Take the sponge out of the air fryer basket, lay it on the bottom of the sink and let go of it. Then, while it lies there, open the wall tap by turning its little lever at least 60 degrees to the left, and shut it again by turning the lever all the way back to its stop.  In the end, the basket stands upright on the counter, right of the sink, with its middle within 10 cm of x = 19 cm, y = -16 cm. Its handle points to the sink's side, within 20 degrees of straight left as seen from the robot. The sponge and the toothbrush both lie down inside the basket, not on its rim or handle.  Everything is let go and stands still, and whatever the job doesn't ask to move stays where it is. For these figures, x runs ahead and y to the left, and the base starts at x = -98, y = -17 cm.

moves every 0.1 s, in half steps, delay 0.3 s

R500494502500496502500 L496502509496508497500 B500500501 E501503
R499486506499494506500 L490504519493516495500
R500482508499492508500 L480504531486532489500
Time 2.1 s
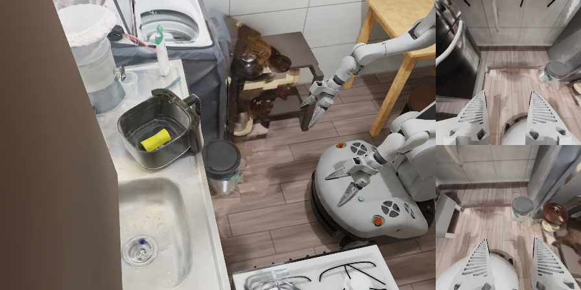C552 R611851565455589492481499598119e727743577 L624845452448585492482498598119e745743463 E500530

R503482507497490507500 L472500540480544486500
R505470507496488509495 L457492545470558486500
R504460511496484511495 L448488547464566487500
R507452516495484513495 L443482542463566491500
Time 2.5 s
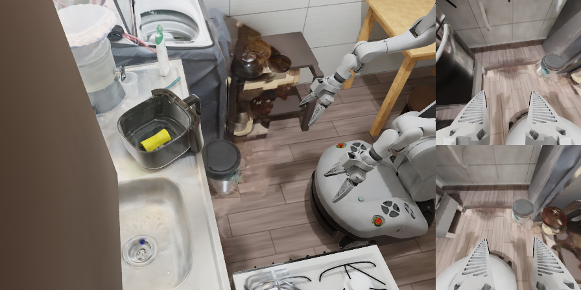C552 R611848566452587489477499597119e729743581 L621846459452587495498504600119e739742459 E500530

R506450520497484516500 L442478536462564495500
R509442518497486518494 L446476537462564497500
R510432520497488518495 L451476535464562497500
R514428521495488517493 L453472532464560499500
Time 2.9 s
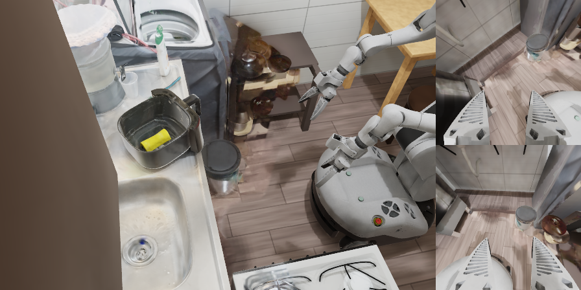C552 R611840567446582481467500594112e736741590 L613844473457590497544524587119e720738449 E500530

R515428519495488517500 L455470532464560499500
R515428517495492517494 L457464533461560501495
R516426513493494517500 L453458532460560505495
R518426514493494515493 L455452536462562507500e431454511
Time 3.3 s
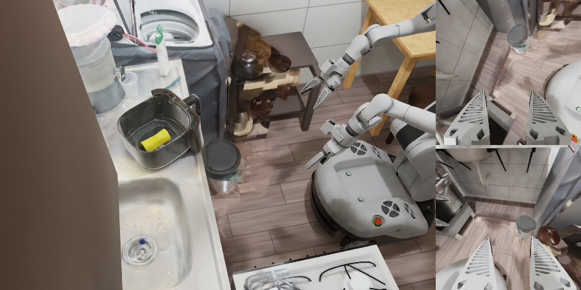C552 R612826571438574474459498591103e745737598 L607842485458591494577539550119e700731445 E500530

R518428514493496515495 L454448538462566509500e437454509
R516426513493498515493 L465450544462572507500
R516426513493498513500 L467446545460576507500
R516424513492500513494 L466440540462578509500
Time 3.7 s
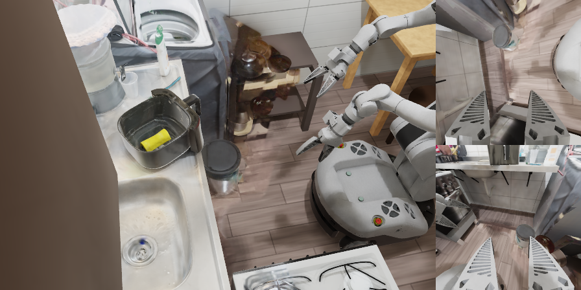C552 R614811574431565468456497590094e754731603 L602836493453587489588547499113e685721447 E500530

R514424513492500513500 L470440539464580507500
R516426513492500511494 L479438537465582504500
R514424513492500511500 L481434535467582502500
R514424511492500509494 L486428530471578501495
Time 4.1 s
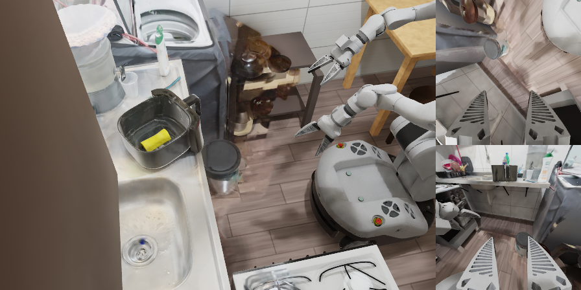C552 R616795578425556465456497590086e762725605 L599827503445583494570542442113e674710447 E500530

R514424511492502509500 L491426527472576497495
R514424513492502509493 L495420526477568494500
R514424513492502509500 L499418524481560490500e479396484
R512424512493500507494 L512416523487550485500e485400491
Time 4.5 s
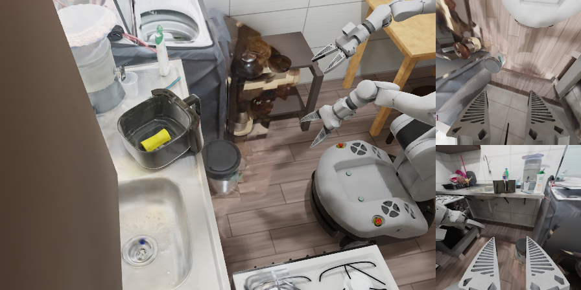C552 R618780580421549462456499590078e768720605 L599817511446584508526525407110e666692441 E500530

R512424512493500507500 L519412520490544480500
R512426512495500507494 L522398523492532476500
R512426512495502505500 L524388523495522473500
R510424510495502505493 L530384526498506469495
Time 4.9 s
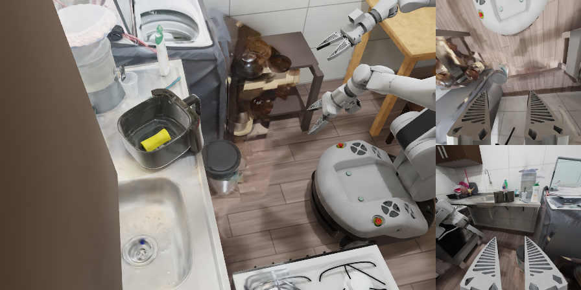C552 R620764583418542460457501590069e773716604 L602802516460590517488514402108e662671440 E500530

R512428510495500503500 L528382524498492469495
R512430512497500504494 L525390529497482471500
R512430510499502504500 L521400530499476475500e496458530
R511434508499502504494 L519410530496468479500e498460530
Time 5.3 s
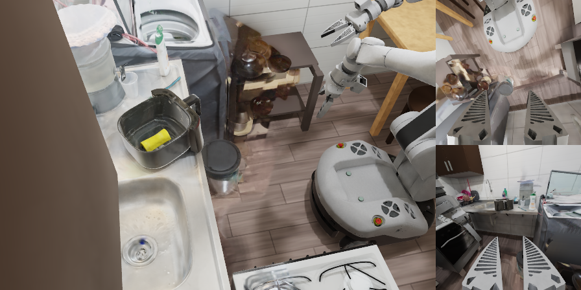C552 R621748586416536460458503591060e776712603 L610781522482597519483516403105e660654444 E500530

R509440508 L517418528494462478500
R507446507502500502495 L513418529490456480500
R507446503 L511420527487450481500
R507458503502500502500 L511430527487450483495e508434565
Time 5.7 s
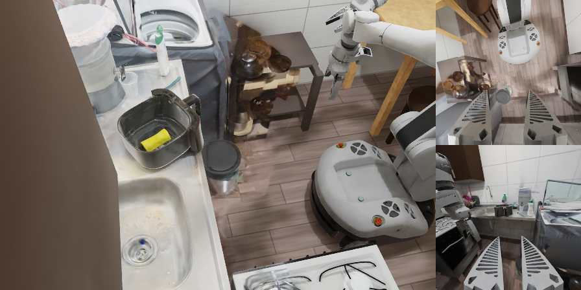C552 R623734589414533460458502591052e778710603 L616762528498599516505516401103e659644450 E500530

R506474501e511482508 L512438525487454485495e513432570
R504480503502502500500e510480512 L498448520489466494500
R504478503 L499464514491478496500
R502484498 L501484506494488497500
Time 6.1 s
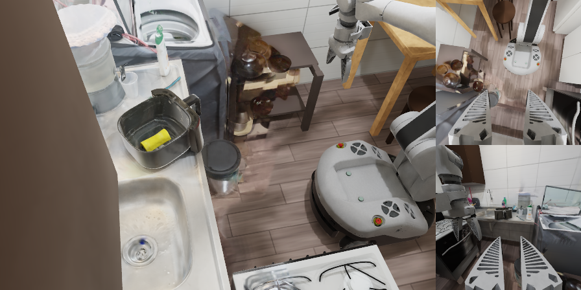C552 R624724590414532461459500591048e779708605 L620748533509599509540505408099e659636459 E500530

L499494504e505484515
Le504486509
L498496502
L501498504
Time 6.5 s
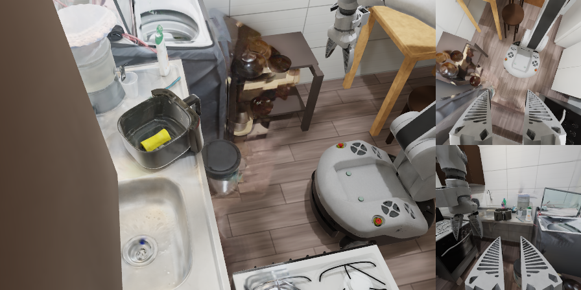C552 R624720590413532461459499591048e780706606 L620743535511599505552499415098e661630466 E500530

hold
hold
hold
B505500501
B510501501
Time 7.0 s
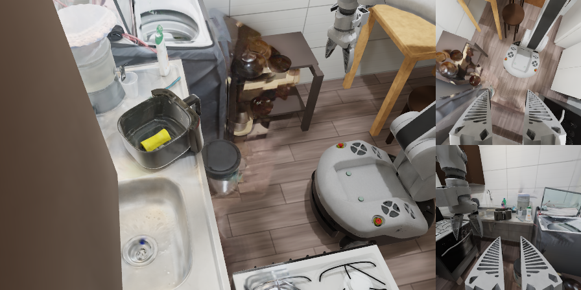C552 R624720590413532462459499591048e780706606 L620742535511599505553499415098e661629467 E500530

B515501501
B519501501
B521501501
B522501501
B522501501
B522501502
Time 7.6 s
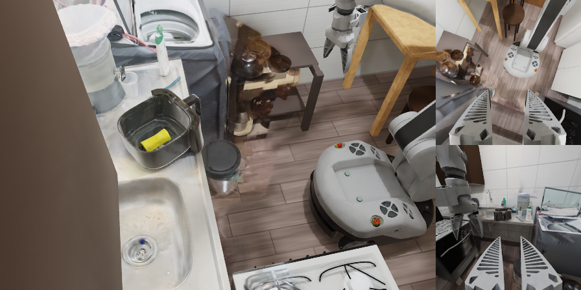C552 R621720590413532462459499591048e777706606 L617742535511599505553499415098e659628467 E500530

B522502502
B522502502
B522502502
B522502502
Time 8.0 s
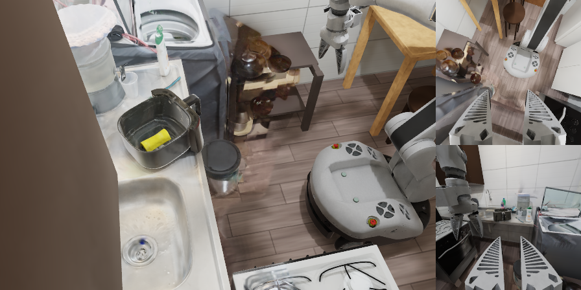C552 R616720589413532461459499591048e772706605 L612742534511599505553499415098e654628466 E500530

B522502502
B522502502
B522502502
B522502501
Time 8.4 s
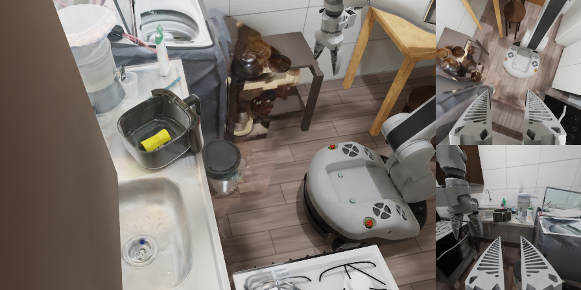C552 R611720587414532461459499591048e767706604 L607742532511599505553499415098e649628464 E500530

B522502501
B522502502
B522502502
B522502502
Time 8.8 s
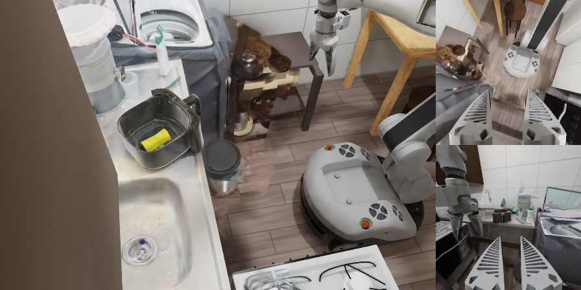C552 R606720586414532461459499591048e762706603 L602742531511599505553499415098e644628463 E500530

B522502502
B522502502
B522502502
B522502502
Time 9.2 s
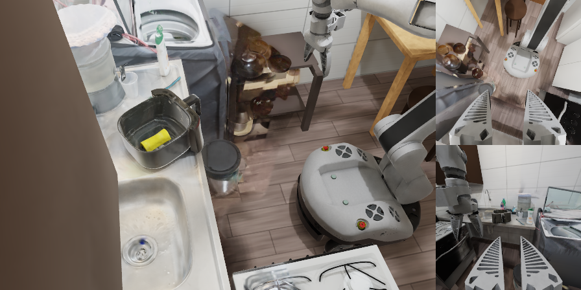C552 R601720584414532461458499591048e757706602 L597742529511599506553499415098e640628462 E500530

B522502501
B522502502
B522502502
B522502502
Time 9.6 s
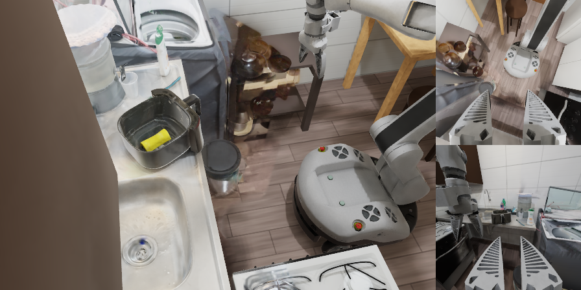C552 R596720583414532460458499591048e752706601 L592742528511599506554499416098e635628460 E500530

B522502502
B522502502
B522502501
B522502501
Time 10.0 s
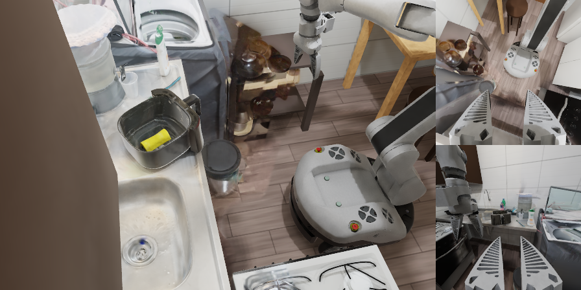C552 R591720581414532460458499591048e746706600 L587742526511599506554499416098e630628459 E500530

B522502502
B522502502
B522502502
B522502502
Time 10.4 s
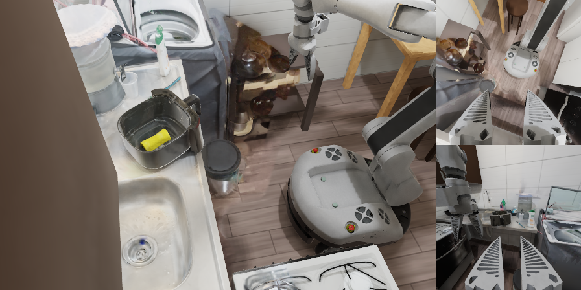C552 R586720580414532460458499591048e741706599 L582742525511599506554499416098e625628458 E500530

B522502502
B522502502
B522502502
B522501501
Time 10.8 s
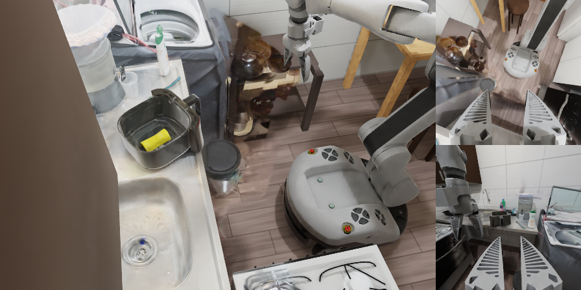C552 R581720578414532460457499590048e736706598 L577742523511599506554499416098e621628456 E500530

B522501501
B522502502
B522502502
B522502502
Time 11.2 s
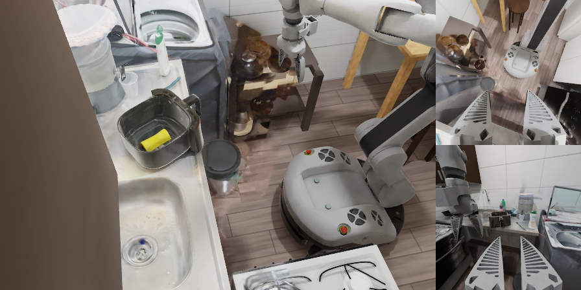C552 R576720577414532459457499590048e731706597 L573742522511599506555499416098e616628455 E500530

B522502502
B522502502
B522502502
B522502502
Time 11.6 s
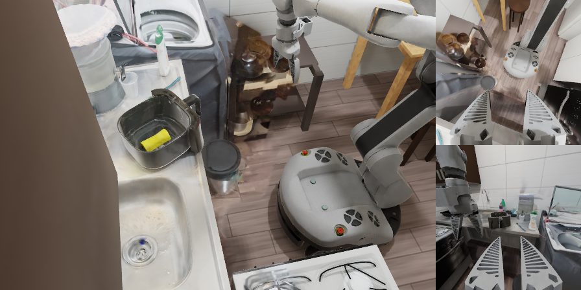C552 R570720575415532459457499590048e726706596 L568742520511599506555499416098e611628453 E500530

B522502502
B522502502
B522502502
B522502501
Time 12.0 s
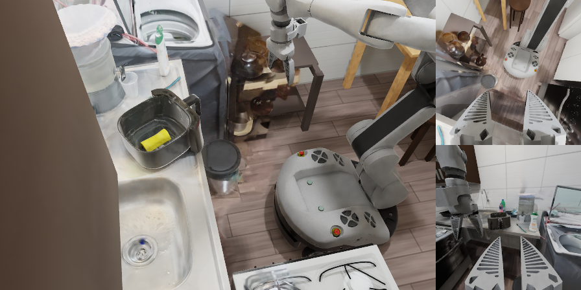C552 R565720574415532459456499590048e721706595 L563742518511599506555499417098e606628452 E500530

B522502501
B522502502
B522502502
B522502502
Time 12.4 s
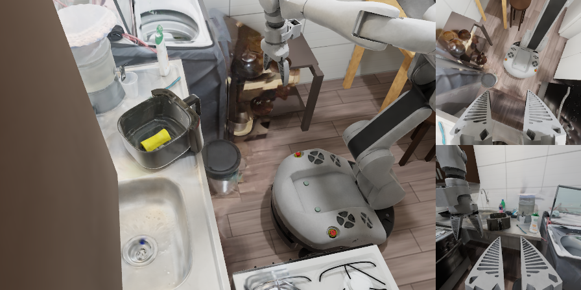C552 R560720572415532459456499590048e716706594 L558742517511599506555499417098e602628451 E500530

B522502502
B522502502
B522502502
B522501502
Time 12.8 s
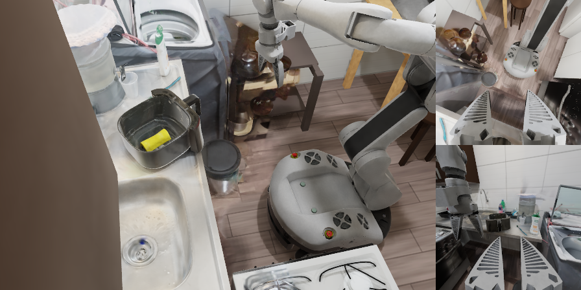C552 R555720570415532458456499590048e710706593 L553742515511599506556499417098e597628449 E500530

B522501501
B522501501
B522502502
B522502502
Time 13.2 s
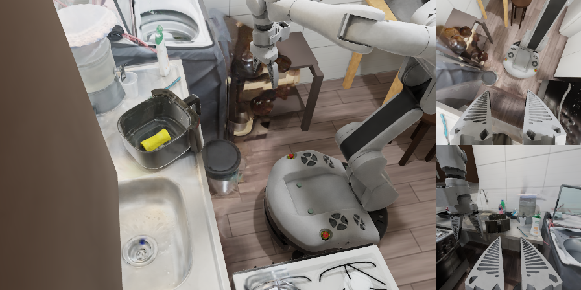C552 R550720569415532458456499590048e705706591 L548742514511599506556499417098e592628448 E500530

B522502502
B522502502
B522502502
B522502502
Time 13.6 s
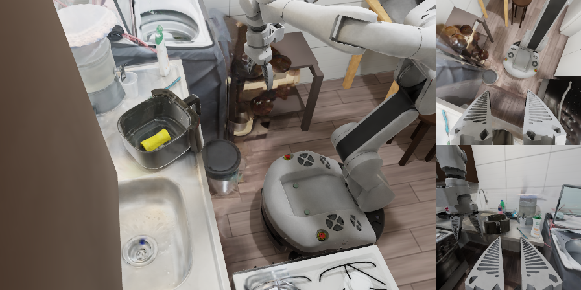C552 R545720567415532458455499589048e700706590 L543742512511599506556499417098e588628446 E500530

B522502502
B522502501
B522502501
B522502502
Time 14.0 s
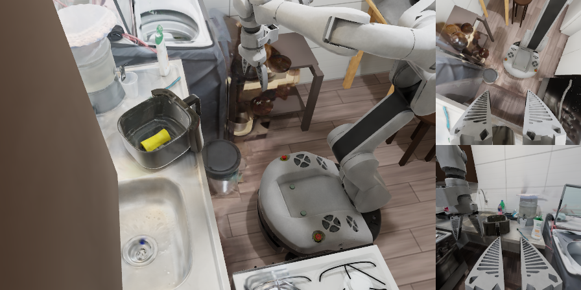C552 R540720566415532458455499589048e695706589 L538742511511599506556499417098e583628445 E500530

B522502502
B522502502
B522502502
B522502502
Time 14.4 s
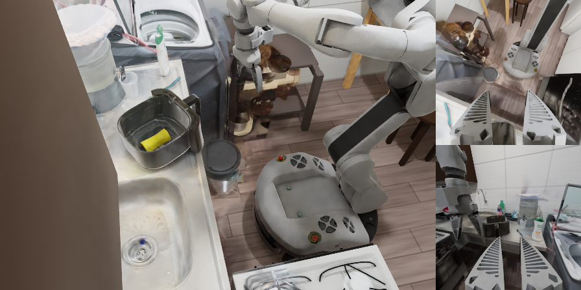C552 R535720564415532457455499589048e690706588 L533742509511599506557499418098e578628443 E500530

B522502501
B522502501
B522502502
B522502502
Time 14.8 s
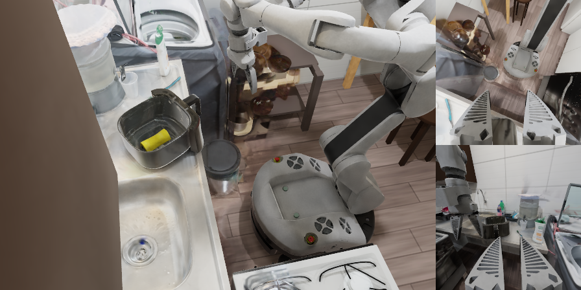C552 R530720562415532457455499589048e685706587 L528742507511599506557499418098e573628442 E500530

B522502502
B522502502
B522502502
B522502502
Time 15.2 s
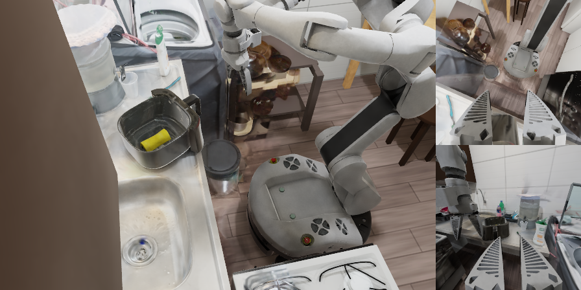C552 R525720561416532457454499589048e680706585 L524742506511599506557499418098e569628440 E500530

B522501502
B522501502
B523501502
B523502501
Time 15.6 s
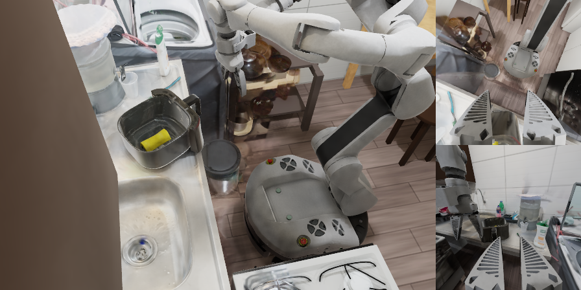C552 R520720559416532457454499589048e675706584 L519742504511599506557499418098e564628438 E500530

B523502501
B522502502
B522502502
B522502502
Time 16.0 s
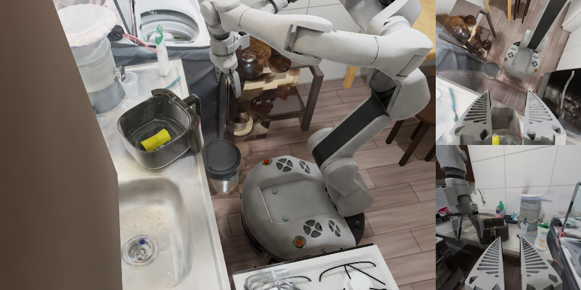C552 R515720557416532456454499589048e669706583 L514742502511599506558499418098e559628437 E500530

B522502502
B522502502
B522502502
B522502502
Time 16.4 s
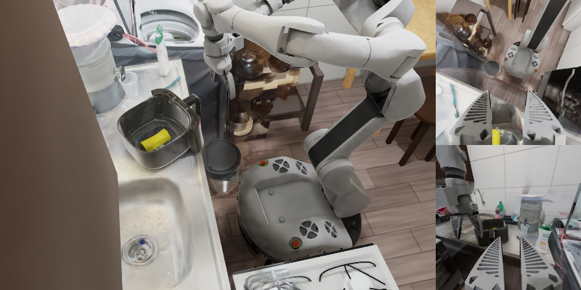C552 R510720556416532456454499589048e664706582 L509742500511599506558499418098e555628435 E500530

B522502502
B522502502
B522502501
B522502501
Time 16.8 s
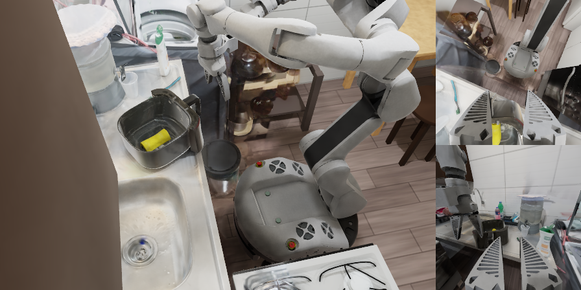C552 R505720554416532456453499588048e659706580 L504742499511599506558499419098e550628434 E500530

B522502502
B522502502
B522502502
B522501502
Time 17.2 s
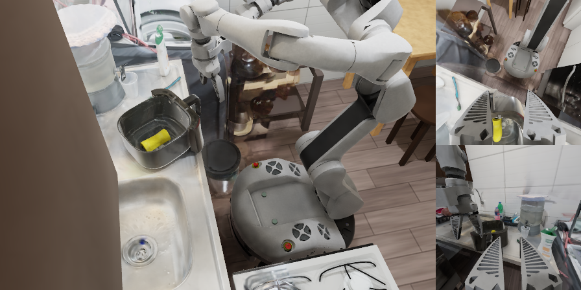C552 R500720552416532456453499588048e654706579 L499742497511599506558499419098e545628432 E500530

B522501502
B522501502
B522502502
B522502501
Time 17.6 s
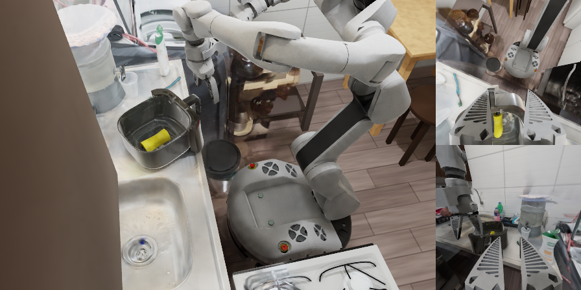C552 R495720550416532455453499588048e649706578 L494742495511599506559499419098e541628430 E500530

B522502501
B522502502
B522502502
B522502502
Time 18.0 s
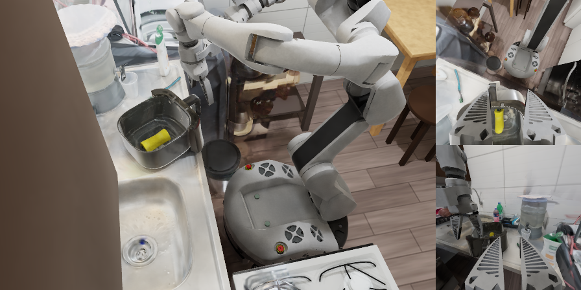C552 R490720549417532455453499588048e644706577 L489742493511599506559499419098e536628429 E500530

B522502502
B522502502
B522502502
B522502502
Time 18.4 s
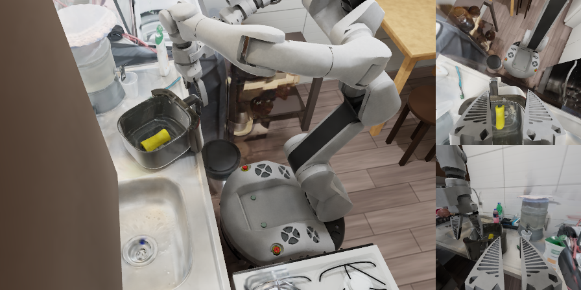C552 R485720547417532455452499588048e639706575 L485742492511599506559499419098e531628427 E500530

B522502501
B522502501
B522502502
B522502502
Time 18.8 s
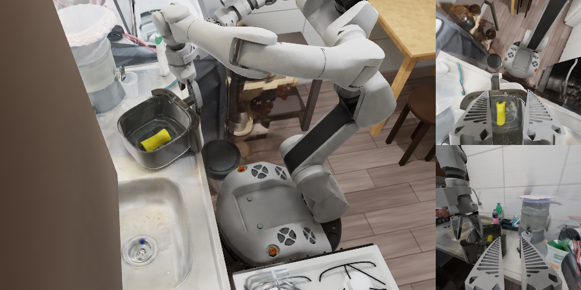C552 R480720545417532455452499588048e634706574 L480742490511599506559499419098e527628426 E500530

B523502502
B523501502
B523501502
B522501502
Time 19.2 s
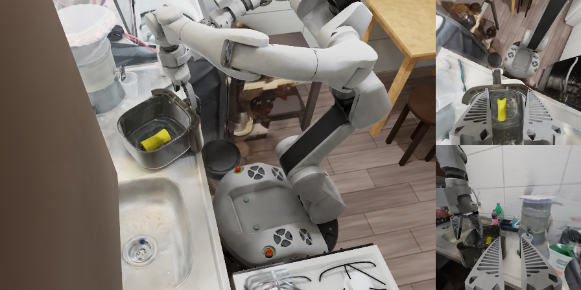C552 R475720543417532454452499588048e629706572 L475742488511599506559499420098e522628424 E500530

B522502502
B522502502
B522502501
B522502502
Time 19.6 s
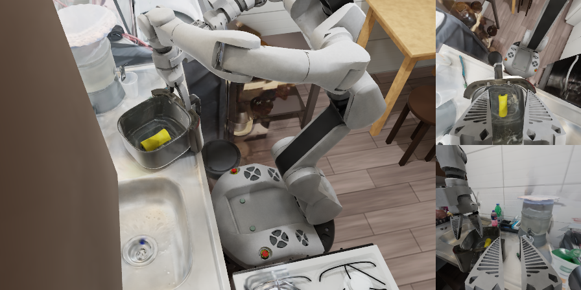C552 R470720541417532454451499587048e623706571 L470742486511599506560499420098e517628422 E500530

B522502502
B522502502
B522502502
B522502502
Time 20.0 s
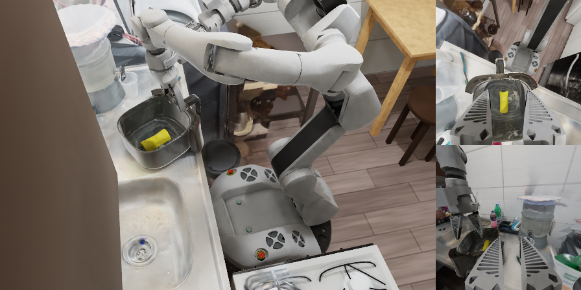C552 R465720540417532454451499587048e618706570 L465742484511599506560499420098e513628421 E500530

B522502502
B522502502
B522502501
B522502501
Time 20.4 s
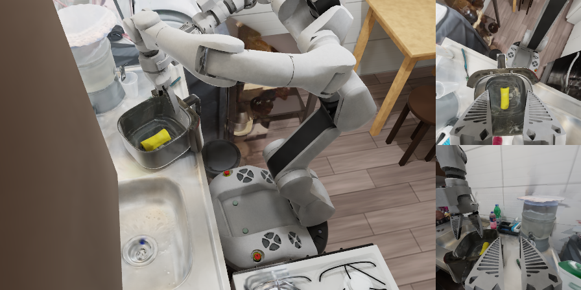C552 R460720538417532454451499587048e613706568 L460742482511599506560499420098e508628419 E500530

B522501502
B522501502
B522501502
B522502502
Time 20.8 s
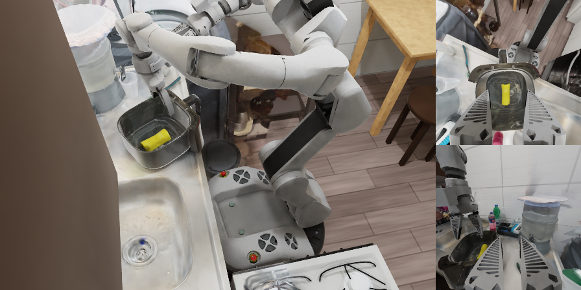C552 R455720536417532454451499587048e608706567 L456742481511599506560499420098e504628417 E500530

B522502502
B522502502
B522502502
B522502501
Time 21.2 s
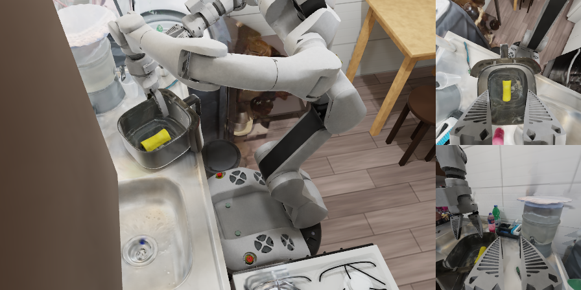C552 R450720534418532453450499587048e603706566 L451742479511599507561499420098e499628415 E500530

B523502502
B523502502
B523502502
B522502502
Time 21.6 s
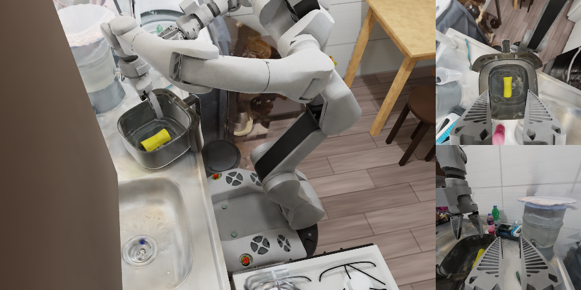C552 R445720532418532453450499587048e598706564 L446742477511599507561499421098e494628414 E500530

B522502502
B517501501
B512501500
B507501500
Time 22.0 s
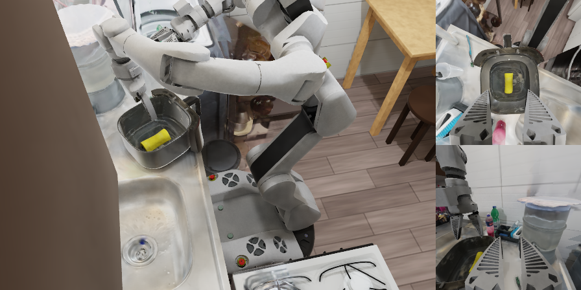C552 R440720530418532453450499587048e593706563 L441742475511599507561499421098e490628412 E500530

hold
hold
hold
hold
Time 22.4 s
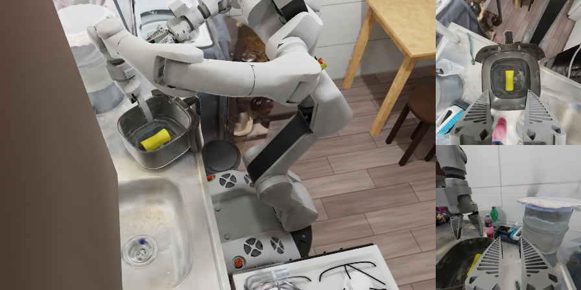C552 R437720529418532453450499587048e590706562 L438742474511599507561499421098e487629411 E500530

L502518499
L506534500
L510570501500502500500
L514596502e488524519
L520608504e486530525
L520598508500504500500
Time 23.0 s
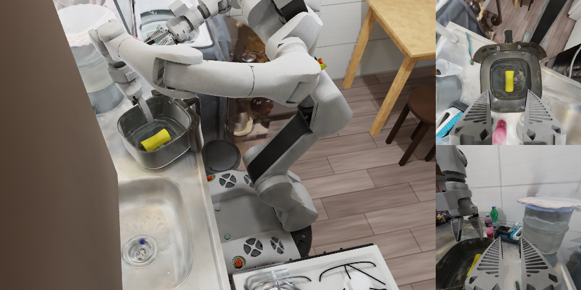C552 R437720529418532453450499587048e590706562 L439747474510599507561499421098e486630411 E500530

L517576507
L513556504
L504528501
L500510500
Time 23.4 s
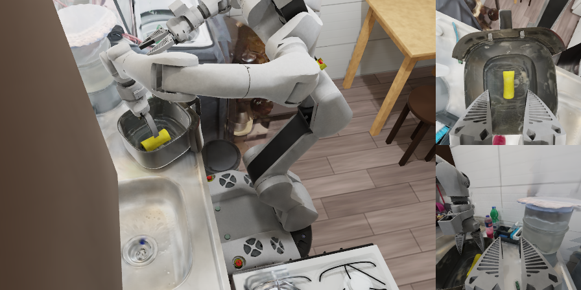C552 R437720529418532453450499587048e590706562 L442766474510599507560499420098e483636414 E500530

L498502499
L496502499
L496502499
hold
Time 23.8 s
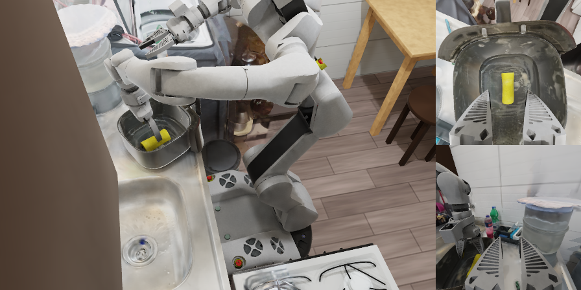C552 R437720529418532453450499587048e590706562 L443771475511599507559499420098e482640415 E500530

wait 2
L499518502
L499534502
L506552502
L509562505
L509554505
Re505484510 L509542505
Re505484510 L505522504502500501494
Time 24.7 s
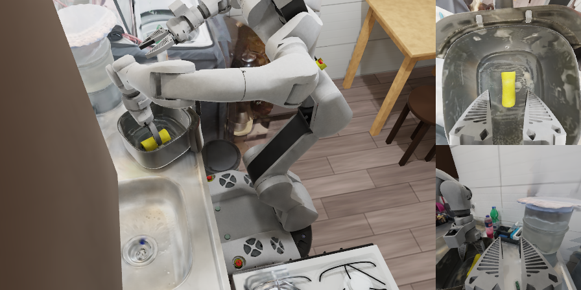C552 R437720529418532453450499587048e590706562 L443778475510599507560499420098e481643416 E500530

L502508501500500500494
L501500498501500498488
L501500496501500498488
L505500497501500498488
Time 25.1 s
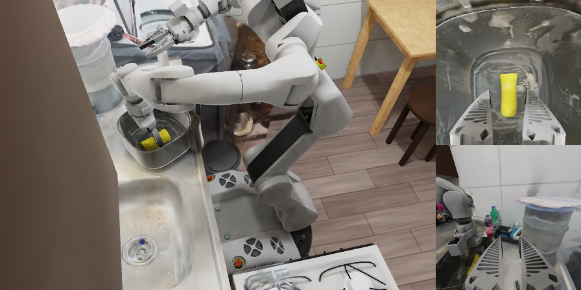C552 R437721529418532453450499586048e590704563 L444785476510599507559500420093e480648418 E500530

L504500499500500500488
L504500499500500500488
L501500498500500500488
L496500499500500500488
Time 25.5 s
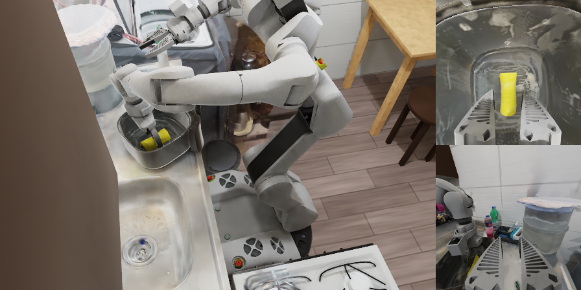C552 R437721529418532453450499587048e590704563 L444785476510599507560500420074e480648417 E500530

L498500499500500500494
L502500501500500500494
L502500501500500500494
L500500500500500500504
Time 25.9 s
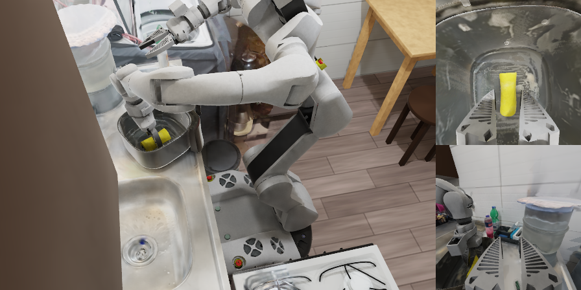C552 R437721529418532453450499587048e590704563 L443785476510599507560500420068e480648417 E500530

L498480499
L500462500
L500424500
L498396499
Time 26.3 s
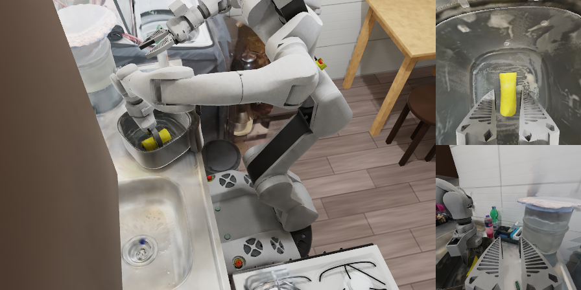C552 R437721529418532453450499587048e590704563 L444785476510599507559500420068e480647417 E500530

Re504486507 L496376501500494500500
Re505484510 L496368501502490501500
L492368479504466501500
L490370457504444501500
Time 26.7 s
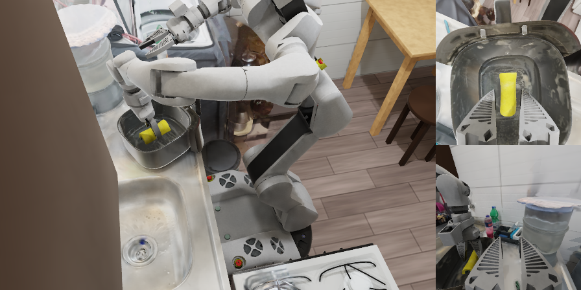C552 R437720529418532453450499587048e590704563 L445770476511599508560499420068e483638414 E500530

R494502484495496503500 L483404409501426496500
R489502466493494504500 L481434377502418494500
R478500433488488507500e468528522 L483474355503416490500
R469498407483482507500e450544529 L486498354503418489500
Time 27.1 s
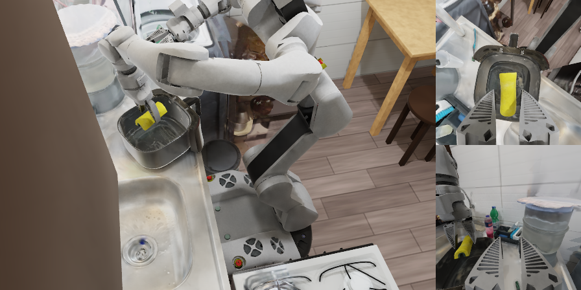C552 R437721528418532452450500586048e590703565 L445746471510599513579500439068e491624404 E500530

R463498380481478509500 L489522357503422489500
R457496364483478509500 L492534360501426490500
R455492357484478510500 L497548365500430492500
R457494358488476511500 L500558368498434493500
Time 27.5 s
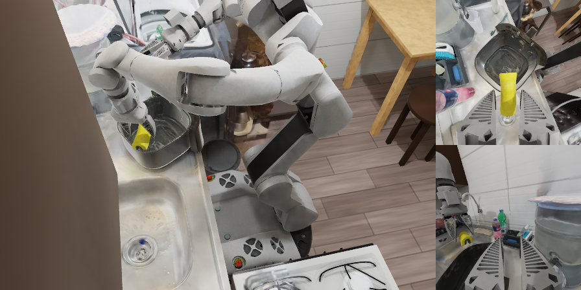C552 R433723513423524441441508581048e583710567 L442742443508598519599493491068e501620387 E500530

R457496358493478510500 L505570372498438493500
R455494359495480511500 L504576374495442494500e527564437
R455494359497482511500 L508582377495444494500e526570441
R452496362498482512500 L517592375495444494500
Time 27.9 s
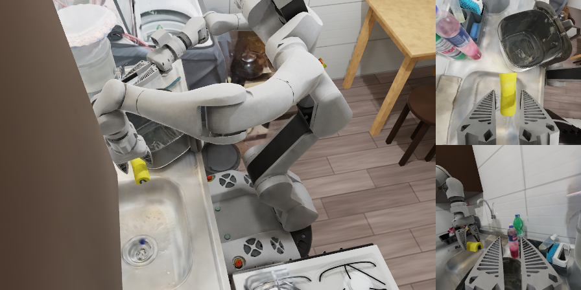C552 R427723484432513428429513569048e565724568 L441752416503598521592489538068e508626374 E500530

R447494363503484511500 L517592382493446496500
R443494364505486512500 L516592384492448498500
R438492365507488512500e377534423 L517598388492450500500
R433494367507490512500e382524414 L521604389490450499500
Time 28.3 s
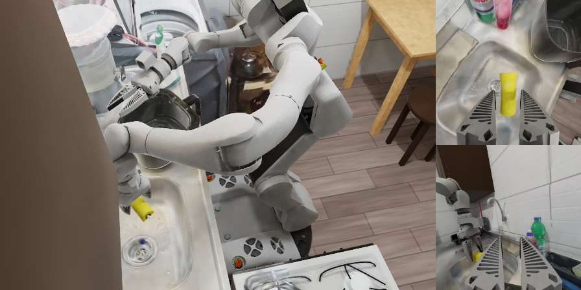C552 R420725455443508418419511558048e543736563 L442768392498598517571489570068e512638364 E500530

R432492367505492512500 L521614402490448499500
R427494367505494512500 L522622413492446500500
R422490370503498511500 L516630453496456501500e495592494
R418484371498500512500 L511634484498466501500e488596505
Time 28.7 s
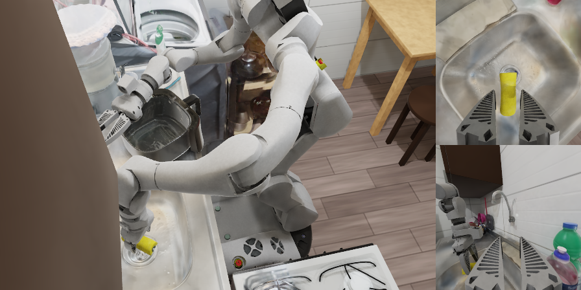C552 R411727426450508414413504550048e520742548 L444786370492599509542495591068e514649360 E500530

R424482385493504510500 L522624504501482498500
R431482398488508507500 L517604507
R449484426489508503500 L502566507
R464486452489508501500 L503548505
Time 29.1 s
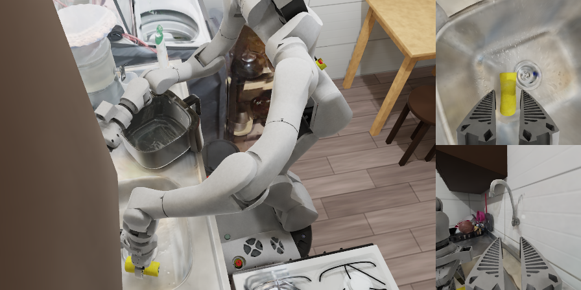C552 R398729400452507413412497548048e503741529 L445809361489599502515499599068e513664359 E500530

R481490480494506500500 L501524504
R493494494 L501510504
R496496501 L499502504
R495498503
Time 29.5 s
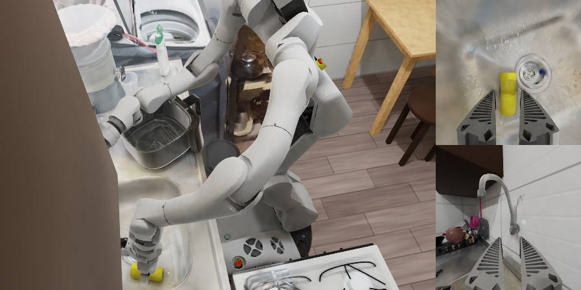C552 R390727387448501415415500552048e498737516 L446821361489599503514499599068e509672362 E500530

R495500503
R495500503
R497500503
hold
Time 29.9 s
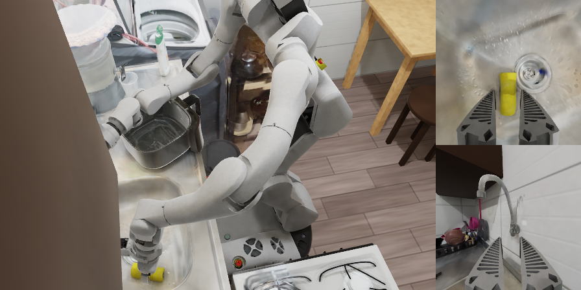C552 R389726386448500415415500552048e498737515 L446822361489599503514499599068e509673362 E500530

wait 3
R488502490499500502495 L500500500500500500528
R477508480500500500495 L500500500500500500528
R461510463500498500495 L500500500500500500519
R450508450
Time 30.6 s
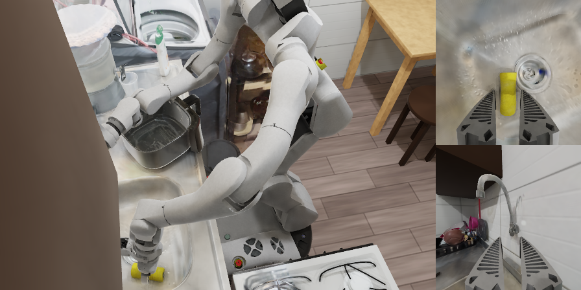C552 R388727386447500415415500553047e498736514 L446822361489599503514499599072e509673362 E500530

R456500451 L502480499
R470492455 L505460497
R482492463 L510418495
R486492469 L512388493
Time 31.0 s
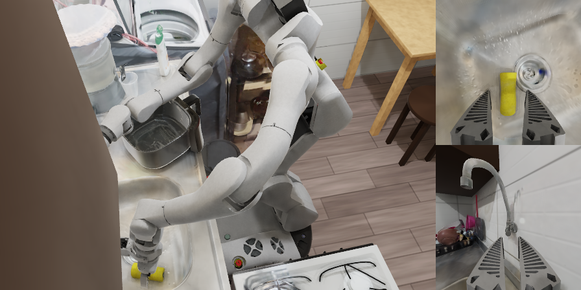C552 R381730380447500415415500553041e492732507 L446822362489599503514499599095e510672362 E500530

R493494481500500500495 L511374491
R498494491500500500495 L511374491
R501498496500500500490 L509404492
R501500498500500500490 L506432493e531474488
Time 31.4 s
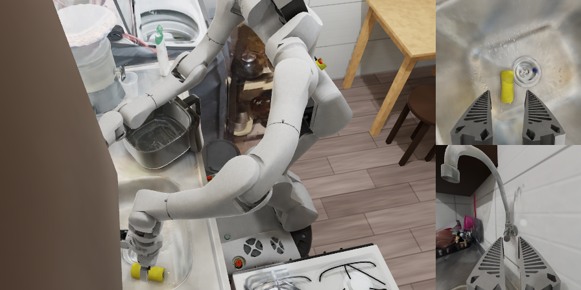C552 R376729374447500415415499553039e488726500 L448806362490599503515498599095e516664358 E500530

R501500498500500500490 L506466495
R498500501500500500490 L507490498
R495500503503500509490 L506498500
R493500504509502517491 L506498500
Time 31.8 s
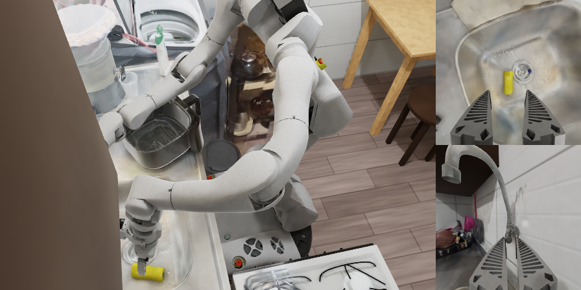C552 R377729372448500415415499552025e488726500 L449790361489599503515499599095e523656354 E500530

R493500504519502533492 L504500499
R493500504528502546495 L504500499
R493500504532502554495
R492500506533502556505
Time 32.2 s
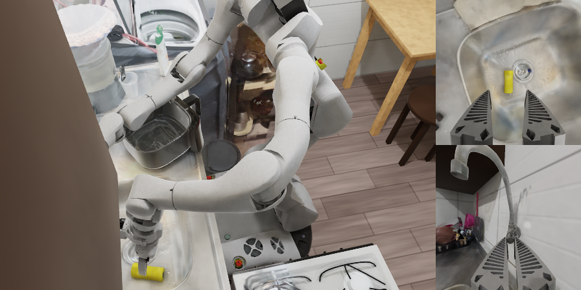C552 R378729372448499414415489551018e487725500 L450789361489599503514499599095e524656354 E500530

R494500507535502558500 Le493486504
R494500505535502558500 Le493486504
R494502505535502558500 L483490501
R495502503536502559500 L494498505
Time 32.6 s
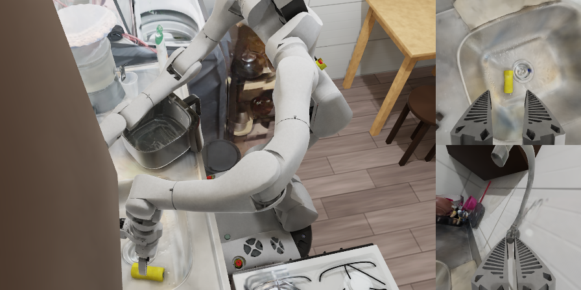C552 R378729372448498415428447545018e483725504 L451790360490599503514499599095e524655354 E500530

R495502503534502554500 L508506500
R495502503531500549500 L506504500
R495504503523500534500
R495504503516502524500
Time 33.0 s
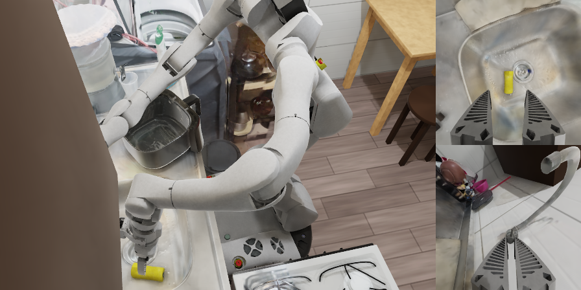C552 R378729372448497415459413528018e478724508 L450789360489599503514499599095e523654354 E500530

R497506503509502511500 Le493490504
R497506503 Le493490504
R497506503 L490494499
R498506501
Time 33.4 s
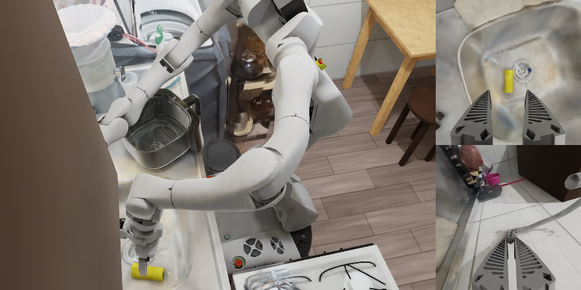C552 R378729371448497415481403516018e476722511 L451789361490599503514499599095e523654355 E500530

R498506501 L504504499
R498506501 L504504499
R498506501
R498506501
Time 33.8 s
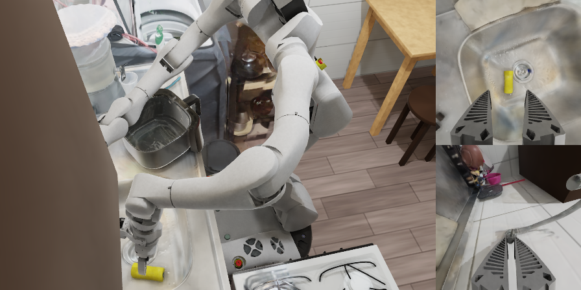C552 R378729371448497415481403515018e475722511 L450789361489599503514499599095e522653355 E500530

R498506501
R498506501
R498506501
R498506501
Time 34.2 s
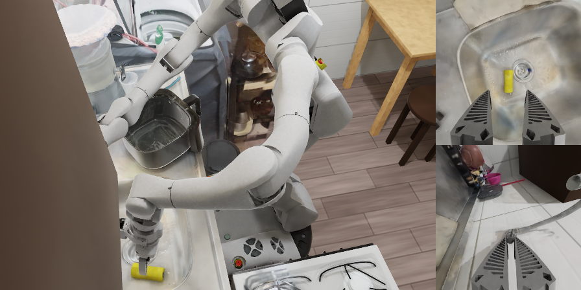C552 R378729371448497415481403515018e476722511 L450789361489599503514499599095e522652355 E500530

R498506501
R498506501495500490500
R498506501489500480500
R497506503480500463500
R497506503471502450500
R497508503465502442500
R497506503464502439500
R497506503462502438500
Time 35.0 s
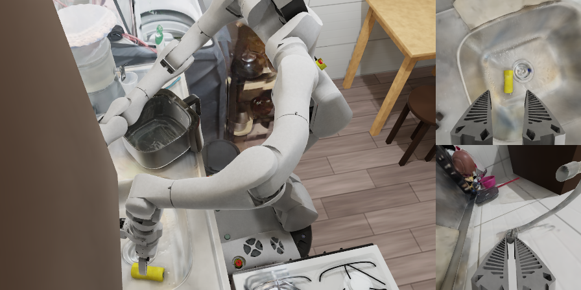C552 R378729371448498414464410524018e477723510 L450789361489599503514499599095e522652355 E500530

R495506503462502438500
R494506505462502438500
R494506505464502439500
R494504505471502450500
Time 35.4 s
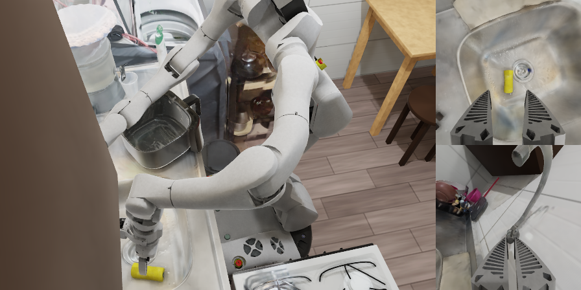C552 R378729372448499415432441542018e482725505 L450789361489599503514499599095e522652355 E500530

R493506504477502460500
R492504506483502472500
R492504506489504480500
R492504506491504483500
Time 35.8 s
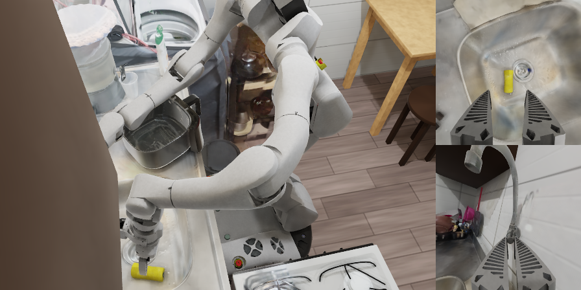C552 R378729372448500414416480551018e486725501 L450789361489599503514499599095e522652355 E500530

R490504505491504483500
R490504505492502485500
R490504505493502488500
R490504505494504492500
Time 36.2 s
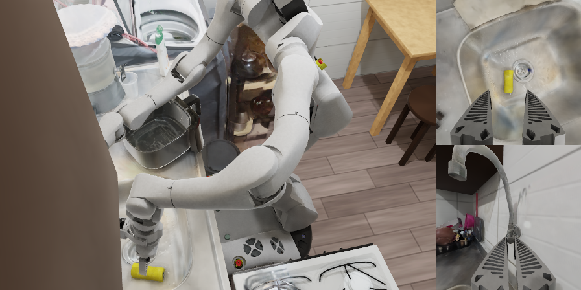C552 R378729372448500414414496552018e487725500 L450789361489599503514499599095e522652355 E500530

R489504507497504495500
R489502507
R489502507
R489502507
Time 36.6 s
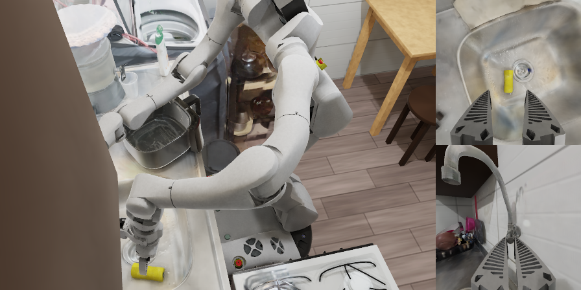C552 R378729372448500414414503552018e488725499 L450789361489599503514499599095e522652355 E500530

R489502507
R489502507
R489502507
R489502507
R489502507
R489502507
R489502507
R489502507
R489502507499504498523
R489502507499504498523
R494504507499502498515
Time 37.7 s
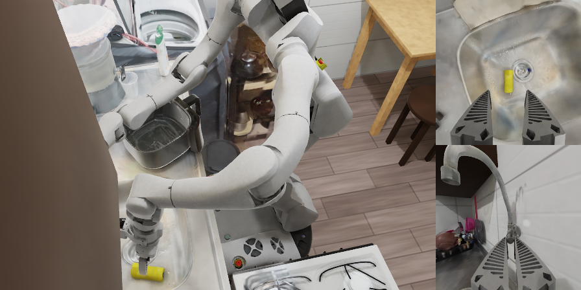C552 R378729372448500414414503552018e488725499 L450789361489599503514499599095e522652355 E500530

R497506503
R499506502
R499506502
hold
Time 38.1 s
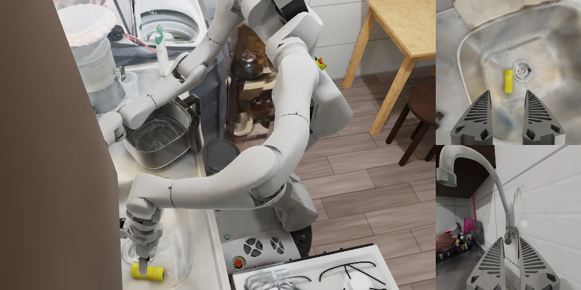C552 R376728373447500415415504553039e488725499 L450789361489599503514499599095e522652355 E500530

R509502517
R519502533
R520506537
R519508535
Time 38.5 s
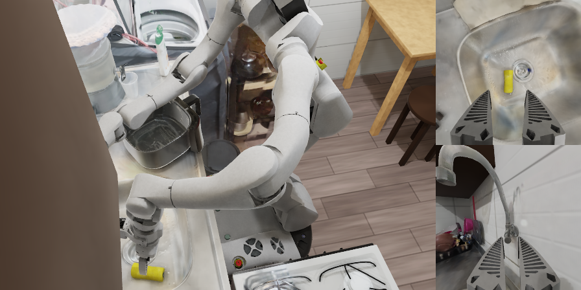C552 R377729373447500415415504553039e489726500 L450789361489599503514499599095e522652355 E500530

R512506522505498506500
R505506512509496511500
R501504502522494523500
R500494500529492534500
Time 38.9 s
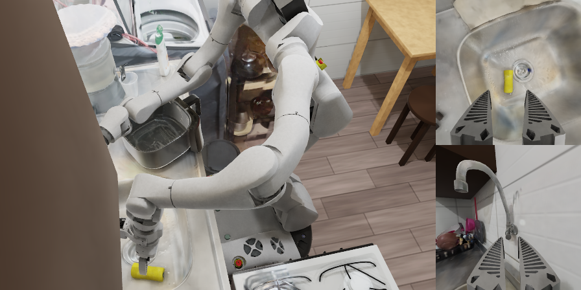C552 R380728379447500415415504553039e492731506 L450789361489599503514499599095e522652355 E500530

R498492501541486550500
R499496504552482564500
R497494510559478574505
R500492513561476581505
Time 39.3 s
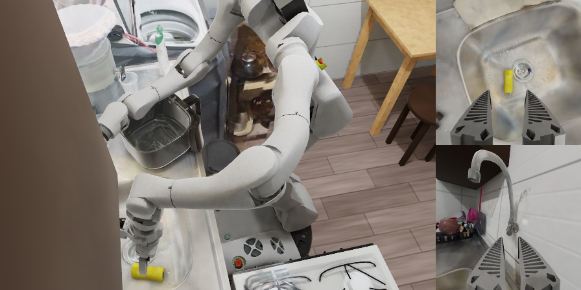C552 R382731380451505413414480547039e488731511 L450789361489599503514499599095e522652355 E500530

R506492514559472582505
R514492515557466582500
R520496518555462581500
R525496522555458581500
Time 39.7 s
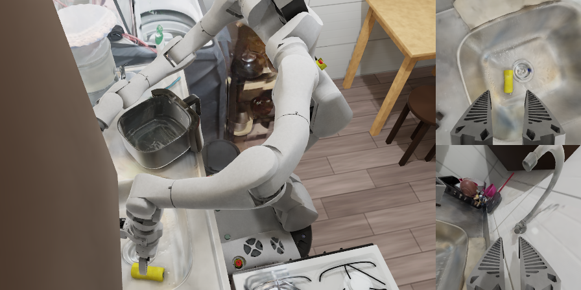C552 R385734380459520411434426514043e476725521 L450789361489599503514499599095e522652355 E500530

R535500529554454579500
R542500535555450575500
R552504549556444569507
R560502558555438567507
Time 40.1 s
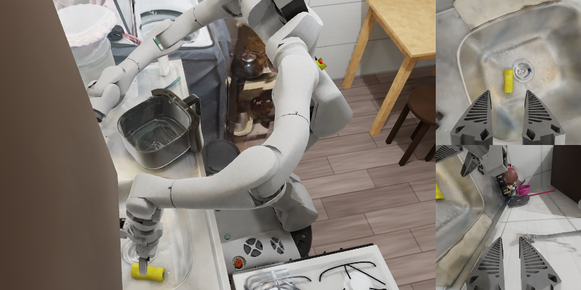C552 R392737384469535412485406468045e464715530 L450789361489599503514499599095e522652355 E500530

R571502578557434559507
R583504592562434552500
R585502605561440541500
R588500610557444532500
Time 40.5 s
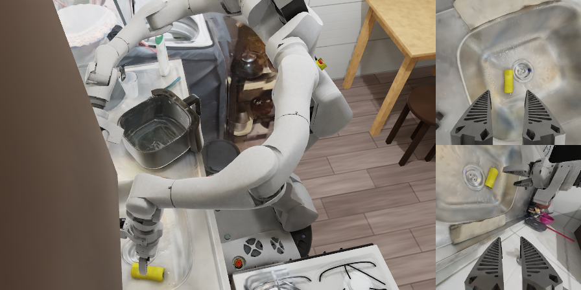C552 R405741395482556419544432442051e455700536 L450789361489599503514499599095e522652355 E500530

R586500616554452521505
R586498618550460515505
R581498619545470509505
R577498619543476504500
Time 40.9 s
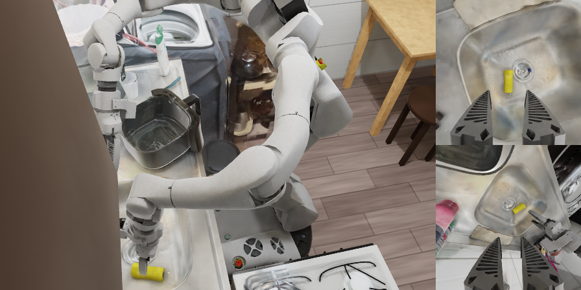C552 R423744416494582443580470448054e448683536 L450789361489599503514499599095e522652355 E500530

R569496623541484502500
R567492623538490499500
R565492624537498494505e503400524
R561492625536504492505e510396524
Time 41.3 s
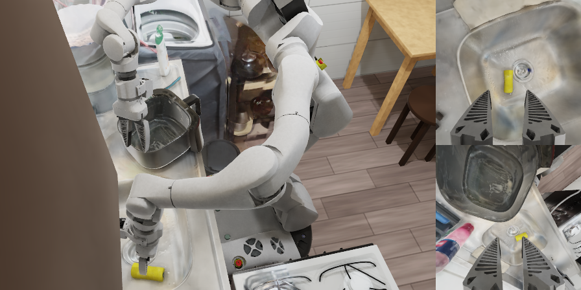C552 R442746441501596472590486458059e446669536 L450789361489599503514499599095e522652355 E500530

R554484619531512493505
R555488621530518490500
R557496622529528488500
R556500619529534488500e527428548
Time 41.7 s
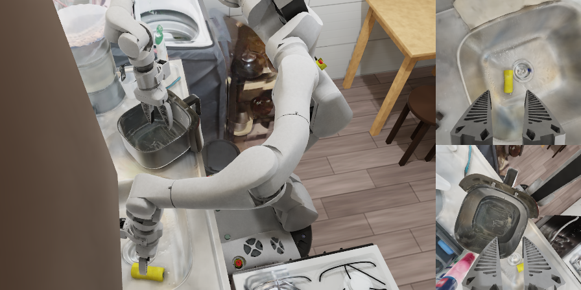C552 R459746467510600498589491455064e447653541 L450789361489599503514499599095e522652355 E500530

R547500600524534490500e530428540
R533494577518532497500
R522498553511524497505
R514500538509516498505
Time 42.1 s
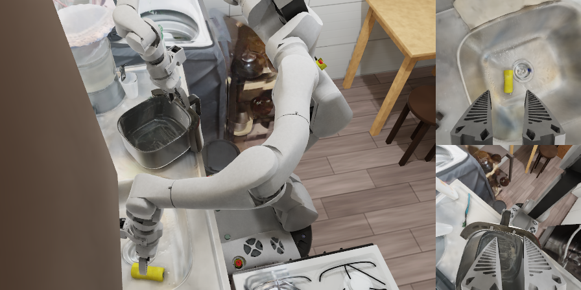C552 R473747491522596516577493437065e451643549 L450789361489599503514499599095e522652355 E500530

R504500520504508499500e511468499
R498498508e509470492
R489496501
R493498502
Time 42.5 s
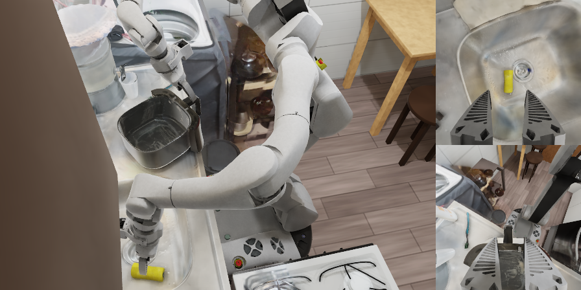C552 R479747501528594520566496425069e454637554 L450789361489599503514499599095e522652355 E500530

R495498503
R495498503
R497500503
hold
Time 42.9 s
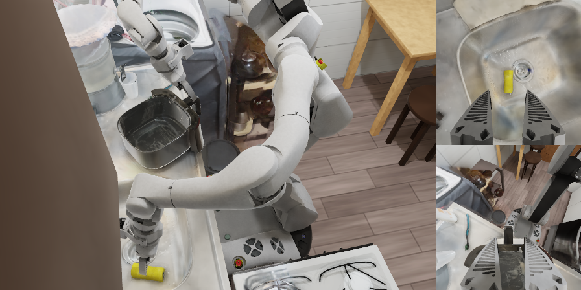C552 R478747501528594520566497425069e455634553 L450789361489599503514499599095e522652355 E500530

hold
hold
R504518507501500502500
R510534516
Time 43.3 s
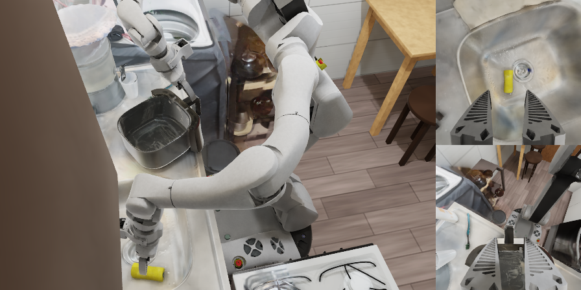C552 R478747502528594520566497425069e455634553 L450789361489599503514499599095e522652355 E500530

R520558518501504502500
R525576520e491532508
R528574519e489534503
R525564514
R520550510
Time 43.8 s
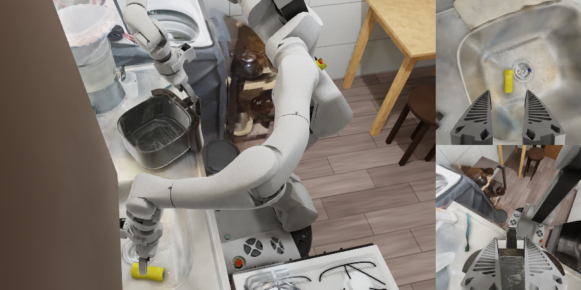C552 R479754505525595521566499425069e455637555 L450789361489599503514499599095e522652355 E500530

R517540507
R510524503501502498460
R506510500501502498460
R502504499500502500460
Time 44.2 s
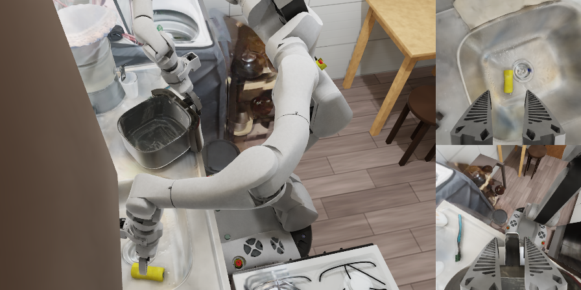C552 R483766508525594521566499425069e453642555 L450789361489599503514499599095e522652355 E500530

R502502499500502500460
R502502499500502500460
R500502500500502500460
hold
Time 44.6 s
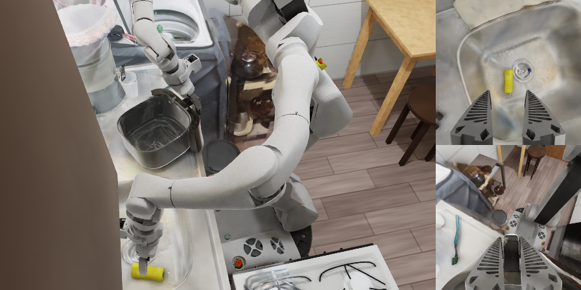C552 R483767508526594521566499424047e453643555 L450789361489599503514499599095e522652355 E500530

hold
R506492493500504500490
R510482488500508500490
R520482468500522500490
R527490454499534502490
R531496432499548502490
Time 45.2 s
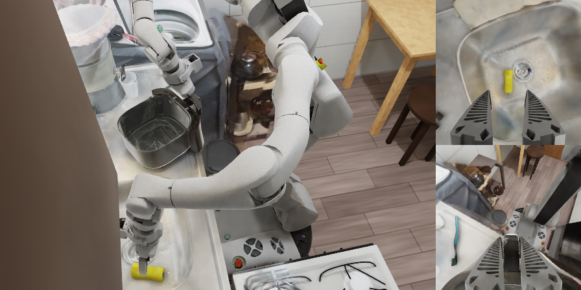C552 R485766508527594520564499423047e453643555 L450789361489599503514499599095e522652355 E500530

R534498416499556502490
R524502401499562502490
R517502396500564500490
R505504395500564500490
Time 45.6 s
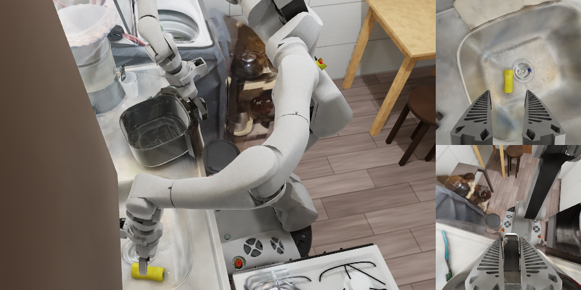C552 R491764497531594513542498409047e453641555 L450789361489599503514499599095e522652355 E500530

R496506396502564501490e483530472
R481506398502566501490e483536472
R471508401502566499490
R456508405502566499490
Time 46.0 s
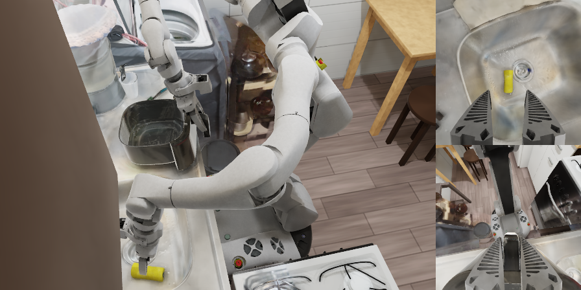C552 R493764475533594497498498400047e451642550 L450789361489599503514499599095e522652355 E500530

R445508406502566501490
R433508417502566501490
R425506423502564501490e487548473
R414506432502566499490e490554478
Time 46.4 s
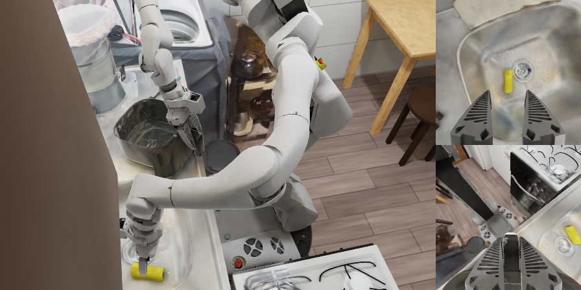C552 R486764453529594482453498412047e448647543 L450789361489599503514499599095e522652355 E500530

R411510442501566498490
R412512459502562499490
R414508466502558499490
R427512478502548499490
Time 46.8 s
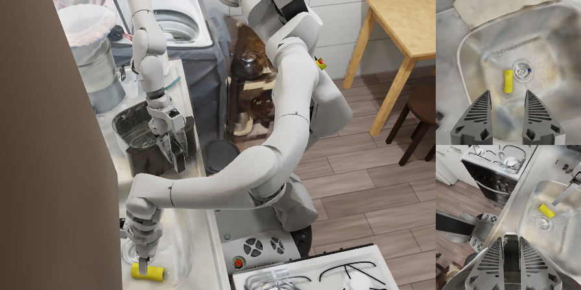C552 R469763436517594471418497442047e447655538 L450789361489599503514499599095e522652355 E500530

R439516486501538498490e498546493
R466522494501524498490e499542498
R483528501501514496490
R498520506501506496490
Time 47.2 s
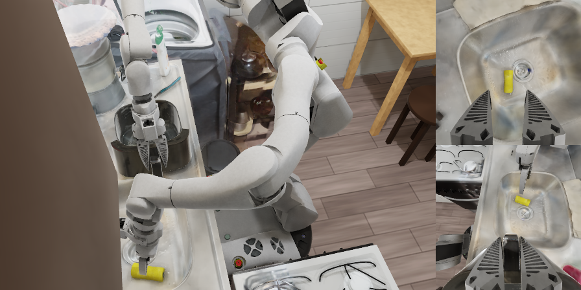C552 R452764429505594467403497476047e446661534 L450789361489599503514499599095e522652355 E500530

R503510503
R506504502
R506504502
R506504502
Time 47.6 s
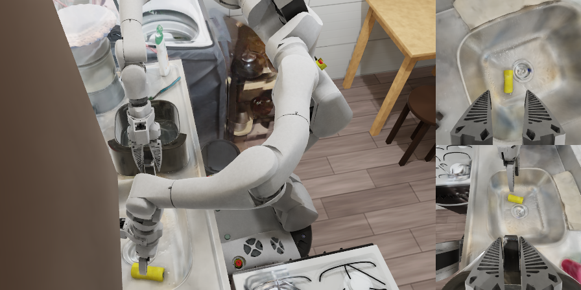C552 R448767428502594466401497485047e446665534 L450789361489599503514499599095e522652355 E500530

R506504502
R506502502
R504502501
hold
hold
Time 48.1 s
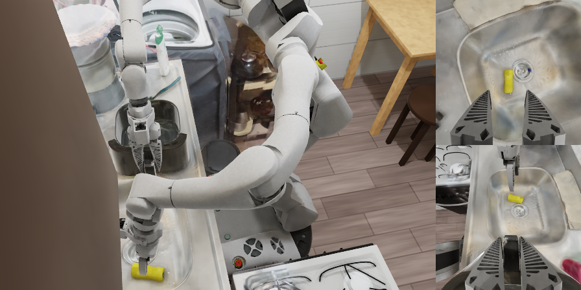C552 R448767428503594466401498485047e446666534 L450789361489599503514499599095e522652355 E500530

hold
R500500500500500500522
R500500500500500500522
R501500498500500500521
R500500500500500500505
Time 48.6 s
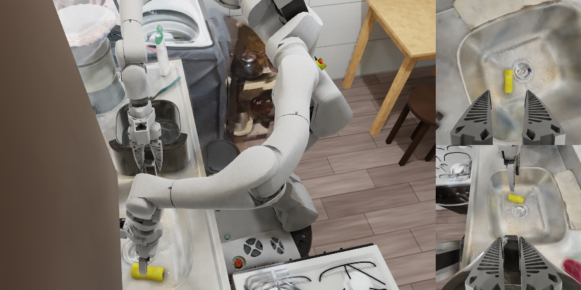C552 R448768429503594466401498485047e446666534 L450789361489599503514499599095e522652355 E500530

hold
hold
hold
R498482499
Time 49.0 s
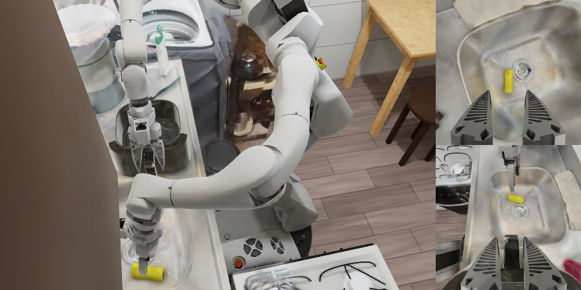C552 R448768428503594466401498485067e446665534 L450789361489599503514499599095e522652355 E500530

R498462499
R495436503
R494422505
R493438504501496504500
R493460502502492509500
R493470502502474520500
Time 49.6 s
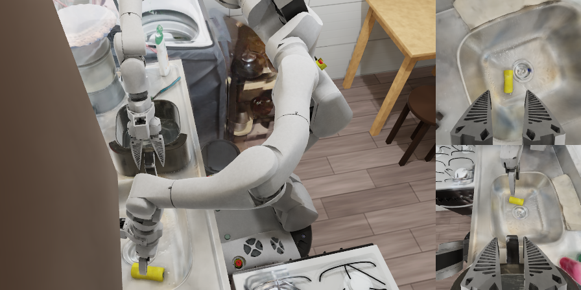C552 R449759428504594466401499485067e446662534 L450789361489599503514499599095e522652355 E500530

R494468500502460528500
R495464509504446535500
R494458513507438540500
R492456525510434543494
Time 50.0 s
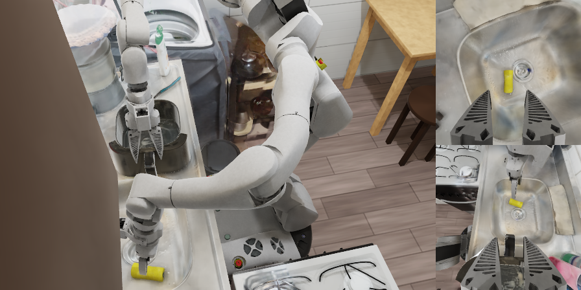C552 R448751429499594467404490474067e446654534 L450789361489599503514499599095e522652355 E500530

R490458533513434541494
R488462547516434538494
R486466554516434536500e528436546
R487472565517434532500e532448562
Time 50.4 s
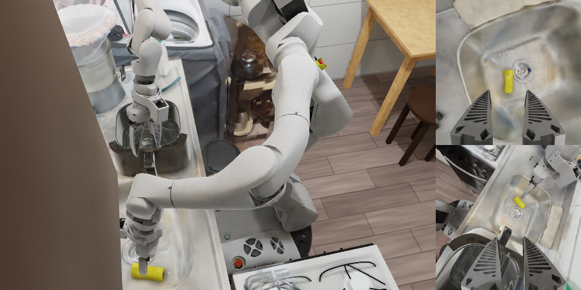C552 R447745433487595470430470436063e449642537 L450789361489599503514499599095e522652355 E500530

R488478574519436527500
R489480578521438521495
R488480582520440518495
R489482584519446514495
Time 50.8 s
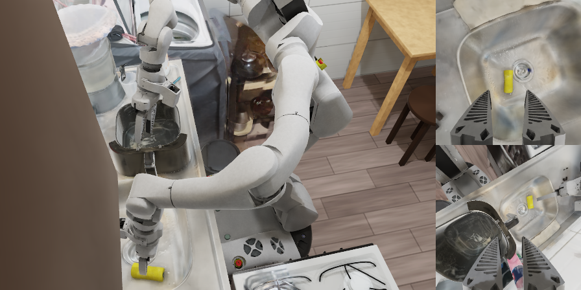C552 R445742446477594473475468409059e454631546 L450789361489599503514499599095e522652355 E500530

R492484583518450510500
R491488585517452507500e534514573
R490492589515454505500e533524571
R494498594517458499500
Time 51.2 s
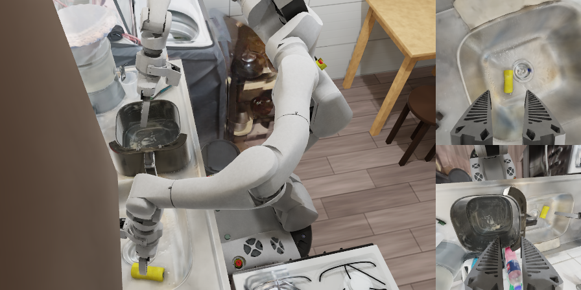C552 R444740463477595477517481403052e462625560 L450789361489599503514499599095e522652355 E500530

R495500599518460497500
R497508608516462494493
R501514615517464491493e520542544
R504530625519468485494e510550534
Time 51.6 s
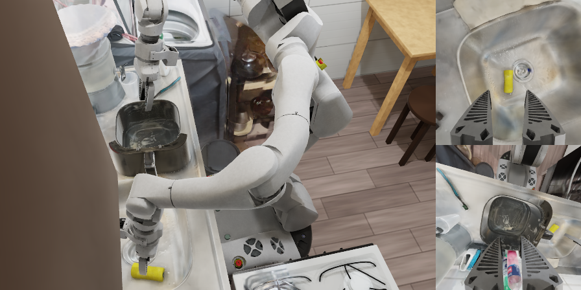C552 R443740482482597482547493412052e468629573 L450789361489599503514499599095e522652355 E500530

R508548632520472481500
R514570634523480478500
R518582629523484478500
R521590625521490479500
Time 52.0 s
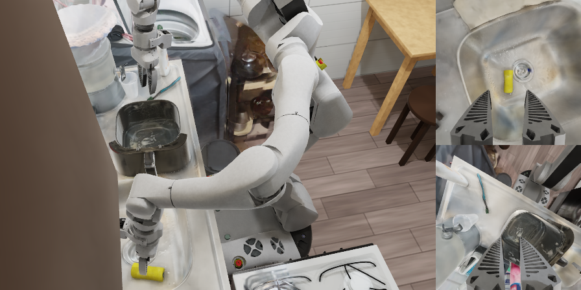C552 R442744506492599492567499426043e472636580 L450789361489599503514499599095e522652355 E500530

R522592621519492479500
R520582606516496482495
R524574595515498484495e495528503
R519552568510500488500e496506499
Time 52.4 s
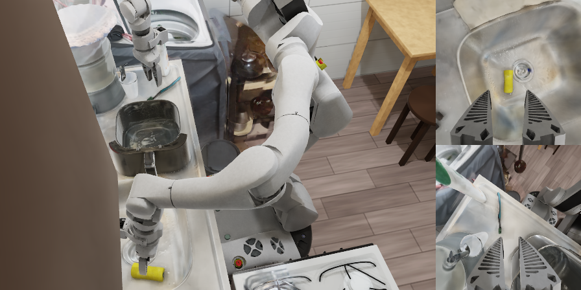C552 R444759531505600506575500434042e471646582 L450789361489599503514499599095e522652355 E500530

R507534546506500493500
R498516520
R500508508
R499502504
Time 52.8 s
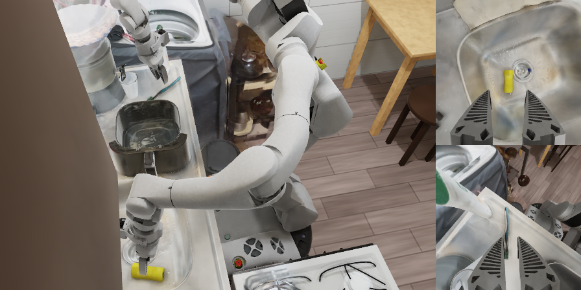C552 R448771547515598515576498435036e470652583 L450789361489599503514499599095e522652355 E500530

R498502506
R496500505
R497500503e497492497
Re497492497
R492498500
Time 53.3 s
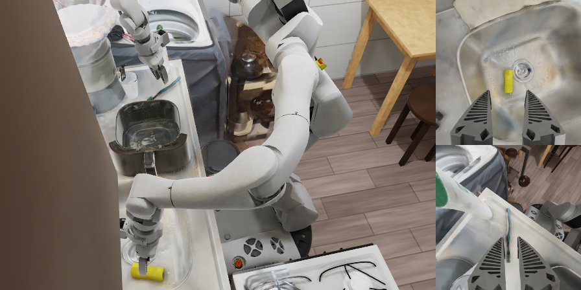C552 R448773549515598515576498435036e470652583 L450789361489599503514499599095e522652355 E500530

R496500499
hold
hold
hold
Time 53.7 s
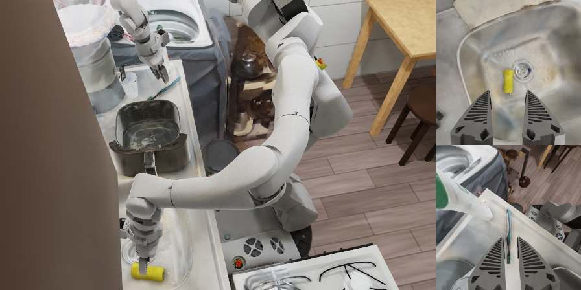C552 R448773549516597516576498435036e470652583 L450789361489599503514499599095e522652355 E500530

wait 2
R503514505500502500500
R505526510500504500500
R512546516501506498500e499508502
R515560521e499512502
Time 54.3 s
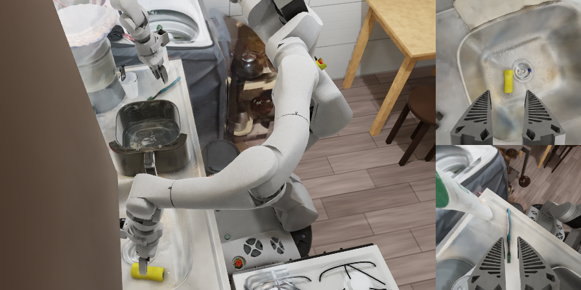C552 R447773549515598515576499435036e470652583 L450789361489599503514499599095e522652355 E500530

R511552514
R512542508
R510534507
R510530507
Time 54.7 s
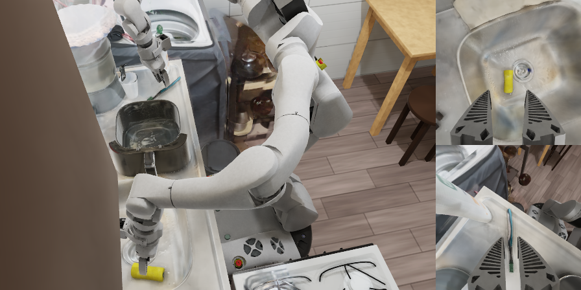C552 R448781552515598515574499433036e471654584 L450789361489599503514499599095e522652355 E500530

R509520505500502500494 Le493490504
R506510502500502500494 Le493490504
R506504502501502498488 L489492501
R504502501501500498488
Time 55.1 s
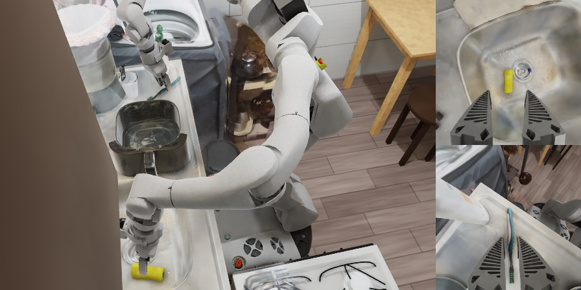C552 R449787553515598515574499433035e470656583 L451789360490599503514499599095e522652355 E500530

R504502501501500498488 L506504500
R504502499501500498490 L506504500
R502502501500500500492
R502500501500500500494
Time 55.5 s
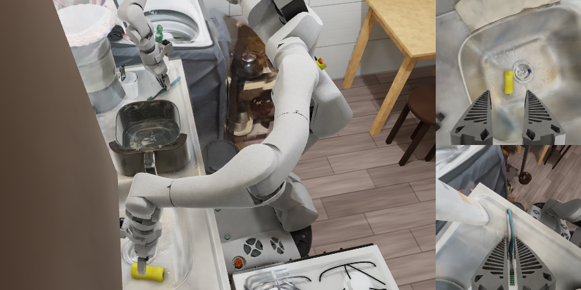C552 R450788553515598515574499432017e470656584 L450788361489599503514499599095e522651355 E500530

R502500501500500500495
R502500501500500500495
R502500501501500498504
hold
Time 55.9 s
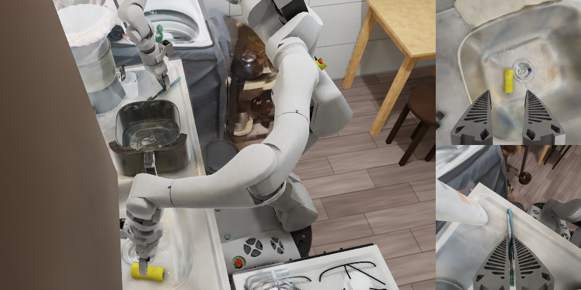C552 R450788553515598515574499432010e470657584 L450789360489599503514499599095e522651356 E500530

R502482501
R502464501
R499450504508490502500
R498444508513478504500
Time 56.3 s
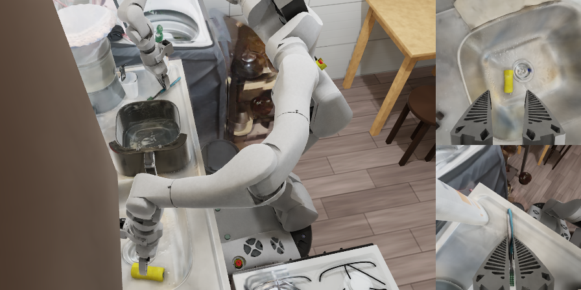C552 R450788553516598515574499432010e470656583 L450789361489599503514499599095e522651356 E500530

R483428480513466512500
R470414453511458520500
R457404422498462527500
R449402405485470529500
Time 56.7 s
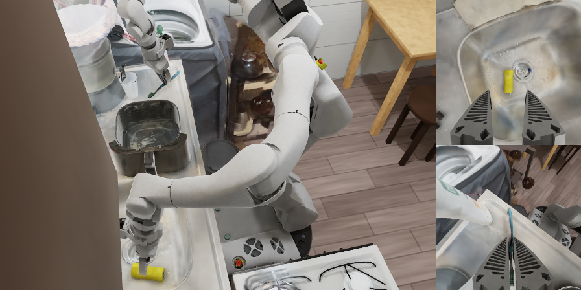C552 R450778553512597522580503439010e470651583 L450789361489599503514499599095e522651356 E500530

R448404395477474527500e527442506
R452408389475474526500e527446506
R457418380479462523500
R465428374482452520500 Le493492504
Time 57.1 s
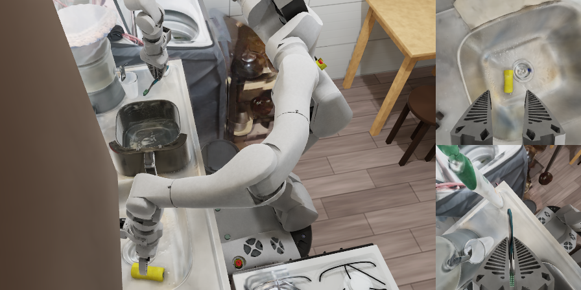C552 R444761538491598519590516459010e470640580 L450789361489599503514499599095e522651356 E500530

R487456390493444510500 Le493490504
R501478406503440503500e471464451 L492494500
R516500426514440496500e466454433
R518502428516442494500 L502504499
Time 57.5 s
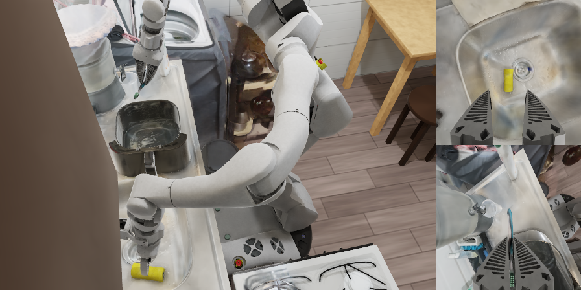C552 R435746514474597499595525483010e472633578 L451789361490599503514499599095e521651356 E500530

R519508437519442491500 L502516499501500502500
R522510440522442490500 L502528499500502506500
R524510442526440489500e477454397 L501550498500502513500
R523512444530438490500e482454386 L502566501504502516500
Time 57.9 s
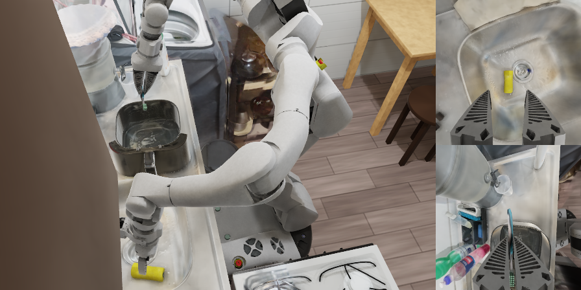C552 R436743498476597496594524525010e466625566 L450789361489599503514499599095e522650356 E500530

R520510454530442492500 L502576501502500513500
R520510462527448494500 L501576502503500511500
R514508473520462496500 L500562500
R510506482514474496500 L501546498
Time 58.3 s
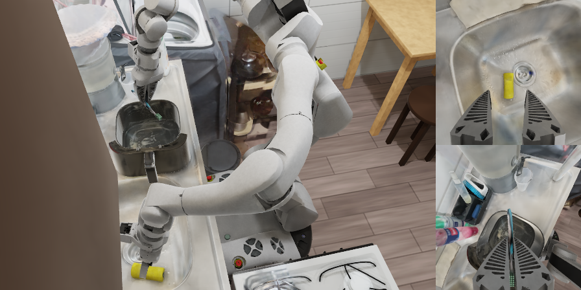C552 R439744487482598505576510564010e462618549 L449798361480598504516499599095e525655354 E500530

R505504491507486498500 L498524499
R502502494 L500510500
hold
hold
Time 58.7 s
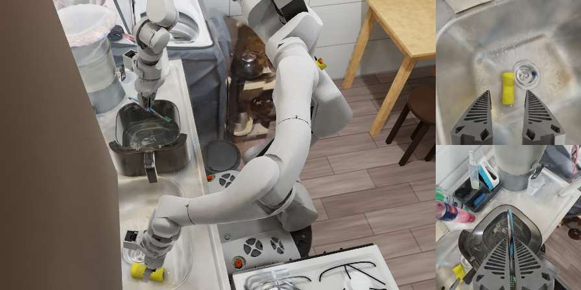C552 R441745482483598513559499581010e462615537 L448808361476597505515498599095e524661354 E500530

hold
hold
hold
hold
hold
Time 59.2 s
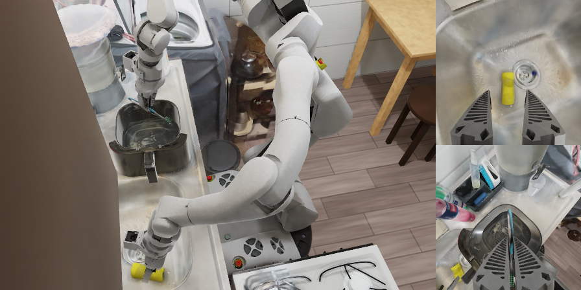C552 R441745482483598514558499582010e461615536 L448809361476597505516499599095e523661354 E500530

hold
R500516500 L494516500
R500532500 L489532501
R499562502 L489550503
R498584508 L488560505
R502606509 L489554507
R502618509 L493544508
R503614509 L496524507501500498494
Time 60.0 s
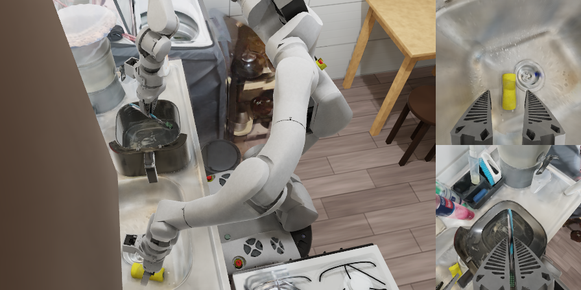C552 R441753480483598513557499582010e458620533 L446815361476597505516499599095e519665356 E500530

R503604509 L501510504501500498494
R502580509 L501502504500500500488
R502560509 L503502503500500500488
R498542508e493526483 L503502503500500500488
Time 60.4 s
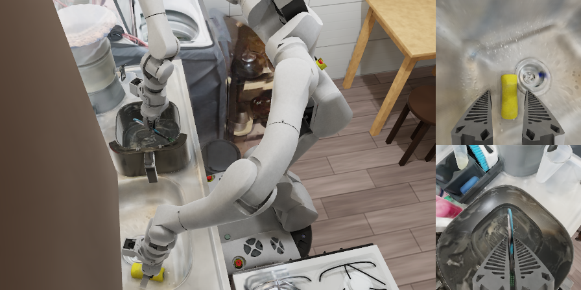C552 R442774480483598513557499582010e451634526 L444822361476597505516499599091e514669359 E500530

R498534508e496520484 L502502499500498500488
R499518504502502499523 L500482500500498500488
R503508505502502499523 L500462500500500500488
R500502506500502500515 L499422498499498498494
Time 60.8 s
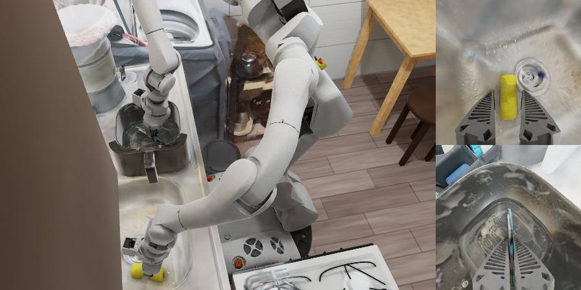C552 R441785481483598513557499582010e449642523 L444822362476597505517499599072e515669358 E500530

R500502506 L498394493497498495494
R498484508 L492372519496502493494e532442485
R498466508 L487362542494504492504e519446493
R495428503 L499378573497510491500
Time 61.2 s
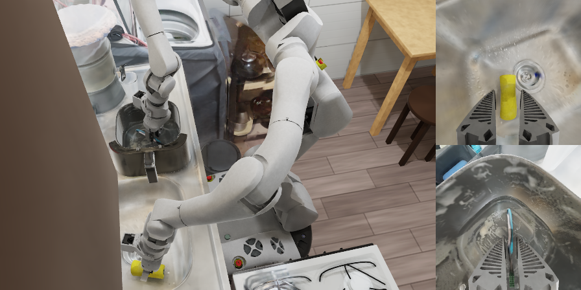C552 R442787480483598513557499582031e449643522 L445813362478597504516499599068e518664357 E500530

R495402496 L493384586498516491500
R491380495 L483386597501518496500
R490368497 L482390601501520498500
R492360500497508503505 L485394606500522500500
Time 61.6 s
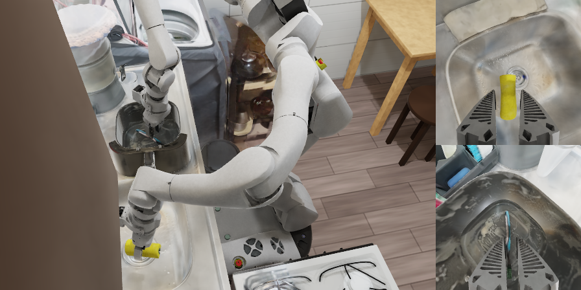C552 R443778482484598515558497582031e451636524 L444788372483599503519500598068e520652356 E500530

R493358504494518505505 L484396608499524502500
R501392551496532501511 L487402613499522504500
R511424595501542496509 L488406615499522504500
R518466627506546494511e538472581 L486412621498524506500
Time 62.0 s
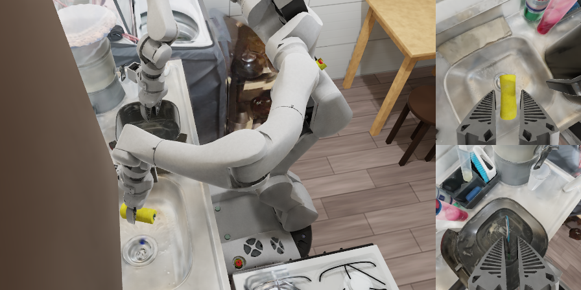C552 R443754482485598515561497579034e458620533 L441767393486599507532498595068e516642360 E500530

R519492629508544494508e532486573 L488420624498522506500
R522506628509540497510 L489438633500520506500
R525514625509538497507 L487450640502518507500
R522516607509532497507 L491472646504516507500
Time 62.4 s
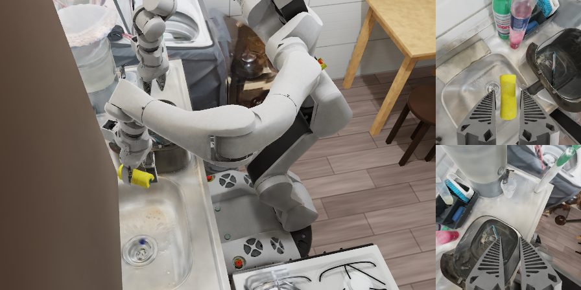C552 R447743502494598521580492560047e466612547 L439749416485598509545499589068e510632368 E500530

R519514589509528498505 L491486648504512507500
R512508562506520500500 L495502634504510507500
R508504542504514501500 L495510620503508505500
R500502521502506501500 L503516587501504502500
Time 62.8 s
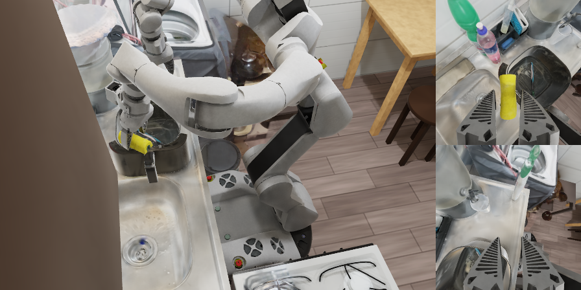C552 R453746526504596528592486538057e469613558 L437741444481597513554499584068e503625380 E500530

R499500510 L500516561501502502500
R497498503 L501510530
L503504511
R498498501
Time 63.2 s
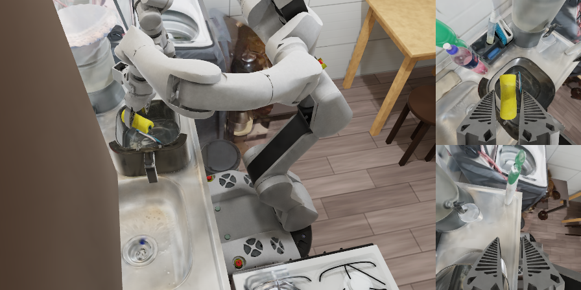C552 R455747533506595530594484530058e470615562 L436743464478596516557499582068e496624391 E500530

R496498501
hold
hold
hold
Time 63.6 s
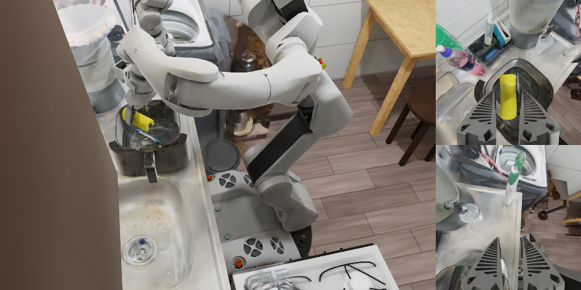C552 R455747533506595530594484530058e470615562 L436743467478596516557499582068e495624393 E500530

hold
L502516501
L502532501
L501564498
L501588498
L506610502
L507622504
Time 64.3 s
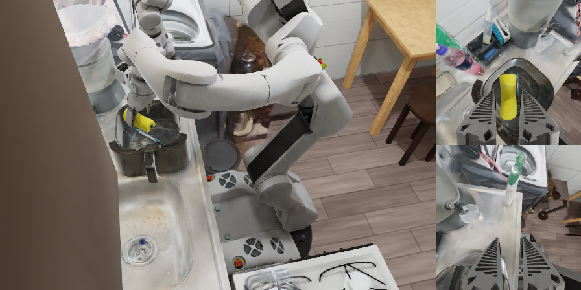C552 R454747533506595530594485530058e470614562 L436747467478596517557499582068e493627392 E500530

L509616505e473590494
L507606504e478588496
L506584500
L506562500
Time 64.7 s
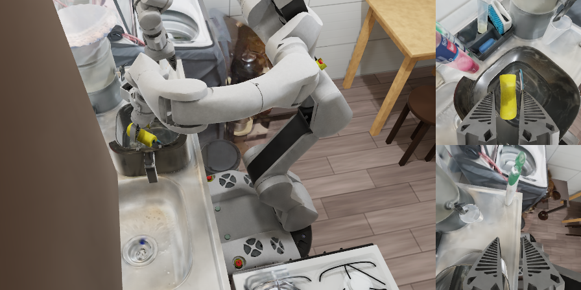C552 R454747533506595530594485530058e470614562 L436768467477596516558500582068e488639393 E500530

L501542502
L502536501
L500520500502500501520
L500508500502500501520
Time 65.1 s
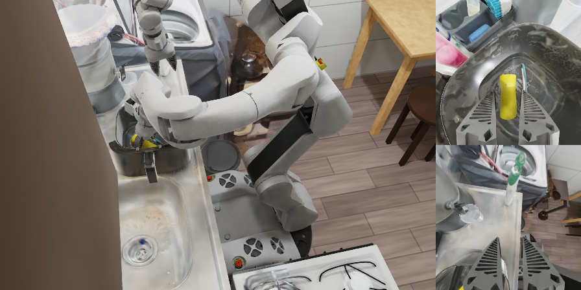C552 R454747533506595530594485530058e470614562 L437782467478596516557499582068e485651393 E500530

L499504498500500500514
hold
hold
hold
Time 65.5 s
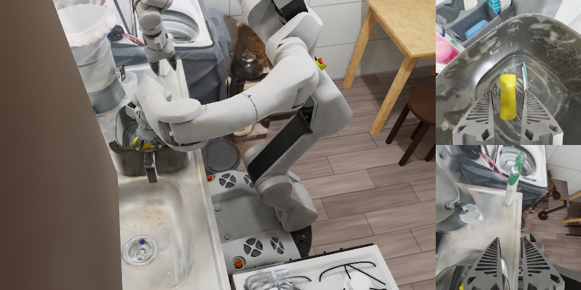C552 R454747533506595530594485530058e470614562 L437785467478596517557499582085e485653393 E500530

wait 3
L500484500
L500468500
L500436500
L497414497
L495390494
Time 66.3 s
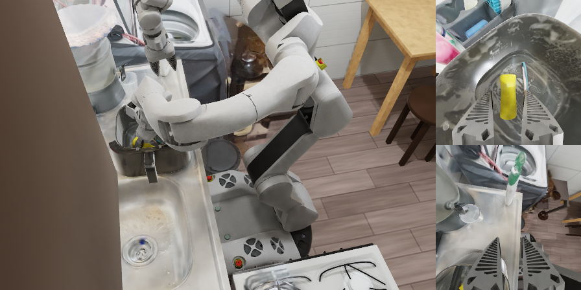C552 R454747533506595530594485530058e470614562 L437784467478596517557499582086e485652393 E500530

L495378494e526432483
L494372494e529428486
L497376491
L497386491
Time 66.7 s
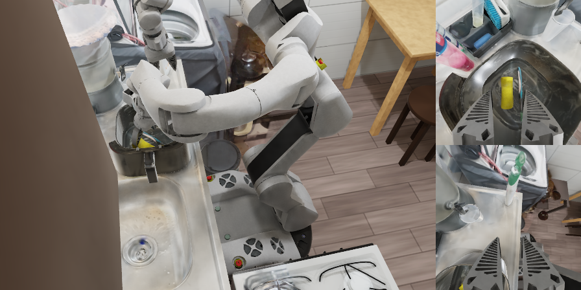C552 R454747533506595530594485530058e470614562 L437767468479596517557498582086e488642391 E500530

L494398492
L494426494
L494448494
L497474495e512472508
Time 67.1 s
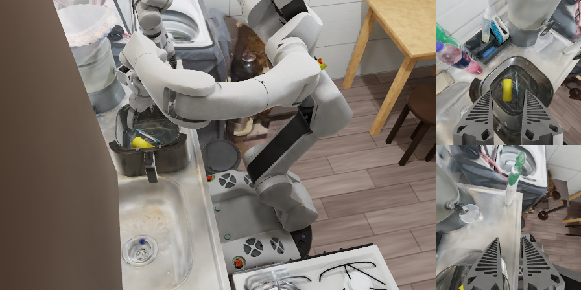C552 R454747533506595530594485530058e470614562 L438745467479596517558498582086e493629390 E500530

L497488497e508480507
L498494501
L499496502
hold
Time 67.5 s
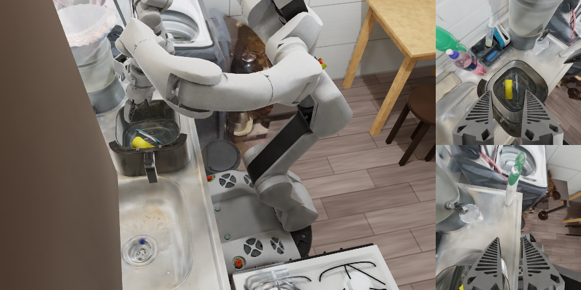C552 R454747533506595530594485530058e470614562 L437737466478596517557499582086e496623390 E500530

hold
hold
hold
hold
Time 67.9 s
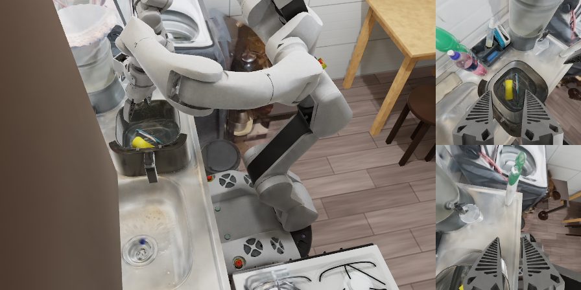C552 R454747533506595530594485530058e470614562 L437736466478596517557499582086e497622391 E500530

hold
hold
hold
hold
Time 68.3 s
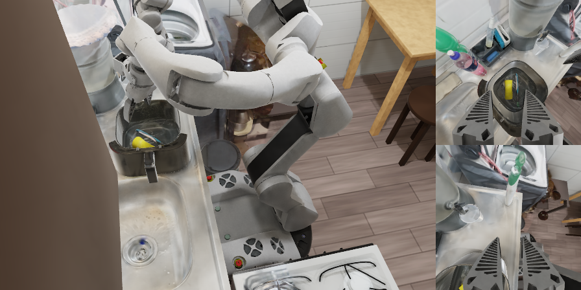C552 R454747533506595530594485530058e470614562 L437736467478596517557499582086e497622391 E500530

hold
hold
hold
hold
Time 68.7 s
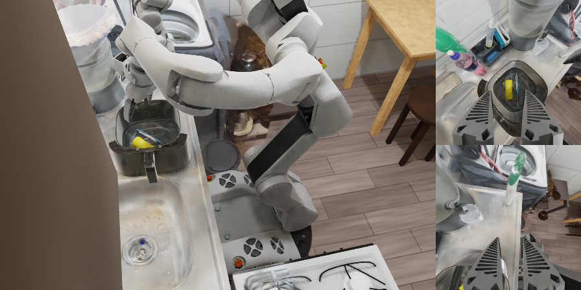C552 R454747533506595530594485530058e470614562 L437736467478596517557499582086e497622391 E500530

done
